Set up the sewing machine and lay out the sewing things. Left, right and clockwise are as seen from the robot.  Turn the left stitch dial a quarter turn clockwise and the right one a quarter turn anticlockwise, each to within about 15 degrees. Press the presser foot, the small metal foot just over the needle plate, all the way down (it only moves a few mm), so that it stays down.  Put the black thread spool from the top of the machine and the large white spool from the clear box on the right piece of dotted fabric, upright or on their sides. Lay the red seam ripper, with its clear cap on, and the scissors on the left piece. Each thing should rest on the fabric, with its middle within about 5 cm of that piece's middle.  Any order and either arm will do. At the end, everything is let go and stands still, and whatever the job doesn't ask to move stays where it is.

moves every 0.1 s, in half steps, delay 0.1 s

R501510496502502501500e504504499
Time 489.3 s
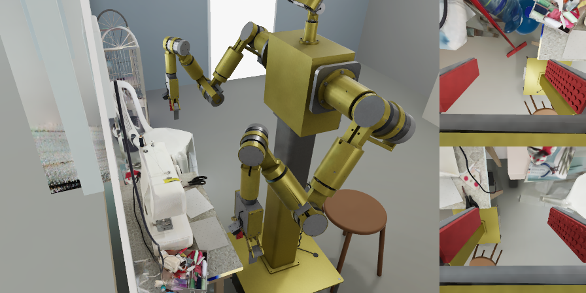C536 R446714608499600499468501595084e485686633 L520715406500600501465499594083e566686410

R501538485506508502500e519520500 L503500497
R506572472507514505500e536536500 L503500497
R516602461510516508500e555550501 L503500497
R527624450511516510500e568558499 L503500497
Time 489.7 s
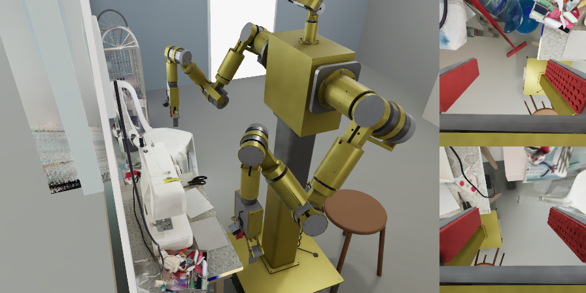C536 R446725603495600503476496597084e491691633 L520715406500600501465499594083e566686410

R542636437510514514500e583560500
R561636426505510517500e594560500
R577626415498504516500e600554500
R592612405492500516500e601546503
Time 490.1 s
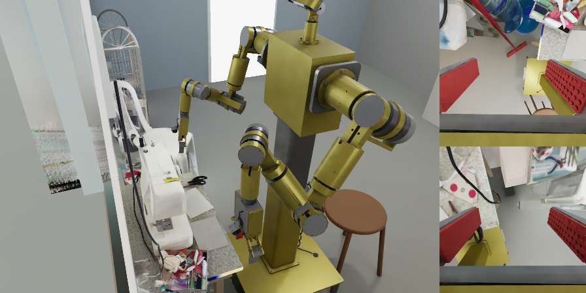C536 R455753589483598509488489599084e508703633 L520715406500600501465499594083e566686410

R599588404489496513500e595536502
R598564410486496510500e583526500
R583542428485496505500e567518503
R552522457490496503500e540508502
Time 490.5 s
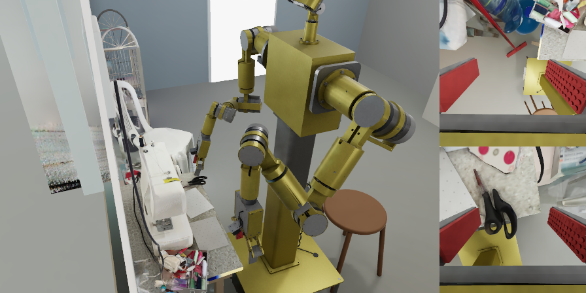C536 R474770569474596499487497599084e526710633 L520715406500600501465499594083e566686410

R521508482e515502501
R508502496
R501498498
hold
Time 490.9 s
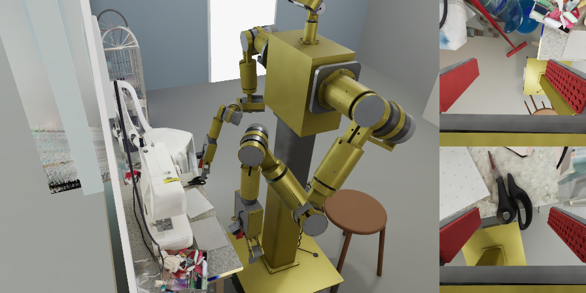C536 R478772565473596496486500599084e531711634 L520715406500600501465499594083e566686410

hold
R503512499
R502524501
R501528503500502500500
R501528503e531504490
R501526503e534504487
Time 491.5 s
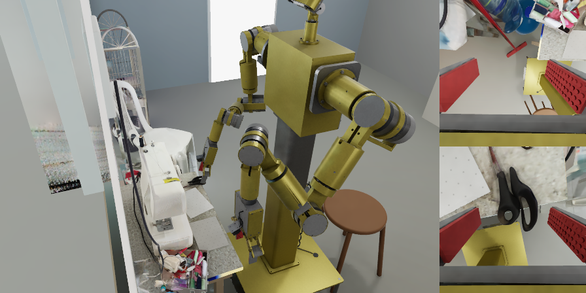C536 R478776565472596496486500599084e532711635 L520715406500600501465499594083e566686410

R504518501
R500510500
R500508500
R500504500500502500465e510500491
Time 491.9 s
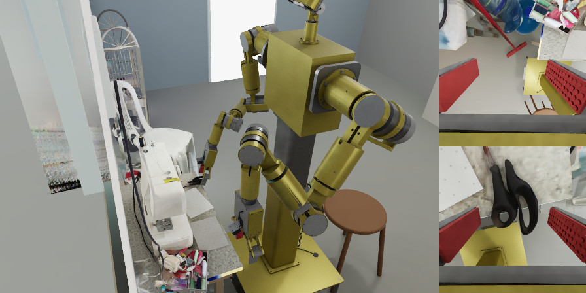C536 R479780565472596496487500599084e536712634 L520715406500600501465499594083e566686410

R500500500500502500465e508500490
R501498498500500500473
R500500500500500500486
R501500498500500500486
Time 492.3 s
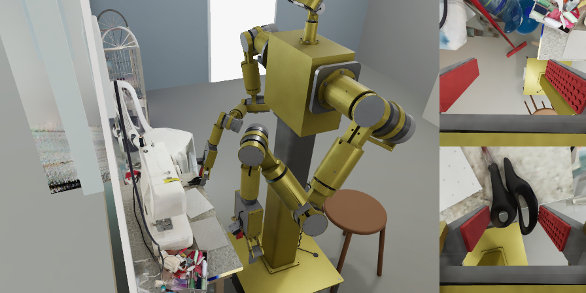C536 R478780565472596496488500599064e537712633 L520715406500600501465499594083e566686410

R501500498500500500486
R500488500
R500476500
R498472499
R499472497
R501472498
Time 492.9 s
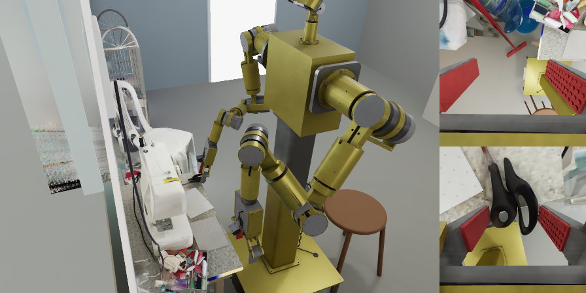C536 R479776566473596497488500599064e537712632 L520715406500600501465499594083e566686410

R501472498e508500484
R499472497e507500481
R501478496
R499490497
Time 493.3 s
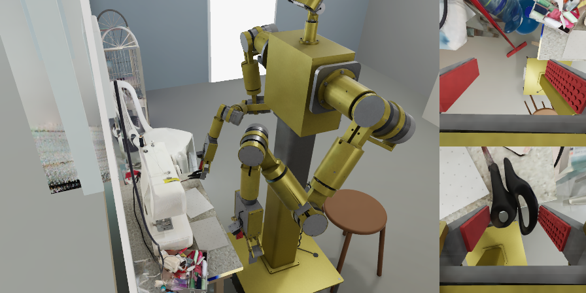C536 R479770566473596497488500599064e538712630 L520715406500600501465499594083e566686410

hold
hold
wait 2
R502502484500494500490e494500494
R501506443498480499490e481496476
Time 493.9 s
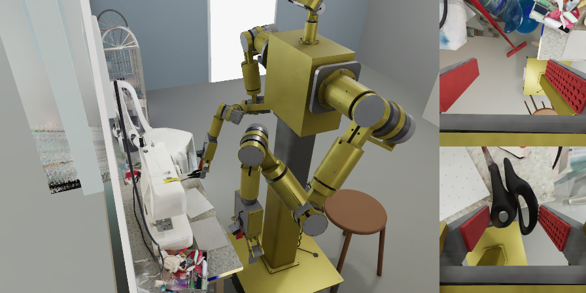C536 R478769565472596497487500599064e537711628 L520715406500600501465499594083e566686410

R502510394496462499490e465492455
R506510355496446499490e452484438
R511508334496438501490e442476426
R516504327495434502490e437466420
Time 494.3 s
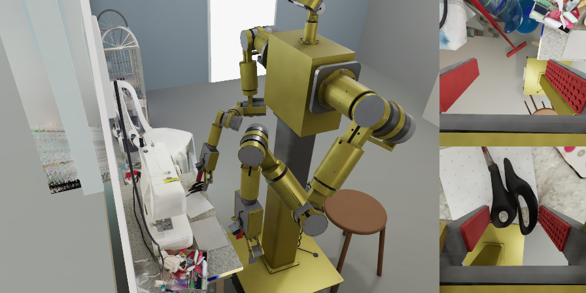C536 R480772540476596486455502589064e529709619 L520715406500600501465499594083e566686410

R519500335497434503490e439458416
R518494351498438506490e441452417
R515492376499444508490e447450428
R510492402500456506490e458454440
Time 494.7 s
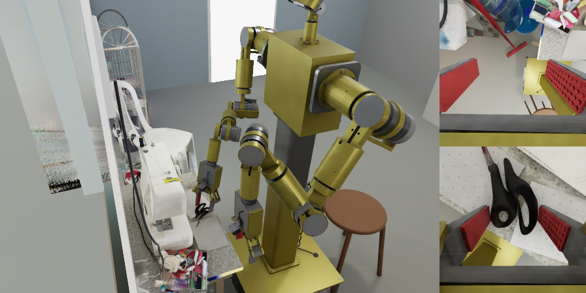C536 R484772505484595474417502556064e517700602 L520715406500600501465499594083e566686410

R504492431499468504490e472462454
R501492462499482504490e484478475
R500496487e493490489
hold
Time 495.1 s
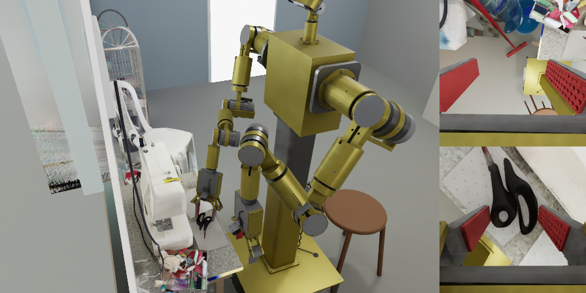C536 R486771493487595470407499538064e511694594 L520715406500600501465499594083e566686410

hold
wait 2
R500512500
R501524498
R500528500
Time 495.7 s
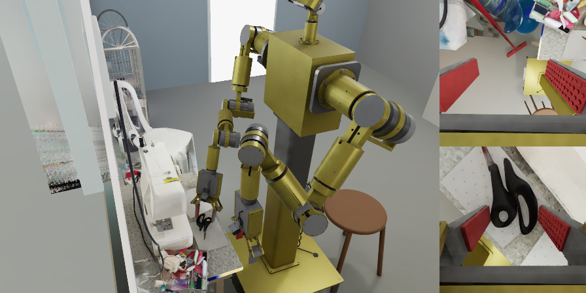C536 R486773492487594470407499538064e511693593 L520715406500600501465499594083e566686410

R499526502e490496503
R499522502e489496502
R499516502
R499512502
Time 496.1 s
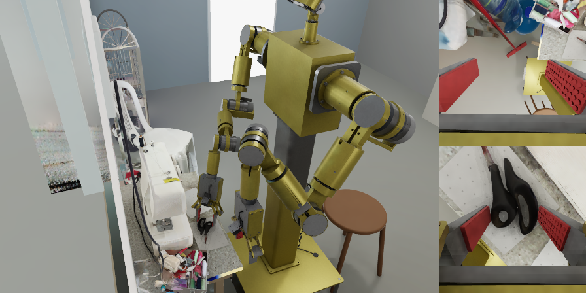C536 R486777491487594469407500538064e510693593 L520715406500600501465499594083e566686410

R500508500
R500504500500500500516
R500502500500500500516
R500500500500500500514
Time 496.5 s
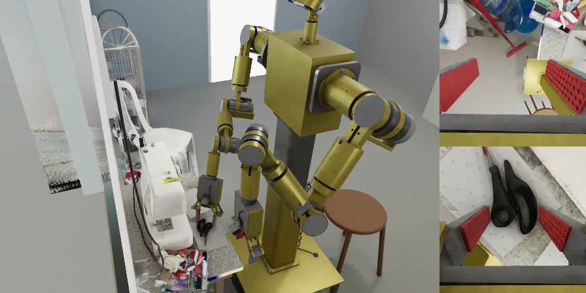C536 R486778492487594470407500538069e510693593 L520715406500600501465499594083e566686410

R500500500500500500507
hold
hold
hold
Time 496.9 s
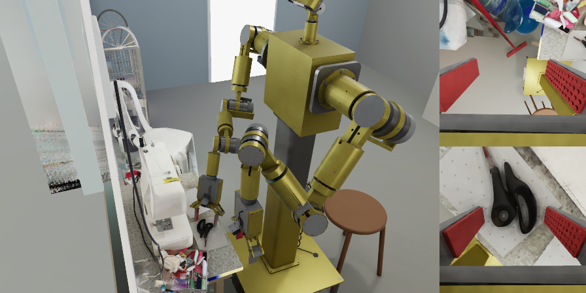C536 R486779492487594470407500538078e510693593 L520715406500600501465499594083e566686410

R501488503
R502476505
R505472504
R505474504
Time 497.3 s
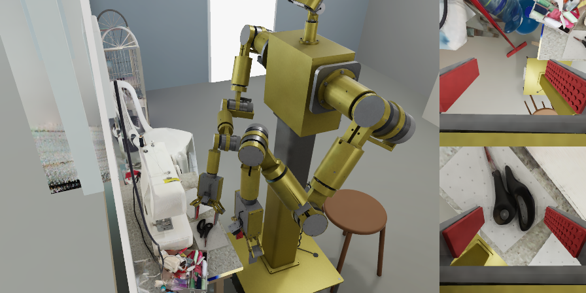C536 R486775492487594469407500538078e510693594 L520715406500600501465499594083e566686410

R503474503
R501480503
R502492501
hold
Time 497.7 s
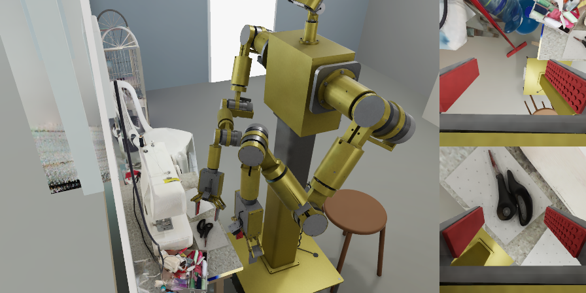C536 R487771493487594469407500538078e510694595 L520715406500600501465499594083e566686410

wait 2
R497500501500502500500e502500501
R496502501497508501500e510506502
R494502498494516504500e520512503
R492502499494524506500e530518505
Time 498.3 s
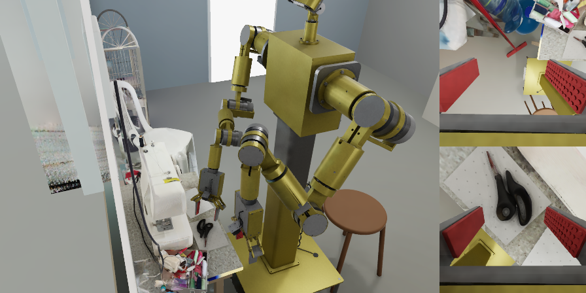C536 R486771493485594469409499542078e511695595 L520715406500600501465499594083e566686410

R490500498491532507500e541520504
R491496497487536508500e549524507
R490492498484538509500e554526511
R490486503480542508500e559526513
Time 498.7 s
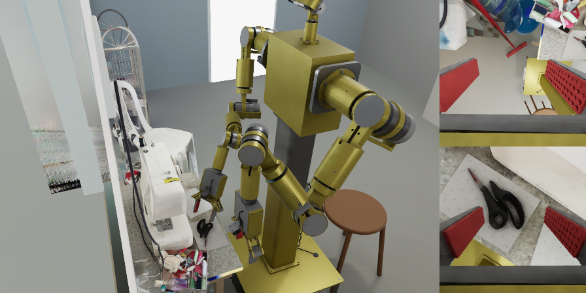C536 R483771493470590467423498564078e520699597 L520715406500600501465499594083e566686410

R492478504478544509500e563524514
R494472506476544508500e564520512
R495466509474540508500e565518515
R495462513472540507500e565516515
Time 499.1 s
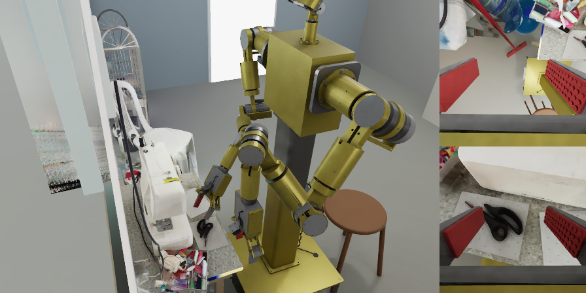C536 R480765494453580464449508586078e533704600 L520715406500600501465499594083e566686410

R497462514472538507500e559512513
R498462516476532506500e554508511
R501464515479526505500e548504509
R502468513481522506500e540504508
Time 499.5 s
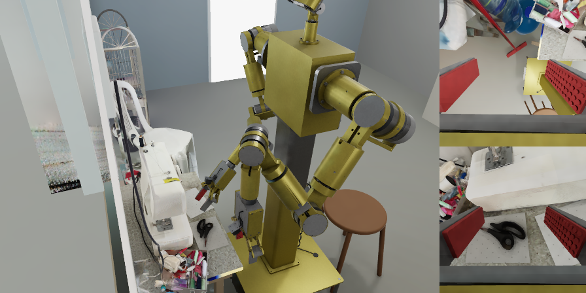C536 R479756497438570464472524593078e545706603 L520715406500600501465499594083e566686410

R502478511486516503500e528502506
R500486506493510502500e516500502
R499496502e506500500
hold
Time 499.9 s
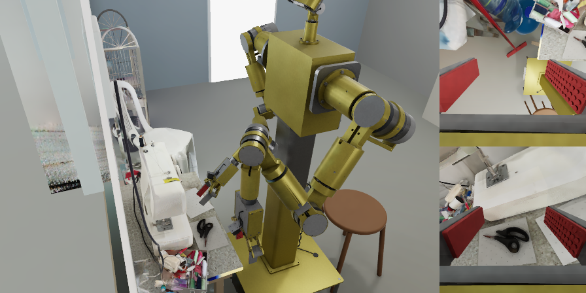C536 R479751498433565464481532593078e550707604 L520715406500600501465499594083e566686410

hold
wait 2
R492494505501500504500e500502506
R472478513503500516500e498504512
R451458523506498530500e496506518
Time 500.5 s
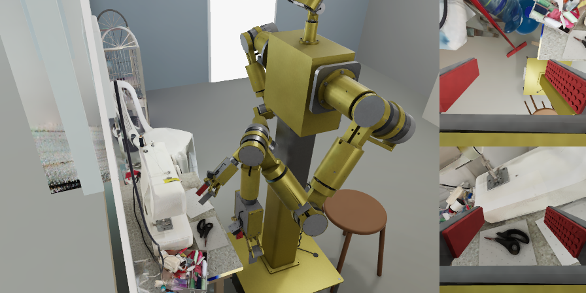C536 R477749499431563464481532593078e550707604 L520715406500600501465499594083e566686410

R441438528508498541500e494508523
R443424528510496548500e492510527
R453414524511494551500e492510529
R468414518511494551500e492508527
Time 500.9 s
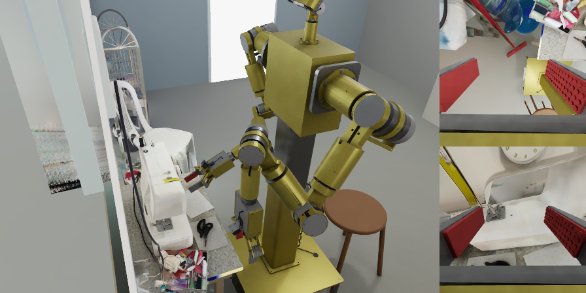C536 R466733504415539466471518594078e549709609 L520715406500600501465499594083e566686410

R483424511510492544500e493508525
R494442506507494532500e493506521
R499466504505496521500e495502509
R500488500502498507500e499500504
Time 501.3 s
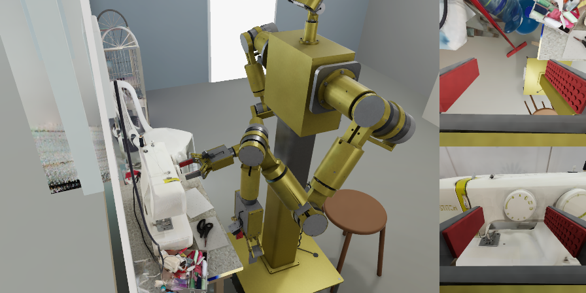C536 R462719506408515463463501593078e548710614 L520715406500600501465499594083e566686410

hold
hold
hold
hold
R497500501500502500486
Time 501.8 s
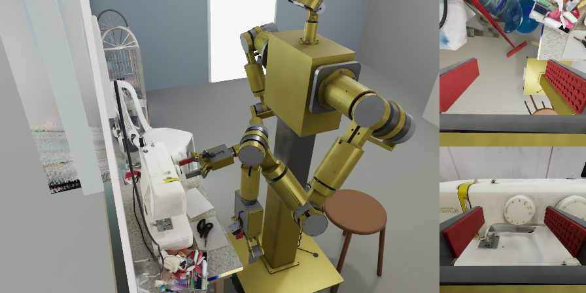C536 R462718506408513463463500593078e548710614 L520715406500600501465499594083e566686410

R493500502500504500486
R493502502500504500488e526496488
R495502502e531496490
R495504502
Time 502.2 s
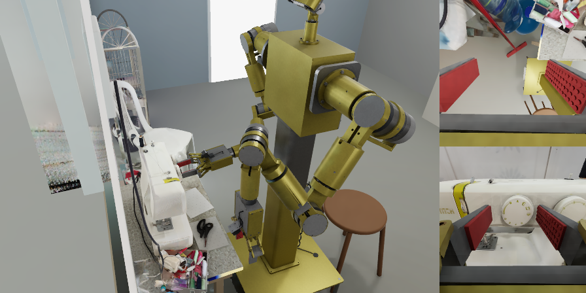C536 R461718507407513465464500593061e550710613 L520715406500600501465499594083e566686410

R495502502500504500500
R495500502
R496500501
R495502502500504500500e514496490
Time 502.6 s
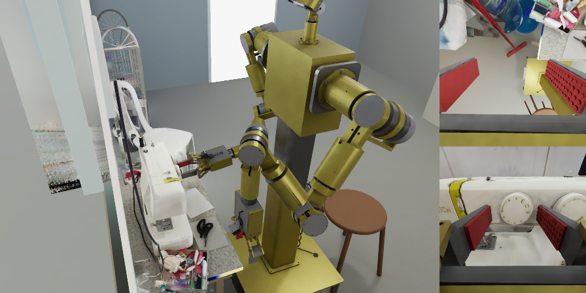C536 R460719507407513466466500594061e552709612 L520715406500600501465499594083e566686410

R495502502e517496489
R496502501
R495502502500502500500
R495500502
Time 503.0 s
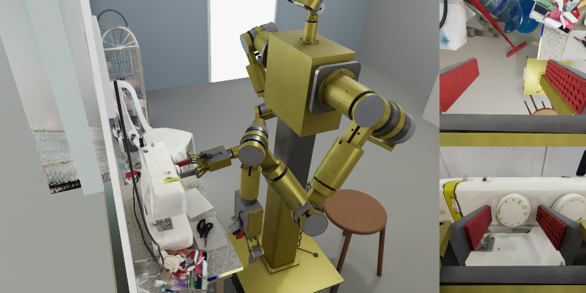C536 R459719507406513468467500595061e553709610 L520715406500600501465499594083e566686410

R496500501500504500500
R496502501
R498500499500500500476
R499500502500500500476
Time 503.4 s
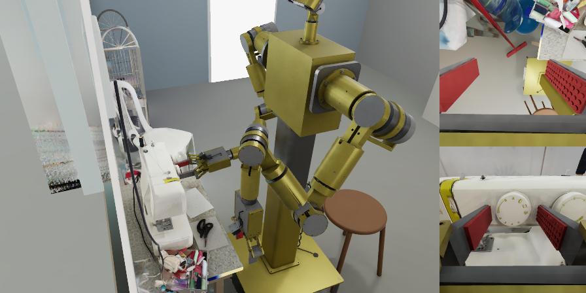C536 R459719507406513469469500595058e553708609 L520715406500600501465499594083e566686410

R499500502500502500483
R500500500500500500492
R500500500500500500492
R500500500500500500492
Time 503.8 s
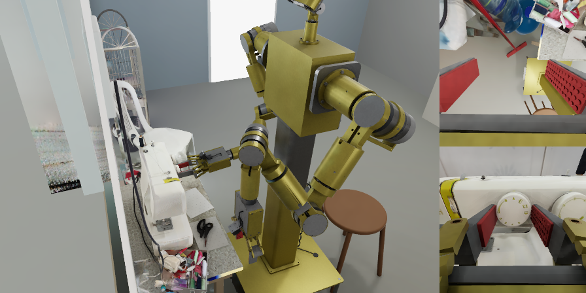C536 R459719507406513469469500595047e553708609 L520715406500600501465499594083e566686410

R500500500476504491490
R500500500450508484490
R500500500430510477490
R499500502415512471490
R500500500412512472490
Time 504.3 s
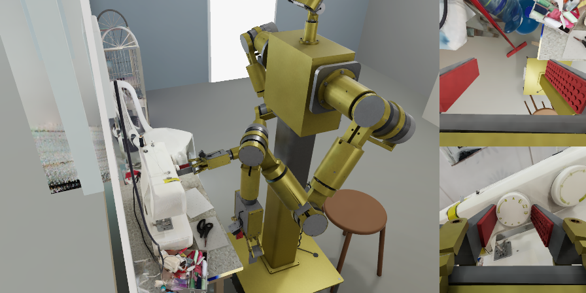C536 R459719507406513469478546586047e553708609 L520715406500600501465499594083e566686410

R500500500412512472490
R498500499413514471490
R498500499413514471490
R500500500432510477490
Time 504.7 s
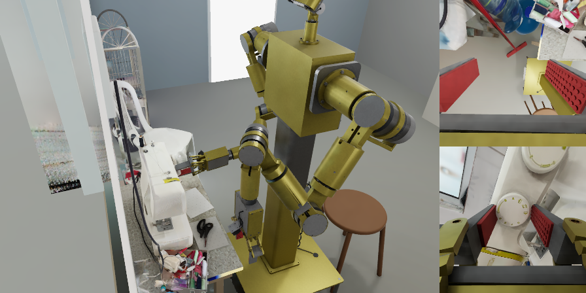C536 R459719507406513469502594535047e554708609 L520715406500600501465499594083e566686410

R499500502449506484490
R499500502473504492530
R500500500498502499530
R500500500500500500524
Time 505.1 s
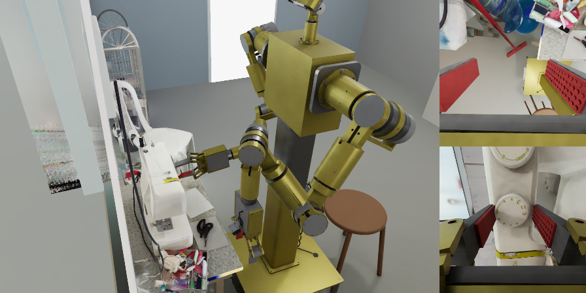C536 R459719507406514469513599504059e554708609 L520715406500600501465499594083e566686410

R500500500500500500508
hold
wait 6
R493502525e497508525
R481504576e494520575
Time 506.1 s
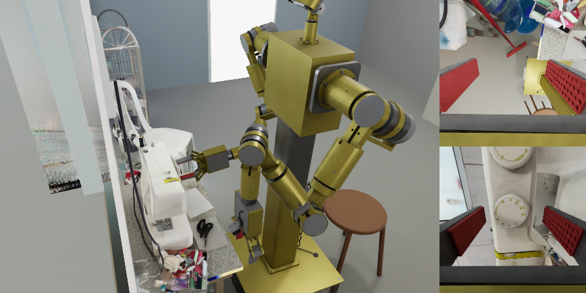C536 R458719508406513470513599504075e554709611 L520715406500600501465499594083e566686410

R473498609e492522605
R481496587e492514586
R493500536e496504539
R500500506
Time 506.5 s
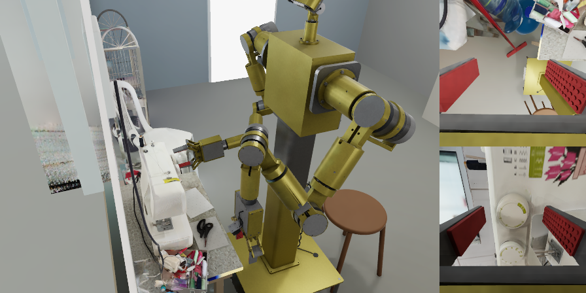C536 R454719526405513470512599505075e552712626 L520715406500600501465499594083e566686410

hold
hold
hold
R495498496500500500489
R490496492500500500489
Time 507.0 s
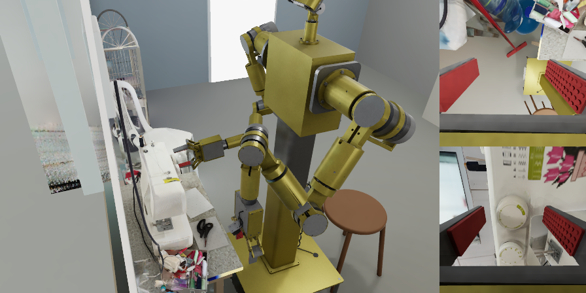C536 R454719526406513470513599505074e552712626 L520715406500600501465499594083e566686410

R493496495500500500465
R498498499500500500474
R500500500500500500485
R500498500500500500493
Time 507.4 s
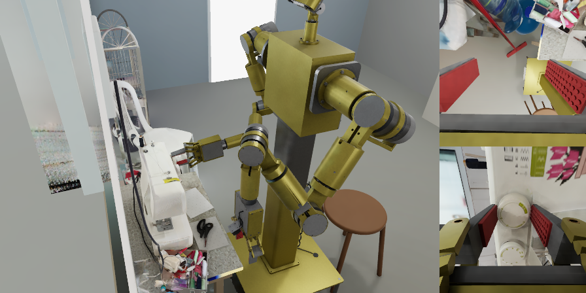C536 R453718525406514470513599505045e552712625 L520715406500600501465499594083e566686410

R502498501500500500493
R500500500500500500493e511500500
R500500500524496509490e513498500
R500500500550492516490
R500500500568490523490
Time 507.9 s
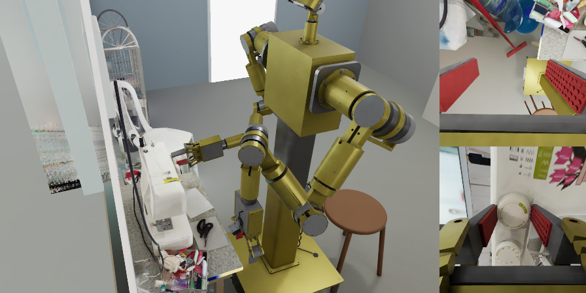C536 R453718525406514470508598520045e553712625 L520715406500600501465499594083e566686410

R500500500585488529490
R500500500588488528490
R500498500588488528490e514498497
R500498500587486529490e516498497
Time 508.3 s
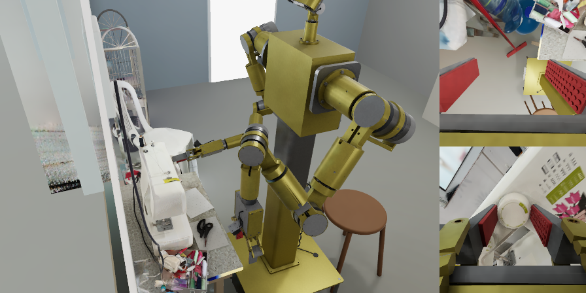C536 R453719525406514470485564576045e553712626 L520715406500600501465499594083e566686410

R499500502587488529490
R499500502570492523490
R500498500550492516504
R500498500525496507532
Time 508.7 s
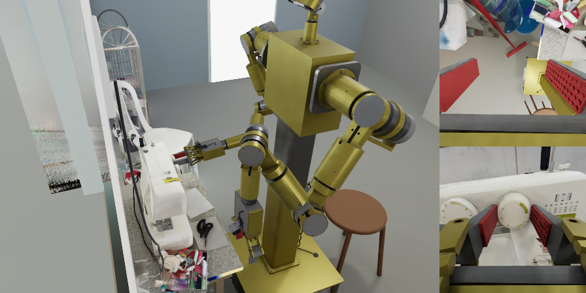C536 R453719525406514470470506595045e555711625 L520715406500600501465499594083e566686410

R500498500504500501531
R498498499500500500525
R500498500500500500508
hold
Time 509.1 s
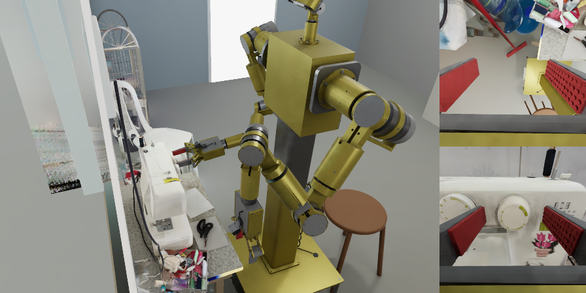C536 R453718525406514470469499595074e555711625 L520715406500600501465499594083e566686410

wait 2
R504490501
R509478503
R512476502
R512476502
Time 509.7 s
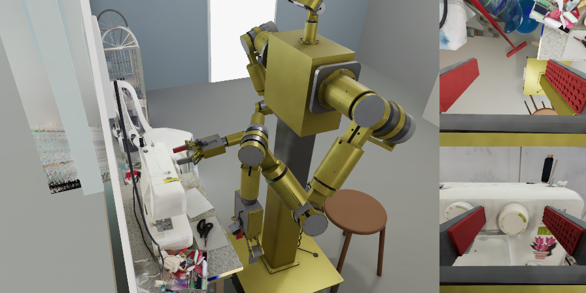C536 R454715526406513470469499595075e556711625 L520715406500600501465499594083e566686410

R509478503e527496497
R508478503498500499469e527496495
R506478502498500499469
R502480501500500500477
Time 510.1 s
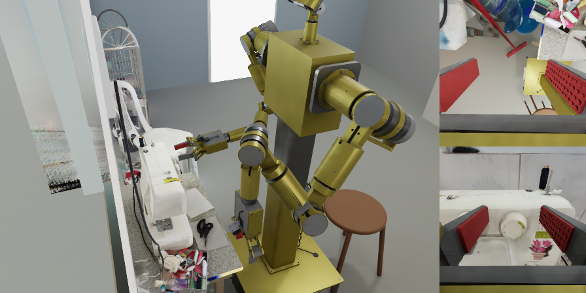C536 R456710526406514470469499595058e560711625 L520715406500600501465499594083e566686410

R502492501
R500498500500500500506
hold
hold
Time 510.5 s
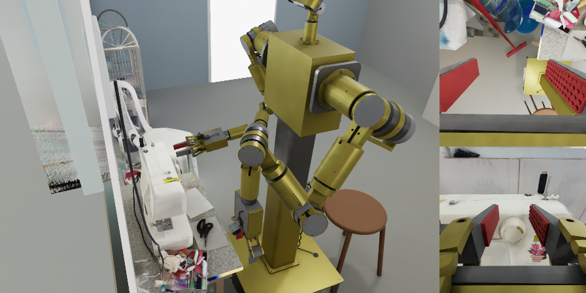C536 R456708526406513470469499595042e561710624 L520715406500600501465499594083e566686410

hold
R487486506e500500500
R460452524498498499500e502500501
R441424540494498500500e503500503
R452434538493500502500e501500503
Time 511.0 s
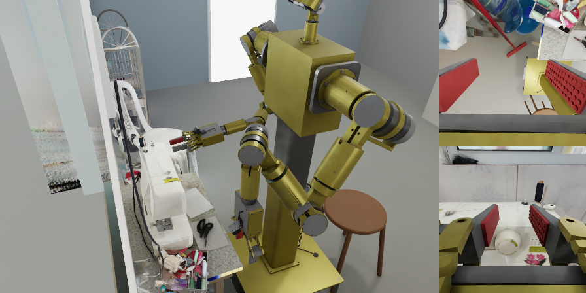C536 R451701529406513468468500595042e561710624 L520715406500600501465499594083e566686410

R481470517e499500502
R497496503
hold
hold
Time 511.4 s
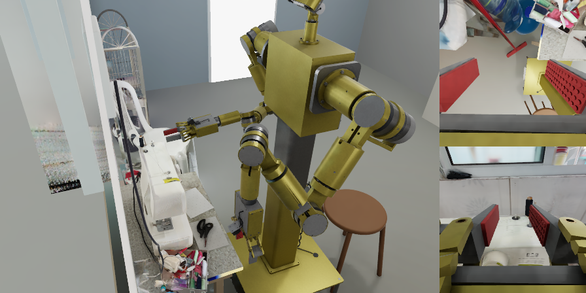C536 R446695533406512468468502595042e561710624 L520715406500600501465499594083e566686410

hold
R478506503503498499500e492502499
R425518513505496498500e472502494
R389520526e459504489
R409510529502500501500e467502490
R462500516e486500497
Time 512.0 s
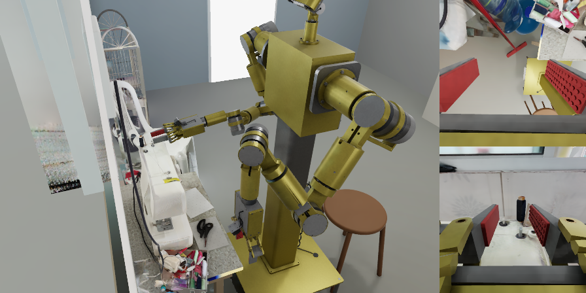C536 R430698536407514466466500594042e556711624 L520715406500600501465499594083e566686410

R492498504
hold
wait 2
R489502496500500500492
R477506492500500500492
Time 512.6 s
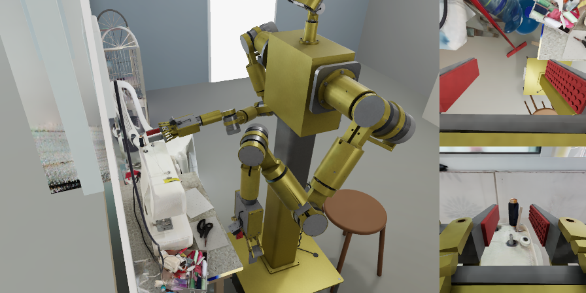C536 R427698537407514466466499594042e553711623 L520715406500600501465499594083e566686410

R476506491500500500494e441504515
R476506491e430504522
R474502489
R483502494
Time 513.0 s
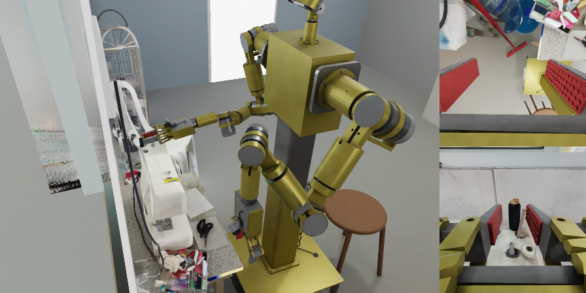C536 R422700535407514466466499594033e544712625 L520715406500600501465499594083e566686410

R492500497e466500511
R494500498e460500515
R497498497502500501476
R498498499500500500476
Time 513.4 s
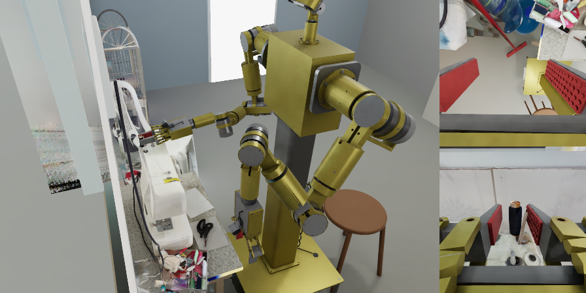C536 R420700535407514467467500594030e538711626 L520715406500600501465499594083e566686410

R500500500500500500483
R505500491498496499493
R501498498500498500493
R501500496500500500493
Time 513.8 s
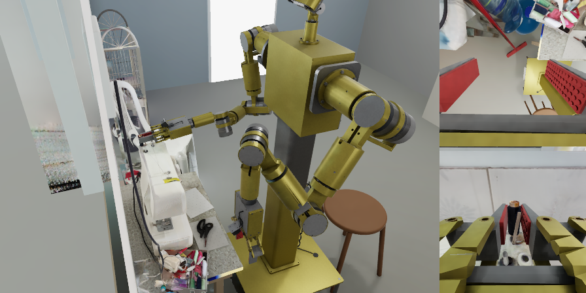C536 R419700536406514468467499595017e538711627 L520715406500600501465499594083e566686410

R501488496
R501476496
R501472496
R510474497e477498511
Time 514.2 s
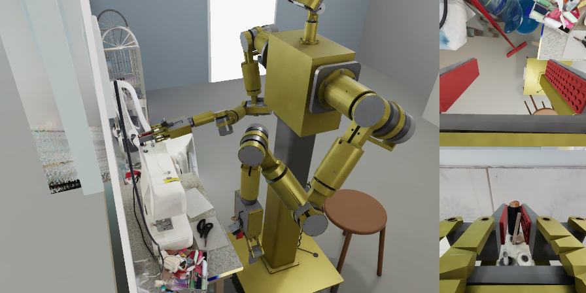C536 R419699536406516468468499595017e537711626 L520715406500600501465499594083e566686410

R500500500500500500490
R500500500
R499502496
R497504497
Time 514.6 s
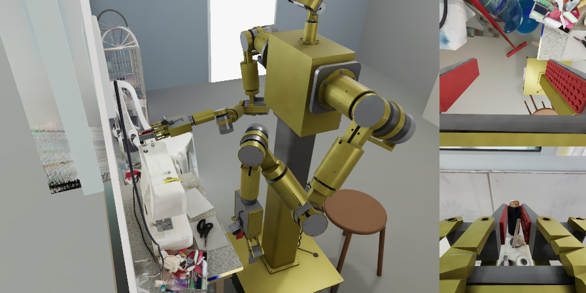C536 R419697536406515468468499595017e534711627 L520715406500600501465499594083e566686410

hold
hold
hold
R497494501
R495488502
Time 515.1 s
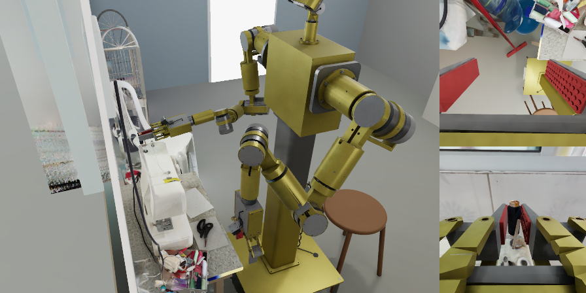C536 R419697536406515468468499595017e534711627 L520715406500600501465499594083e566686410

R496480501
R498472499e478496501
R501472498e474496501
R501468498
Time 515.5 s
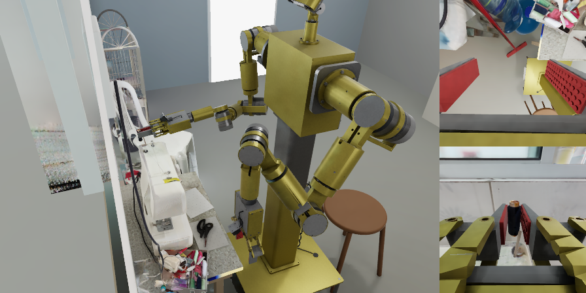C536 R419692535406515468467500595017e532711626 L520715406500600501465499594083e566686410

R500470500
R500472500
R501476498
R501488498
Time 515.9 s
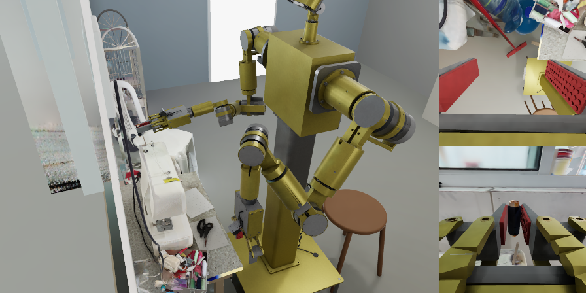C536 R419687536406515468467499594017e529710625 L520715406500600501465499594083e566686410

hold
hold
hold
R507500492498498495490e500500494
R531508467495492485490e505498474
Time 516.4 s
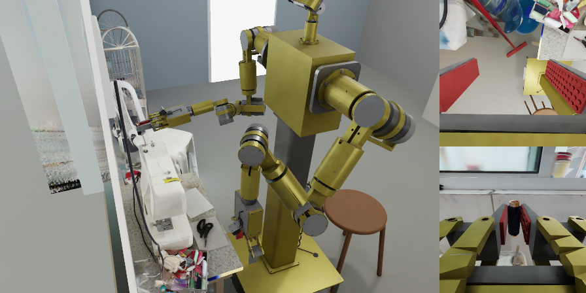C536 R419686535407515468467499594017e529710623 L520715406500600501465499594083e566686410

R565510432492484474490e511494451
R601508403492476463490e514490431
R635498381493464461490e516484421
R653480377494456468490e516480425
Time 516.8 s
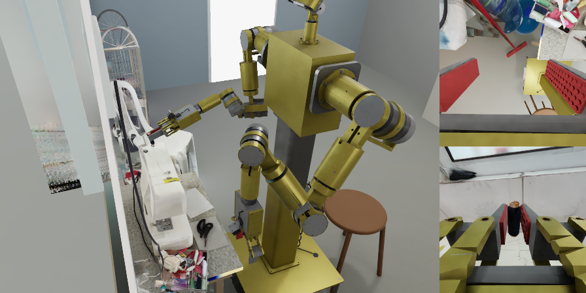C536 R436688519418534453455512588017e531708613 L520715406500600501465499594083e566686410

R658468387497454473490e517478430
R634464412498458482490e512480443
R584470450497474490490e508488467
R531486484497492497490e504496489
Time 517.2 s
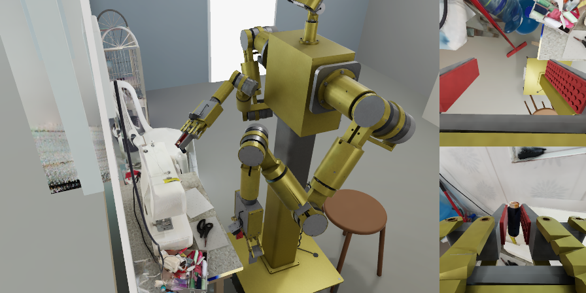C536 R466683498443546431433523570017e534704600 L520715406500600501465499594083e566686410

R503496497
hold
hold
hold
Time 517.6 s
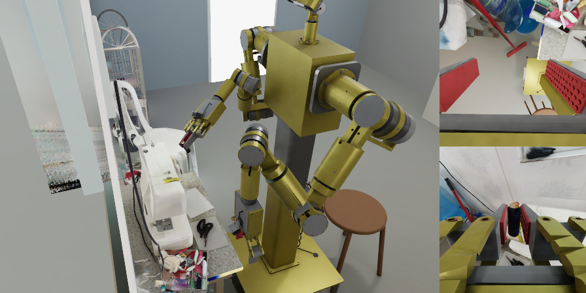C536 R469682496445545429431524568017e534704598 L520715406500600501465499594083e566686410

R501514496504498499490e494498500
R505554487515494495490e483498500
R506602483529490491490e470496502
R503646491540490489490e458492504
R499680508547490483490e449490505
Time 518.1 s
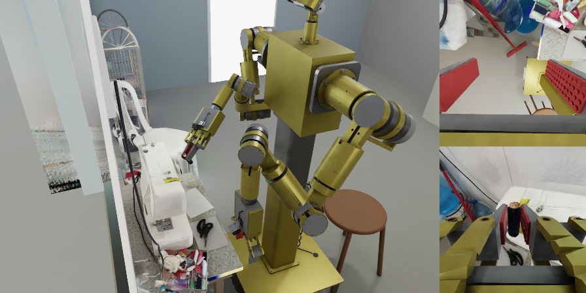C536 R470698493452558434428517568017e530703598 L520715406500600501465499594083e566686410

R493700538553492477490e442486507
R487700570555498471490e438482505
R486684597554502468490e438480505
R489660613551504465490e443478505
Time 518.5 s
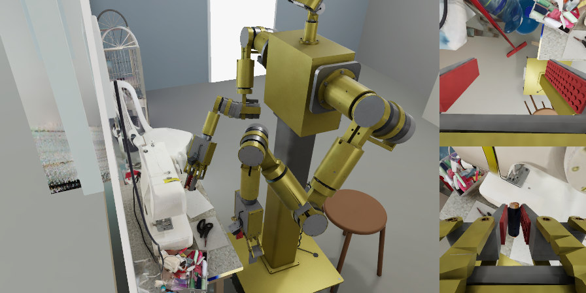C536 R470741504470588462427504568017e518700600 L520715406500600501465499594083e566686410

R495626615542508466490e449478505
R501594604534510470490e457480508
R503562580525510477490e466484505
R500530547514506486490e482490504
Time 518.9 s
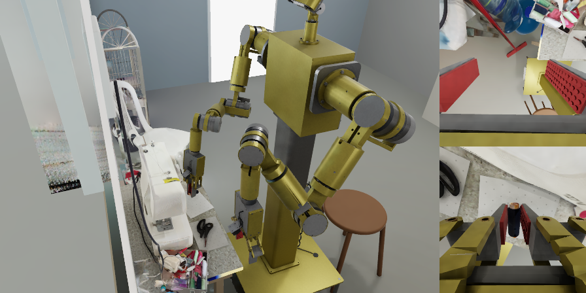C536 R470767527492599492432500573017e508696601 L520715406500600501465499594083e566686410

R500510517504502495490e493498502
hold
hold
hold
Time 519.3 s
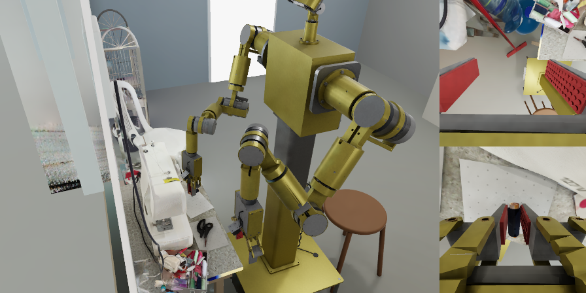C536 R470770531496600496433500574017e506695602 L520715406500600501465499594083e566686410

hold
R500512500
R500522500
R499524502e478494513
R499522502e473492516
R496520505
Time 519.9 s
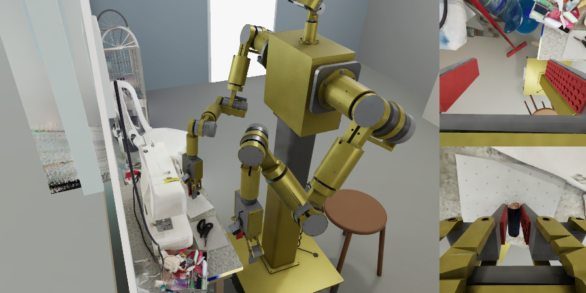C536 R470774531496600496433501575017e504695603 L520715406500600501465499594083e566686410

R499518502
R500510500
R500506500
R500506500
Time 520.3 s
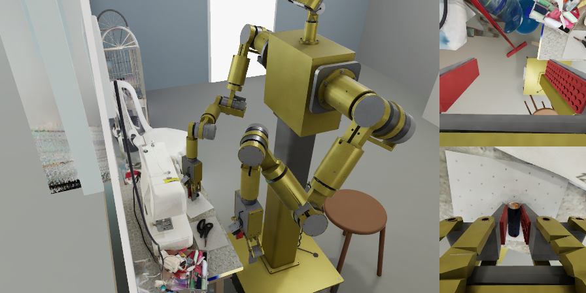C536 R470777531496600496433500574017e503694604 L520715406500600501465499594083e566686410

R500504500500500500518e490496503
R500502500500500500518e490496503
R499500502502500501515
R500500500500500500505
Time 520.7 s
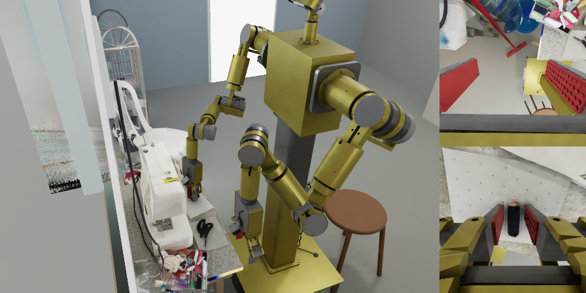C536 R470778531496600496433500574030e502694604 L520715406500600501465499594083e566686410

hold
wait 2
R499488502
R499476502
R499472502
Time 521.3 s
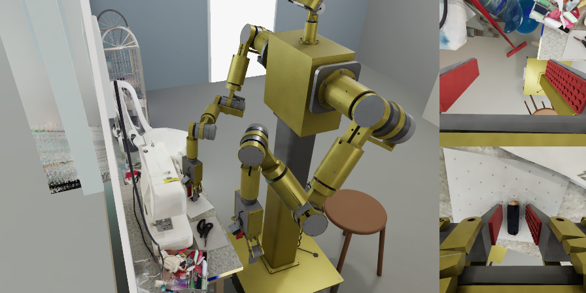C536 R470776531496600496433500574032e502694605 L520715406500600501465499594083e566686410

R499472504
R499478502
R498490499
hold
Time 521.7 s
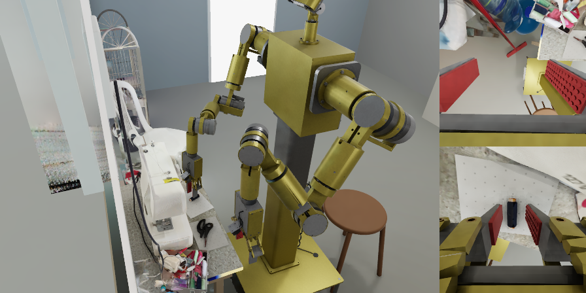C536 R470771532496600496433500574032e501693605 L520715406500600501465499594083e566686410

hold
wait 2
R498496510e500502506
R493484538501504496500e498508523
R487468570502508494500e496512541
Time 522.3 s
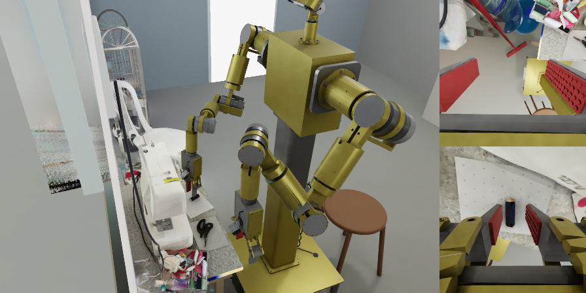C536 R469770534496600496434500575032e501694607 L520715406500600501465499594083e566686410

R482456598502510494500e497518561
R478450615501510496500e498518570
R477446622503510499500e499516572
R481450617503510499500e502512566
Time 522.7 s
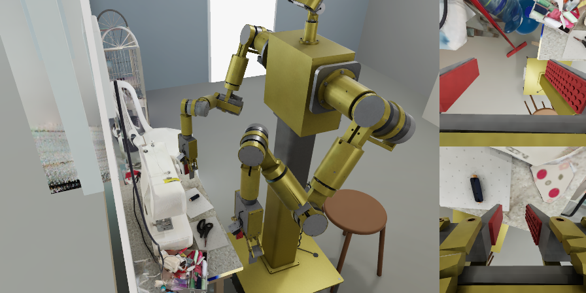C536 R465760556500600498439501579032e500697618 L520715406500600501465499594083e566686410

R487458595502506501500e502508554
R493474559e501504532
R497492520e500502511
hold
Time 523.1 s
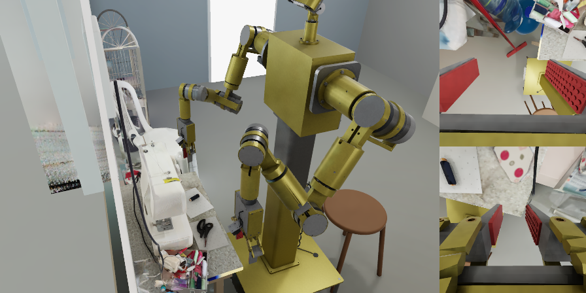C536 R463752573500600500442500582032e501699628 L520715406500600501465499594083e565686410

hold
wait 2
L494504504e499500502
L476514515503494503500e498502506
L453528530505488504500e496504511
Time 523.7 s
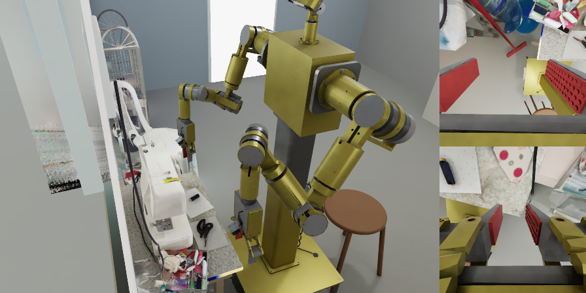C536 R463752573500600500442500582032e501699628 L519716406500600501464498593083e565686410

L434542542507484505500e494506517
L419556554508480507500e494508521
L414564562510478508500e494510523
L411572570511476506500e492508527
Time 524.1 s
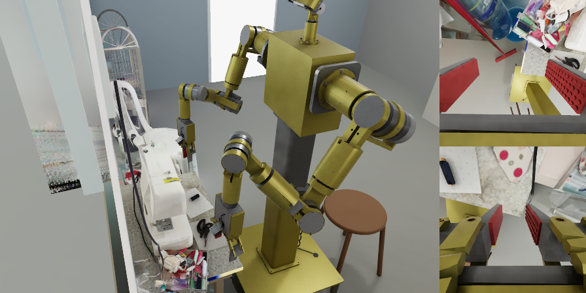C536 R463752573500600500442500582032e501699628 L503726416493600507451491587083e564688414

L412576572509476505500e492508529
L416578574510476508500e494508530
L425578573510476508500e496510528
L435572568509478505500e494506528
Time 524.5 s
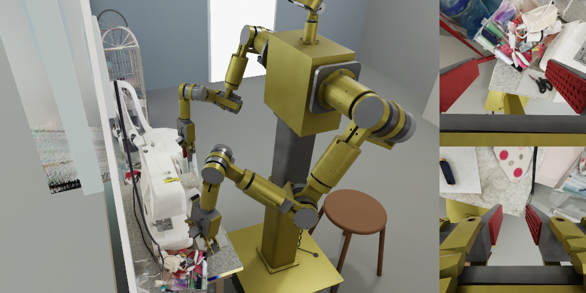C536 R463752573500600500442500582032e501699628 L483742432485598513436481574083e563689420

L447562559507482505500e493504525
L458552551505486504500e497504520
L471540539505490504500e497504514
L484524522503494503500e499502508
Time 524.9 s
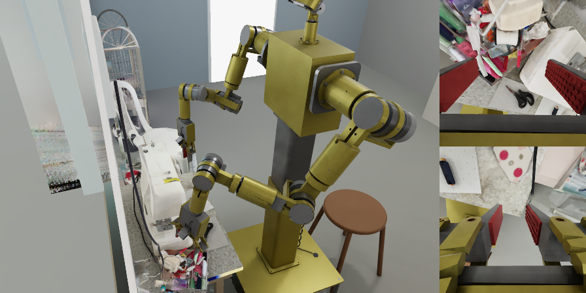C536 R463752573500600500442500582032e501699628 L471755444479597516428474564083e562690425

L495508507e499500504
hold
hold
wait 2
L499512502500506500460
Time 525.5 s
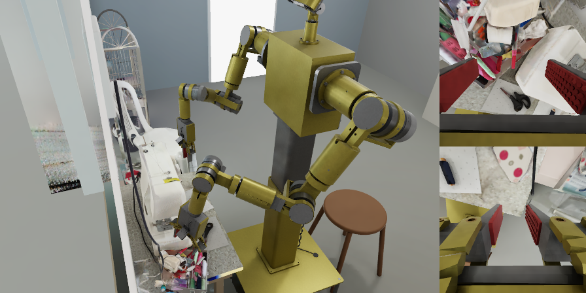C536 R463752573500600500442500582032e501699628 L470757446478596516427473562083e562691425

L497524503500510500460
L499522502499508497460
L495514502490504488465
L490510505480500478485
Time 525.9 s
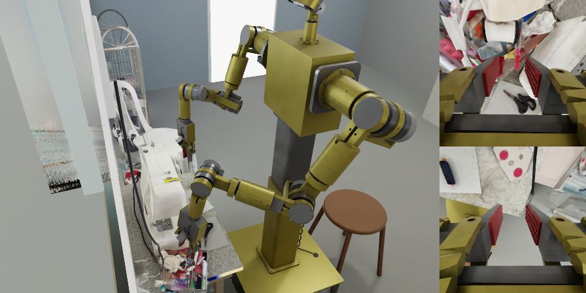C536 R463752573500600500442500582032e501699628 L470762447482597516429476566030e559689426

L486508510477500477500
L483506507477500477500e412402545
L490512505491500490500e459448508
L492516497502502505500
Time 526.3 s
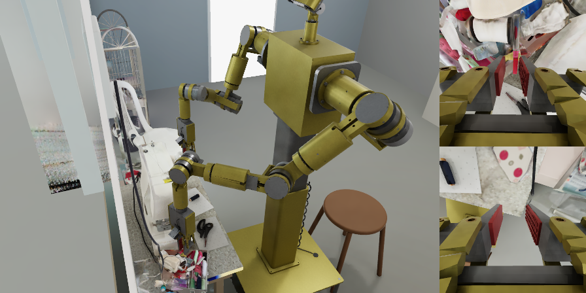C536 R463752573500600500442500582032e501699628 L467764449497600501427497569019e545675434

L499520497504500506500
L503512499
L503508499
L500504500500500500487e499494485
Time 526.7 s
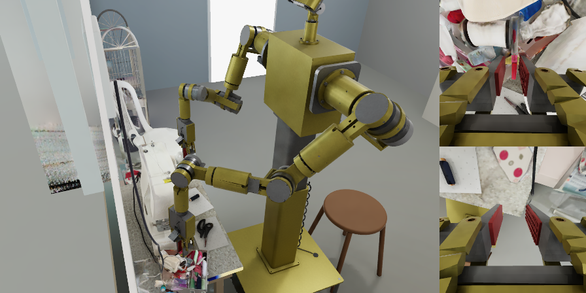C536 R463752573500600500442500582032e501699628 L467768448495600502427495568019e545676432

L500500500500500500487e498494487
L499500496500500500492
hold
hold
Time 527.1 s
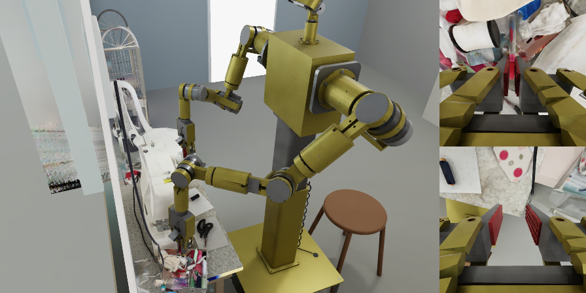C536 R463752573500600500442500582032e501699628 L467768449495600503427494569006e545675431

hold
L505492504500500500506
L508484507
L511482506503500503500
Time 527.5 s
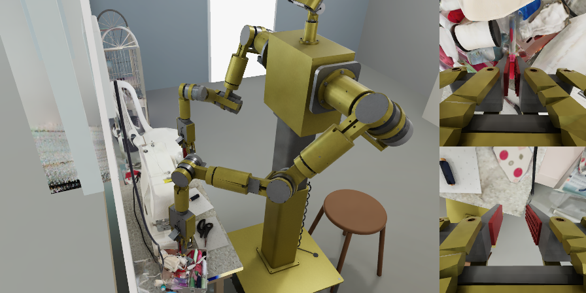C536 R463752573500600500442500582032e501699628 L467767449495600503427494568006e546676430

L515480501505500504500
L520482499503500503500e522514463
L517480500502500505500e522514463
L513486498503502503500
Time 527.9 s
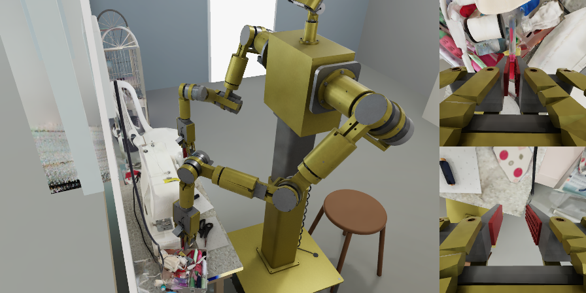C536 R463752573500600500442500582032e501699628 L470762450492600505427490568006e550679425

L513484500505500504500
L516482502505500504500
L519482500505500504500
L517480500504500506500
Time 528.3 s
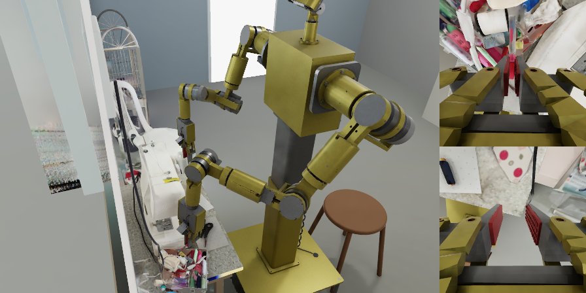C536 R463752573500600500442500582032e501699628 L474758450489599508428486569006e554682420

L515486501
L506494500
hold
hold
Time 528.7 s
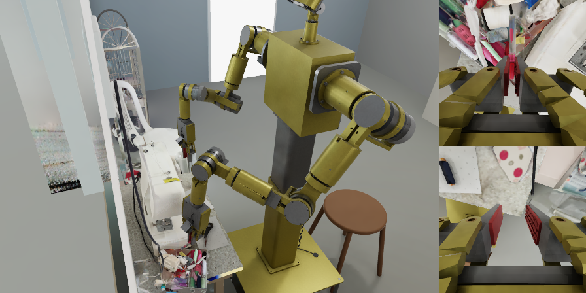C536 R463752573500600500442500582032e501699628 L476756450487599510429484568006e558685418

hold
L504504506501498498500e501502503
L514510520501492496500e501506509
L524518540502486494500e502510518
L535526555502482490500e501512528
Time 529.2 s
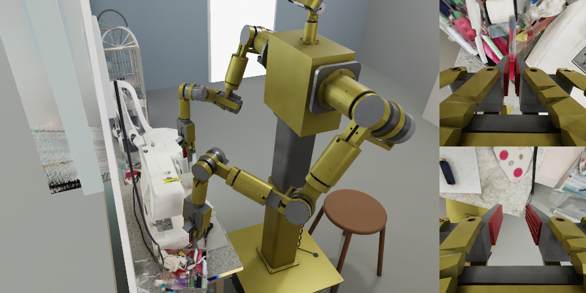C536 R463752573500600500442500582032e501699628 L478757452489599510425485564006e558685419

L543528564500478487500e500514536
L546528572500474487500e501516539
L549526575500474487500e503516539
L550522573500476489500e503514537
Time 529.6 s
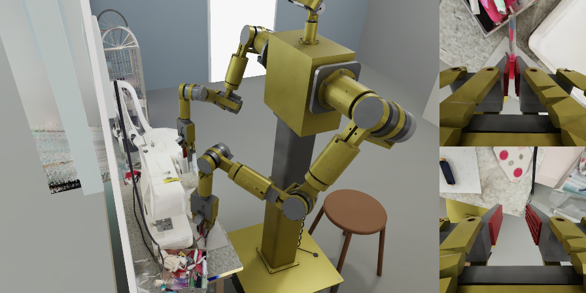C536 R463752573500600500442500582032e501699628 L487762467496599509413492549006e558688427

L545518565499478491500e504514536
L538514554498480493500e504510531
L529510542498484495500e502508524
L518506526499492497500e501504515
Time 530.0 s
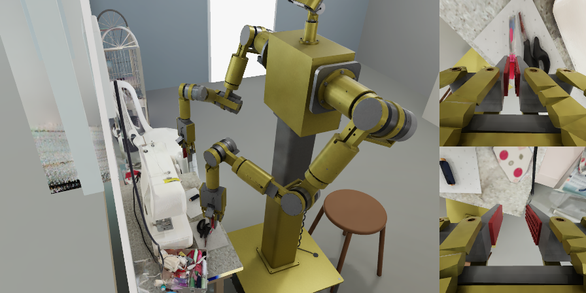C536 R463752573500600500442500582032e501699628 L496766480501600508406498533006e559691433

L507502509e501502504
hold
hold
hold
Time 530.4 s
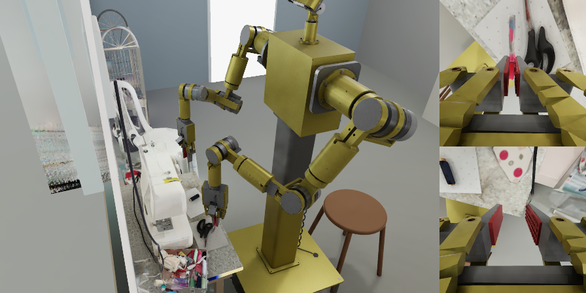C536 R463752573500600500442500582032e501699628 L498767482502600508405499531006e559692435

hold
L500512500
L502524501
L504526499
L503528497
L503528497e514512516
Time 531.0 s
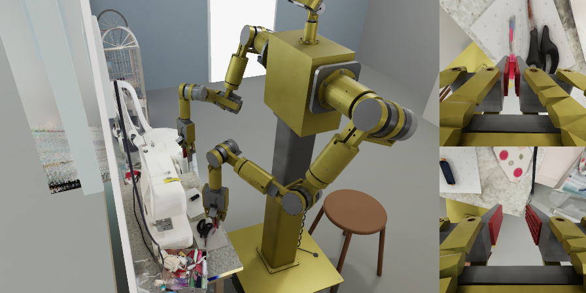C536 R463752573500600500442500582032e501699628 L498771482501600508405499531006e560693435

L504528499e515514518
L505526504
L503514499
L501506498
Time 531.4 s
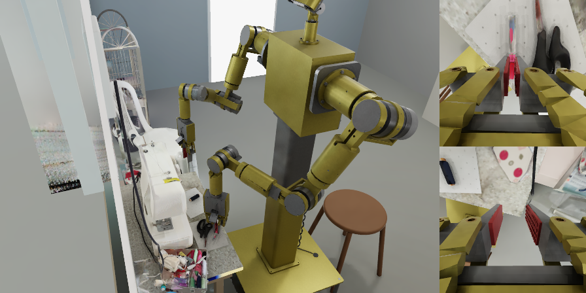C536 R463752573500600500442500582032e501699628 L499777482502600507405499531006e563695437

L500508500
L499504502500500500514
L500500500500500500514
L500500500500500500511
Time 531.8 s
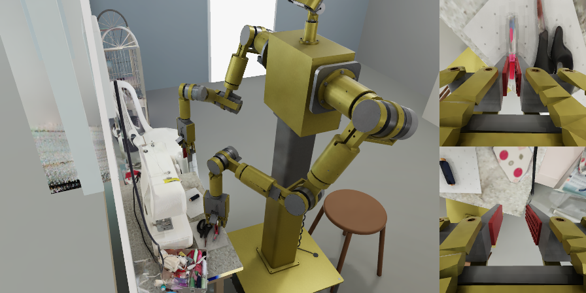C536 R463752573500600500442500582032e501699628 L499778482502600507405499531011e563695437

hold
hold
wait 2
L500488500
L500476500
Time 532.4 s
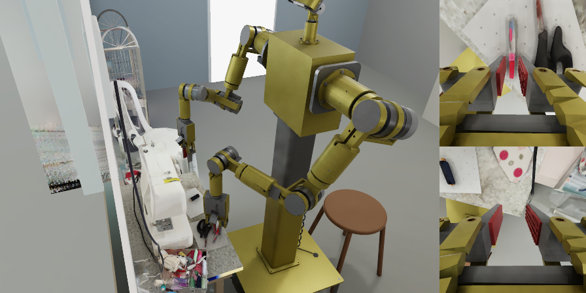C536 R463752573500600500442500582032e501699628 L499778481502600507405500531017e563695437

L500476500e501502509
L502478494500500500539e502502505
L503478492500500500539
L502476488500500500529
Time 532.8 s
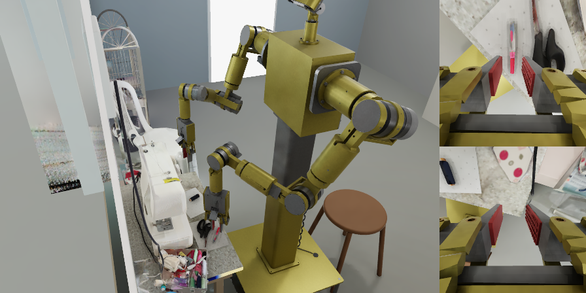C536 R463752573500600500442500582032e501699628 L499773481502600507405500531037e563695438

L504476489500500500510
L504478489
L500488494
hold
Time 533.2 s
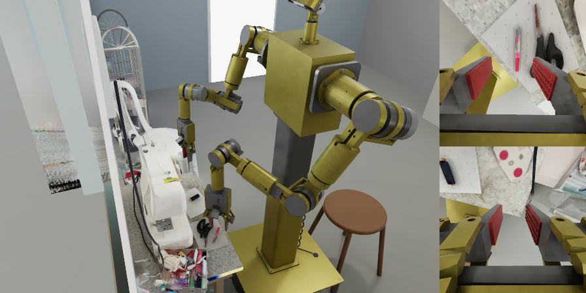C536 R463752573500600500442500582032e501699628 L501768479502600507405500531055e563695436

hold
hold
L456484427488504509500e491488473
L381440293463510525500e471460428
L375418270458508527500e470452419
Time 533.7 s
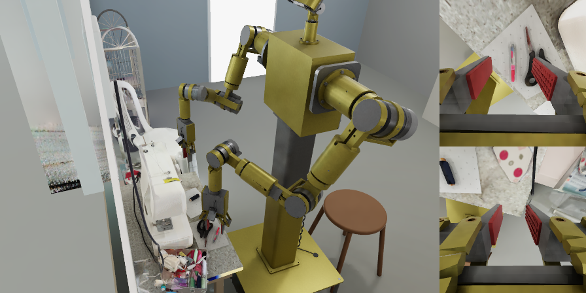C536 R463752573500600500442500582032e501699628 L493765466496600499406497534055e562693433

L443452388480500514500e487476459
L489490479
hold
hold
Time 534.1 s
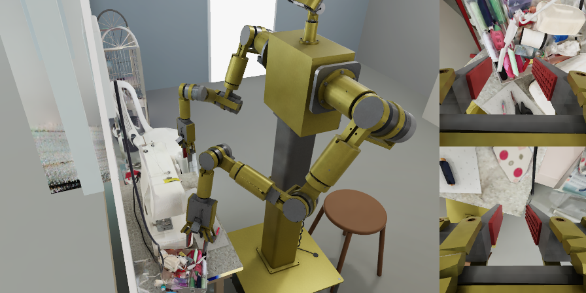C536 R463752573500600500442500582032e501699628 L480756443487598485407493536055e558687424

hold
L488504493490512503500e500500500
L456508482469540510500e496500505
L434506483454560515500e495500509
L447500494464548512500e496500505
L481500500486520503500e499500502
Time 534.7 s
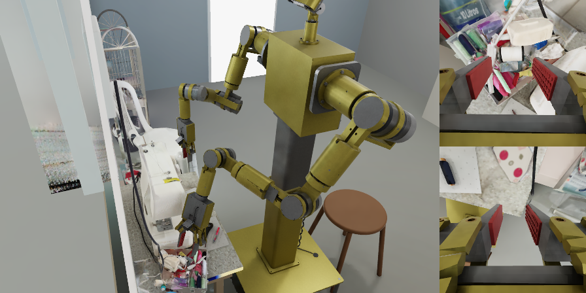C536 R463752573500600500442500582032e501699628 L470757441472591470423497564055e557687425

hold
hold
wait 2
L500510494500488500500
L502522488500478500500
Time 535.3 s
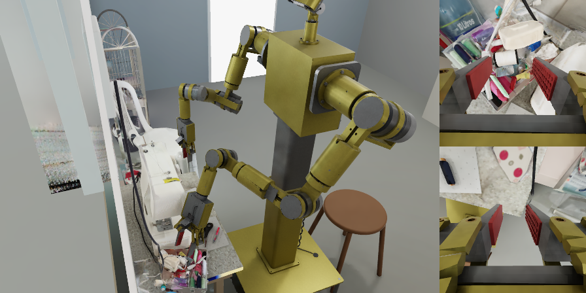C536 R463752573500600500442500582032e501699628 L469757440470589467425499566055e557687426

L502516494500486500500e507516541
L500514494500484500500e507518545
L503524492500476500500
L503516492500486500500
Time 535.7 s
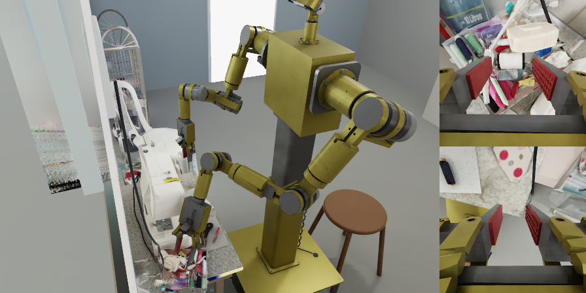C536 R463752573500600500442500582032e501699628 L469761438475589463416499555055e557689433

L498514493
L493522489
L495518492
L498510495e504504512
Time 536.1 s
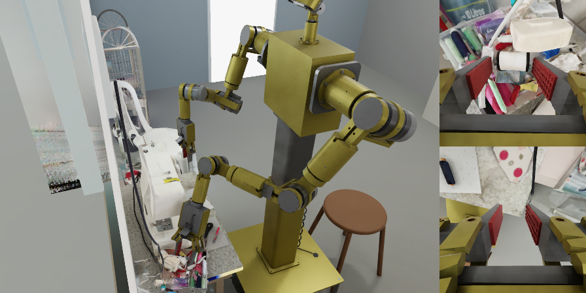C536 R463752573500600500442500582032e501699628 L469765437476589462414499552055e557689435

L499506497e504506512
L502504501500498500478
L500502500500500500478
L500502500500500500484
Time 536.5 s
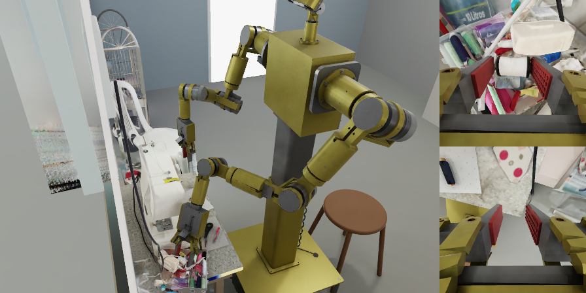C536 R463752573500600500442500582032e501699628 L468766435476589461414499551044e557690436

L501500498500500500495
L500500500500500500495
L502502501500500500495
L505490504500500500505
L505478508
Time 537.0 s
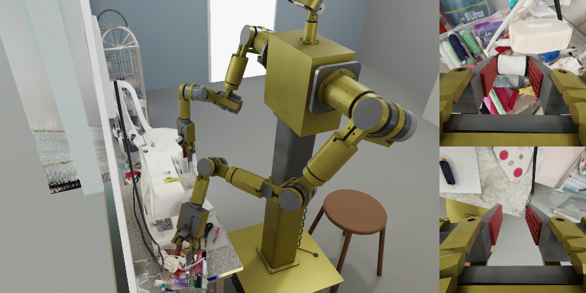C536 R463752573500600500442500582032e501699628 L468766436476589461414499551038e557690436

L502488505
L502486505
L508478507
L510474508
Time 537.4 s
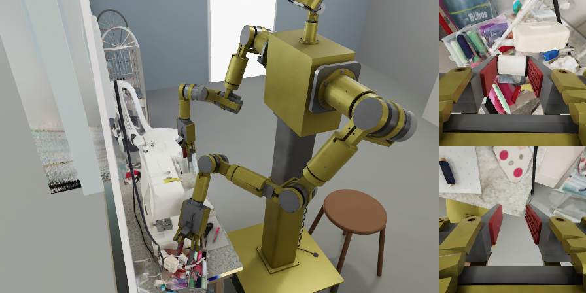C536 R463752573500600500442500582032e501699628 L470762437476589461414499551038e557690436

L509474505
L509476505
L508476507
L509478505
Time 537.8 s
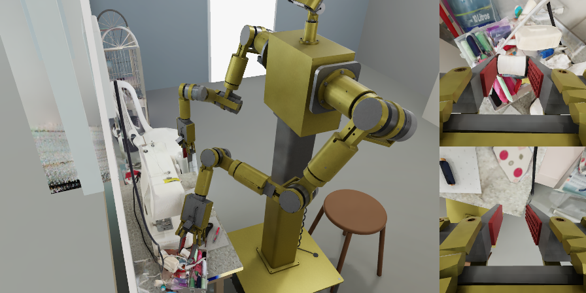C536 R463752573500600500442500582032e501699628 L472757438476589461414499551038e558691436

L503488503
hold
hold
hold
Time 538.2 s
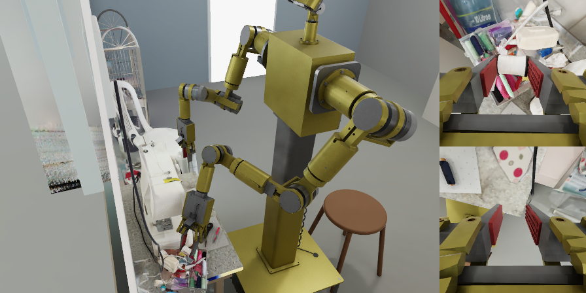C536 R463752573500600500442500582032e501699628 L473755439476589461414499551038e558691436

L501500504501504498500e499500502
L507502515498514495500e503504503
L516502527497526490500e509508505
L522502540497536486500e512512507
L525504547495544485500e514514507
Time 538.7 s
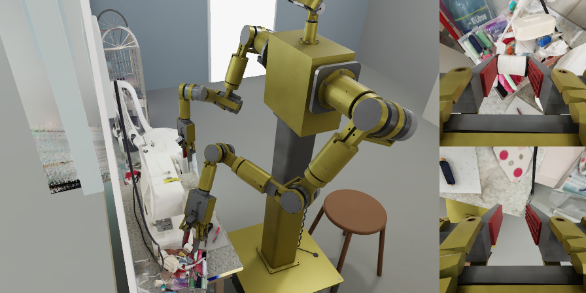C536 R463752573500600500442500582032e501699628 L475755443476590463423505563038e559692437

L532504554495548485500e518516509
L535502555493550483500e518516509
L536502553493550485500e517514511
L533502550496544488500e519514507
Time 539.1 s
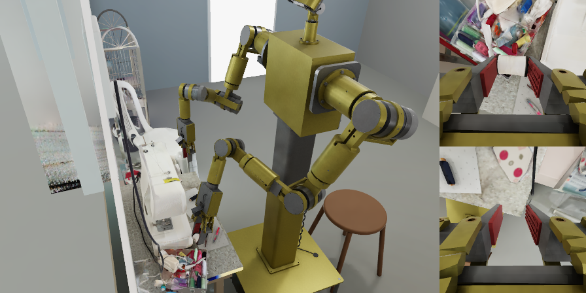C536 R463752573500600500442500582032e501699628 L482756454474591468453517587038e563695438

L529502544498538489500e514512507
L523500532497530490500e511508506
L515500518498516495500e507506505
L506500506e504502501
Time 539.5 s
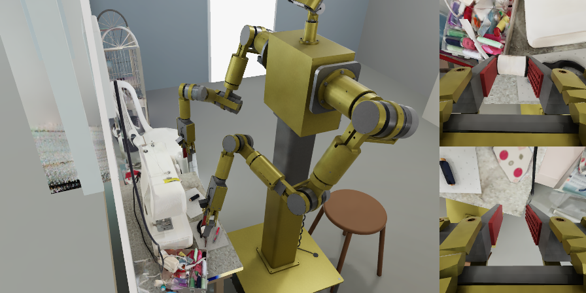C536 R463752573500600500442500582032e501699628 L488756462473592472479522595038e566697440

hold
hold
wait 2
L495506513503506499500e500500500
L482520549507522498500e502502507
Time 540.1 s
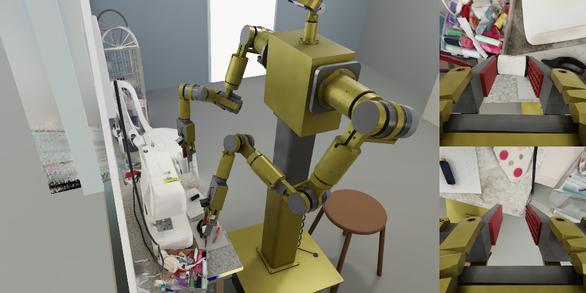C536 R463752573500600500442500582032e501699628 L488756463473593473481522596038e566697440

L471534592513540498500e503504516
L467542626519554500500e504504523
L467542650520562503500e503504527
L473536656521562506500e502502530
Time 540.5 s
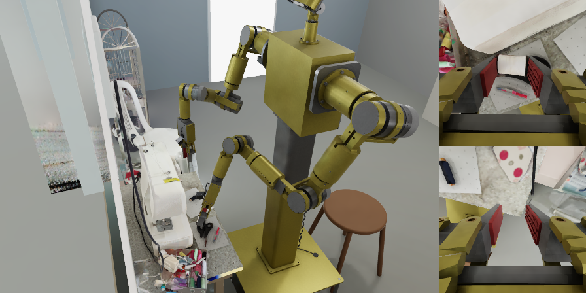C536 R463752573500600500442500582032e501699628 L481763486467594494516512598038e566698444

L477524653520556509500e502500530
L483514634517548511500e501500528
L489506602516536510500e501500520
L495502560510520508500e502500511
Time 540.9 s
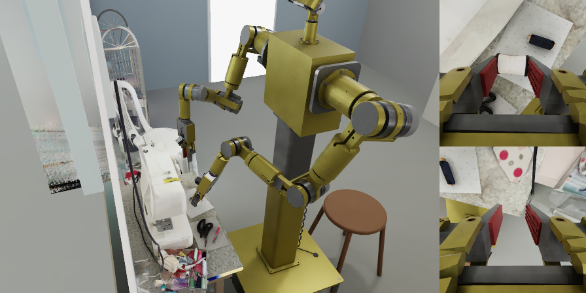C536 R463752573500600500442500582032e501699628 L476767517463590522554501584038e567698449

L499500521503508503500e501500504
hold
hold
hold
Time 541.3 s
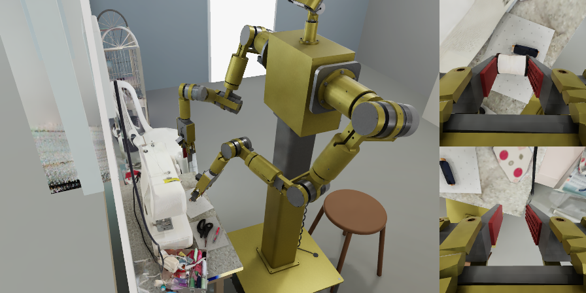C536 R463752573500600500442500582032e501699628 L476767523463589527559500581038e567698450

hold
L500512500
L501526498
L503528499
L501526498e516508525
L500524500e518508528
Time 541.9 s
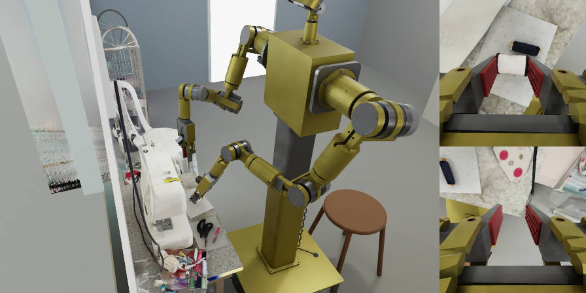C536 R463752573500600500442500582032e501699628 L476772523463589528559500580038e568699451

L502522501
L502514501
L500510500
L500504500500500500517
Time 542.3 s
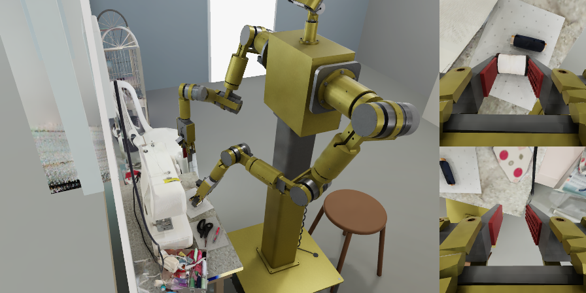C536 R463752573500600500442500582032e501699628 L476776523463589528559500581038e570700454

L500500500498500499517
L500500500500500500513
hold
hold
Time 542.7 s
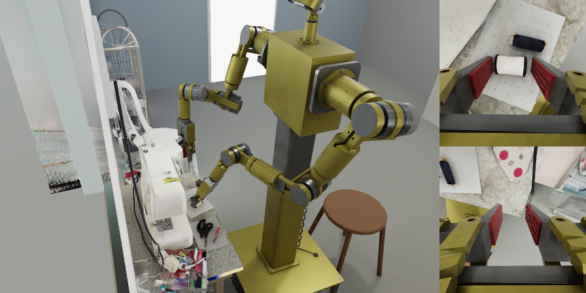C536 R463752573500600500442500582032e501699628 L476776523463589527559500581052e570700454

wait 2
L501488498
L500476494
L500474494e506502506
L501474496e505502508
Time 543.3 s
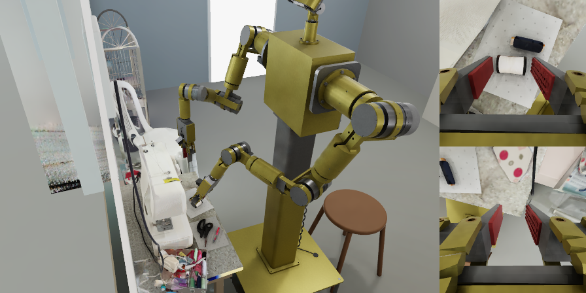C536 R463752573500600500442500582032e501699628 L476774522463589527559500581052e571700454

L503474497
L502472494
L501482496
L500496500
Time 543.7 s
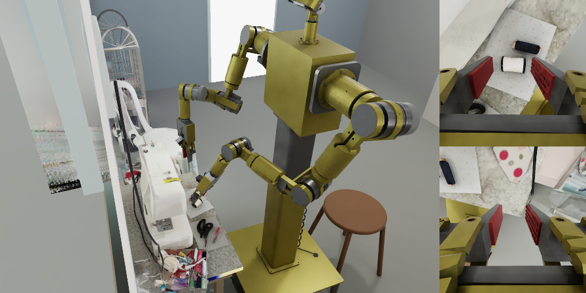C536 R463752573500600500442500582032e501699628 L477768521463589528559500581052e571701454

hold
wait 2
L499498497500494500500e503502503
L492492487501482504500e516508508
L485482476503470510500e534518512
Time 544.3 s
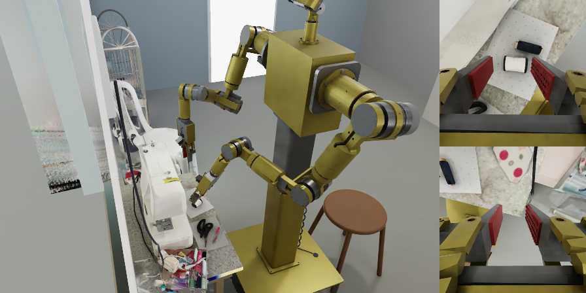C536 R463752573500600500442500582032e501699628 L476767520461588526555500583052e573701454

L486474463507458511500e549522518
L488466451510448514500e559524519
L491458443513444517500e565524519
L496456439515446518500e563520521
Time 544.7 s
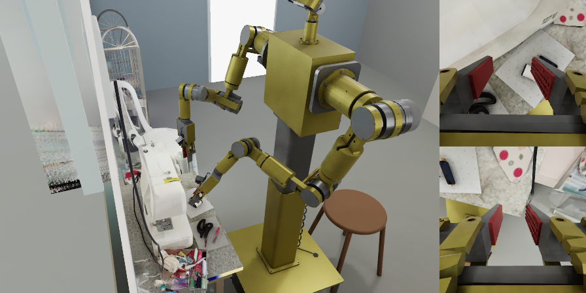C536 R463752573500600500442500582032e501699628 L472760510445582514523498597052e582705458

L503458439514454516500e557516519
L506466449510464512500e545510516
L505480470505478508500e526504510
L503494491501492503500e509502503
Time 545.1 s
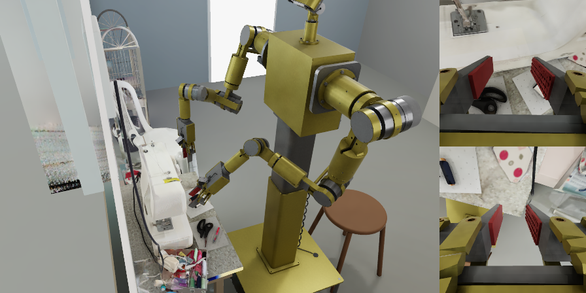C536 R463752573500600500442500582032e501699628 L472751499434575502492490599052e593708461

hold
hold
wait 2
L492502487499498504500e503502492
L476506455493492514500e511506474
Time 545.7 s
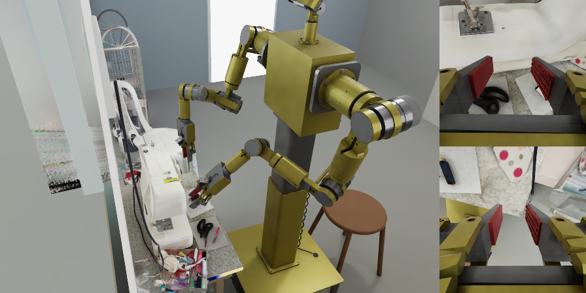C536 R463752573500600500442500582032e501699628 L472751497433574500489490599052e595709461

L463510425487488525500e519510454
L464512417484492532500e526512441
L472512430485498531500e526510439
L483512453486504522500e518506449
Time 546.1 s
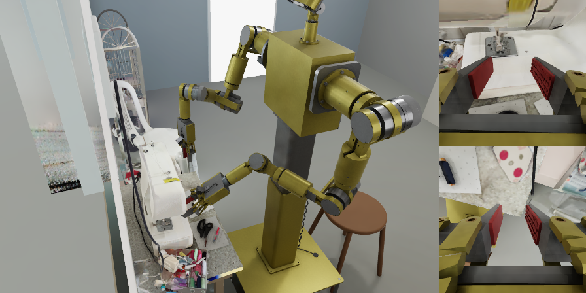C536 R463752573500600500442500582032e501699628 L464751483419558490484495599052e598711452

L492510474491504514500e512502466
L497506490496502505500e505500487
L501502498
hold
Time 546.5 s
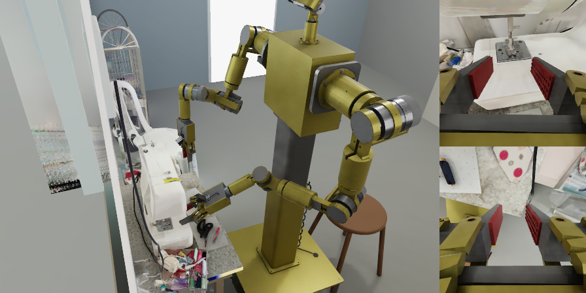C536 R463752573500600500442500582032e501699628 L463754478414550488486499599052e601711445

hold
hold
L486500497499500508460
L476502496498500518460
L477504494496500518468
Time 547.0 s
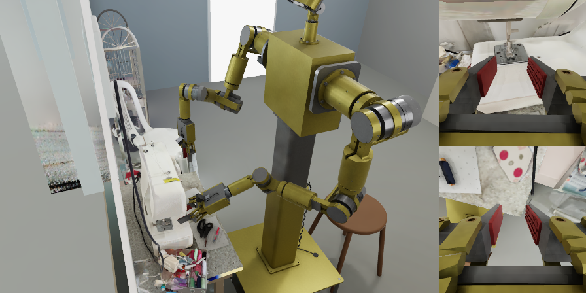C536 R463752573500600500442500582032e501699628 L461753479412546488486498599033e601711445

L477504494496500516488e497500508
L473500492496500518500e494498506
L477504492496500516500
L477502494497500508500
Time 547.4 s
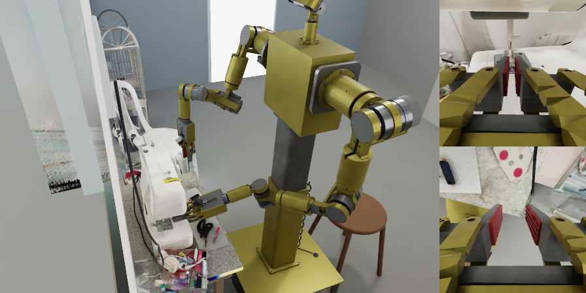C536 R463752573500600500442500582032e501699628 L456754477407534487486499599007e599711445

L474502495
L484506498
L492506499
L498508499
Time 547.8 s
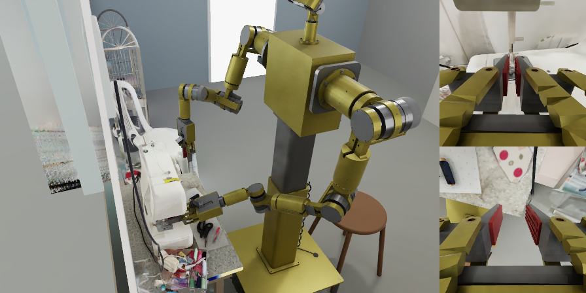C536 R463752573500600500442500582032e501699628 L452755476406532487486500599008e595710445

L500506500
L498506499
L498506499
L500506500
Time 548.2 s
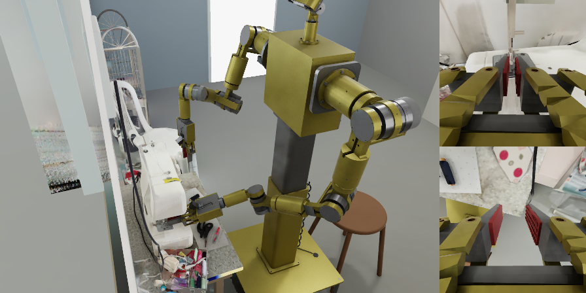C536 R463752573500600500442500582032e501699628 L452757476406532487486500599008e595710445

L500508500
L498506499
L498504499
L499494502
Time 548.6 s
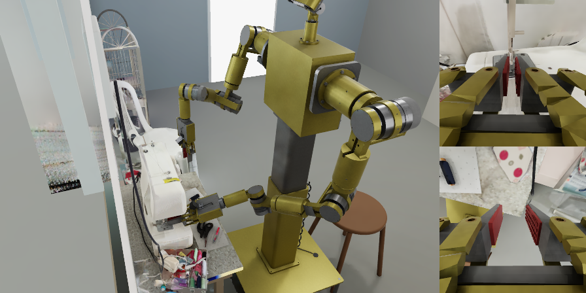C536 R463752573500600500442500582032e501699628 L452757476406531487486500599008e595710445

L500484500
L508484501
L512490502
L512494502
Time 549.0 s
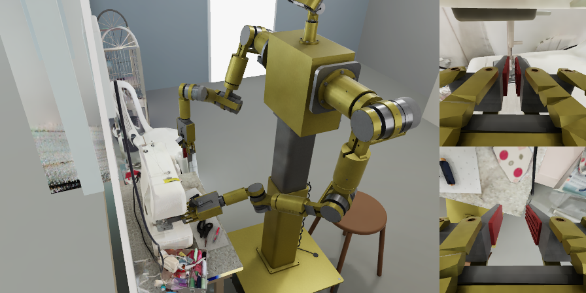C536 R463752573500600500442500582032e501699628 L452754476406531487486500599008e596710445

L512494502
L512496502e519504507
L508496501
L513490500500500500540
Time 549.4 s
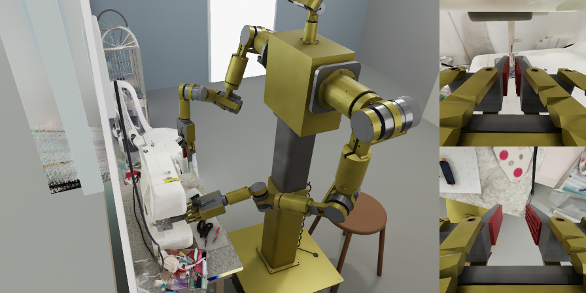C536 R463752573500600500442500582032e501699628 L455754476406531487486500599008e599711445

L516482502500500500540
L518482504502500501540
L514486503502500501521
L506496500500500500510
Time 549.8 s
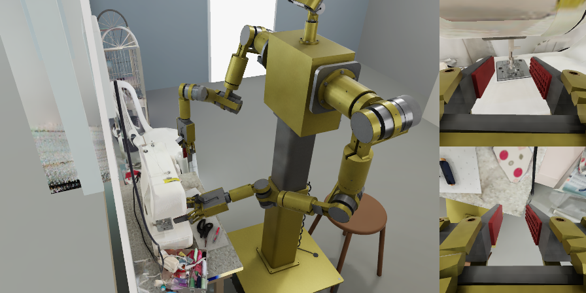C536 R463752573500600500442500582032e501699628 L458750477406531487486500599052e602711446

hold
hold
hold
L510500495e509502493
L534502483498502499500e532502476
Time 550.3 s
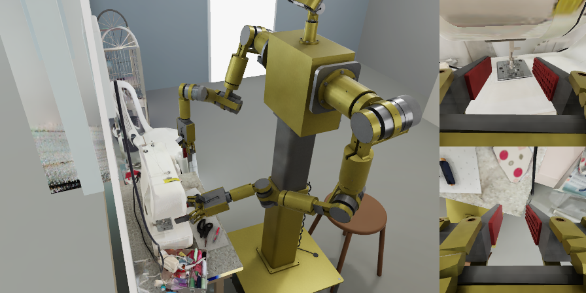C536 R463752573500600500442500582032e501699628 L458749477406531487486500599056e605712445

L561502467499504497500e561502454
L585500460499506497500e582498438
L596494463499508497500e592490429
L600488466501510496500e590482426
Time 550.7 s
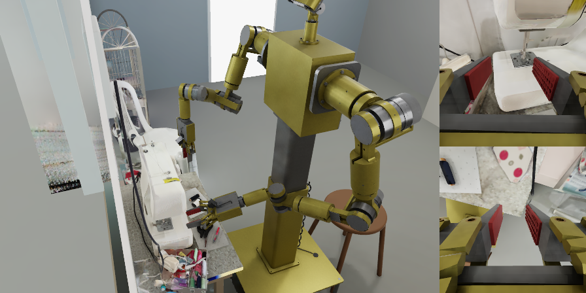C536 R463752573500600500442500582032e501699628 L473749469406532489489501599056e617711435

L592482476501510496500e580476431
L571482485501508496500e560476447
L543488492501506498500e535484468
L516494497e513494488
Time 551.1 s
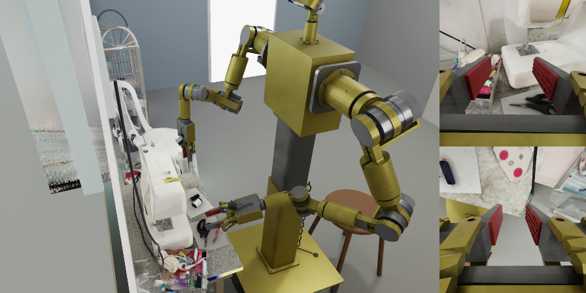C536 R463752573500600500442500582032e501699628 L489745465406534496496500600056e632707423

hold
hold
hold
hold
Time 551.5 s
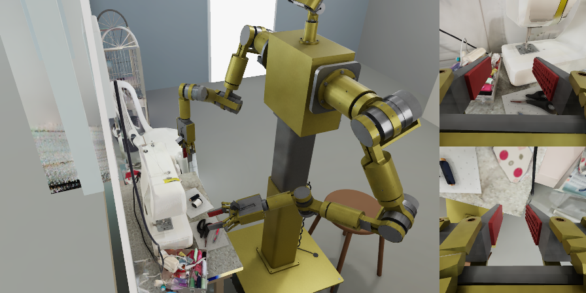C536 R463752573500600500442500582032e501699628 L491745465406534497496500600056e633706421

hold
hold
hold
hold
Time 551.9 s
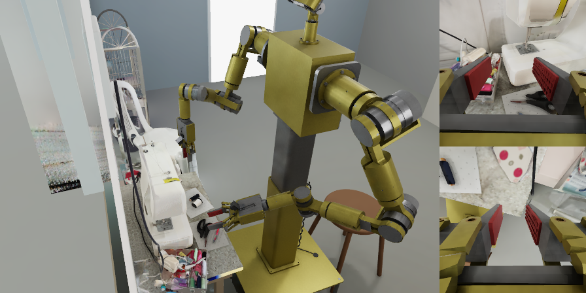C536 R463752573500600500442500582032e501699628 L491745465406534497496500600056e633706421

hold
hold
hold
hold
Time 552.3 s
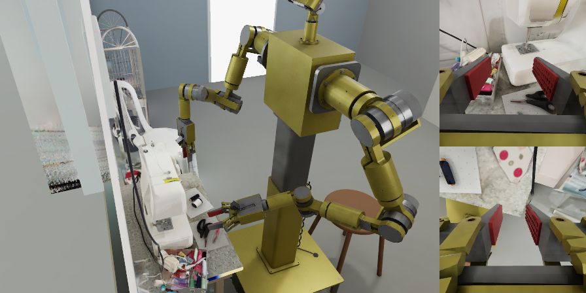C536 R463752573500600500442500582032e501699628 L491745465406534497496500600056e633706421

hold
hold
hold
hold
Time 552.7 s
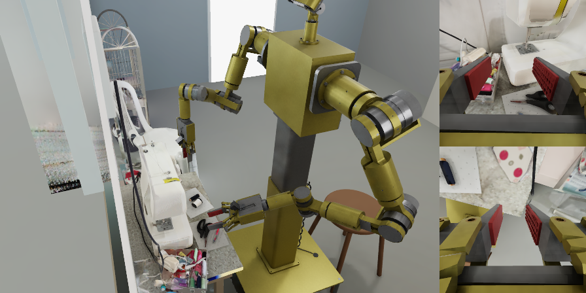C536 R463752573500600500442500582032e501699628 L491745465406534497496500600056e633706421

done
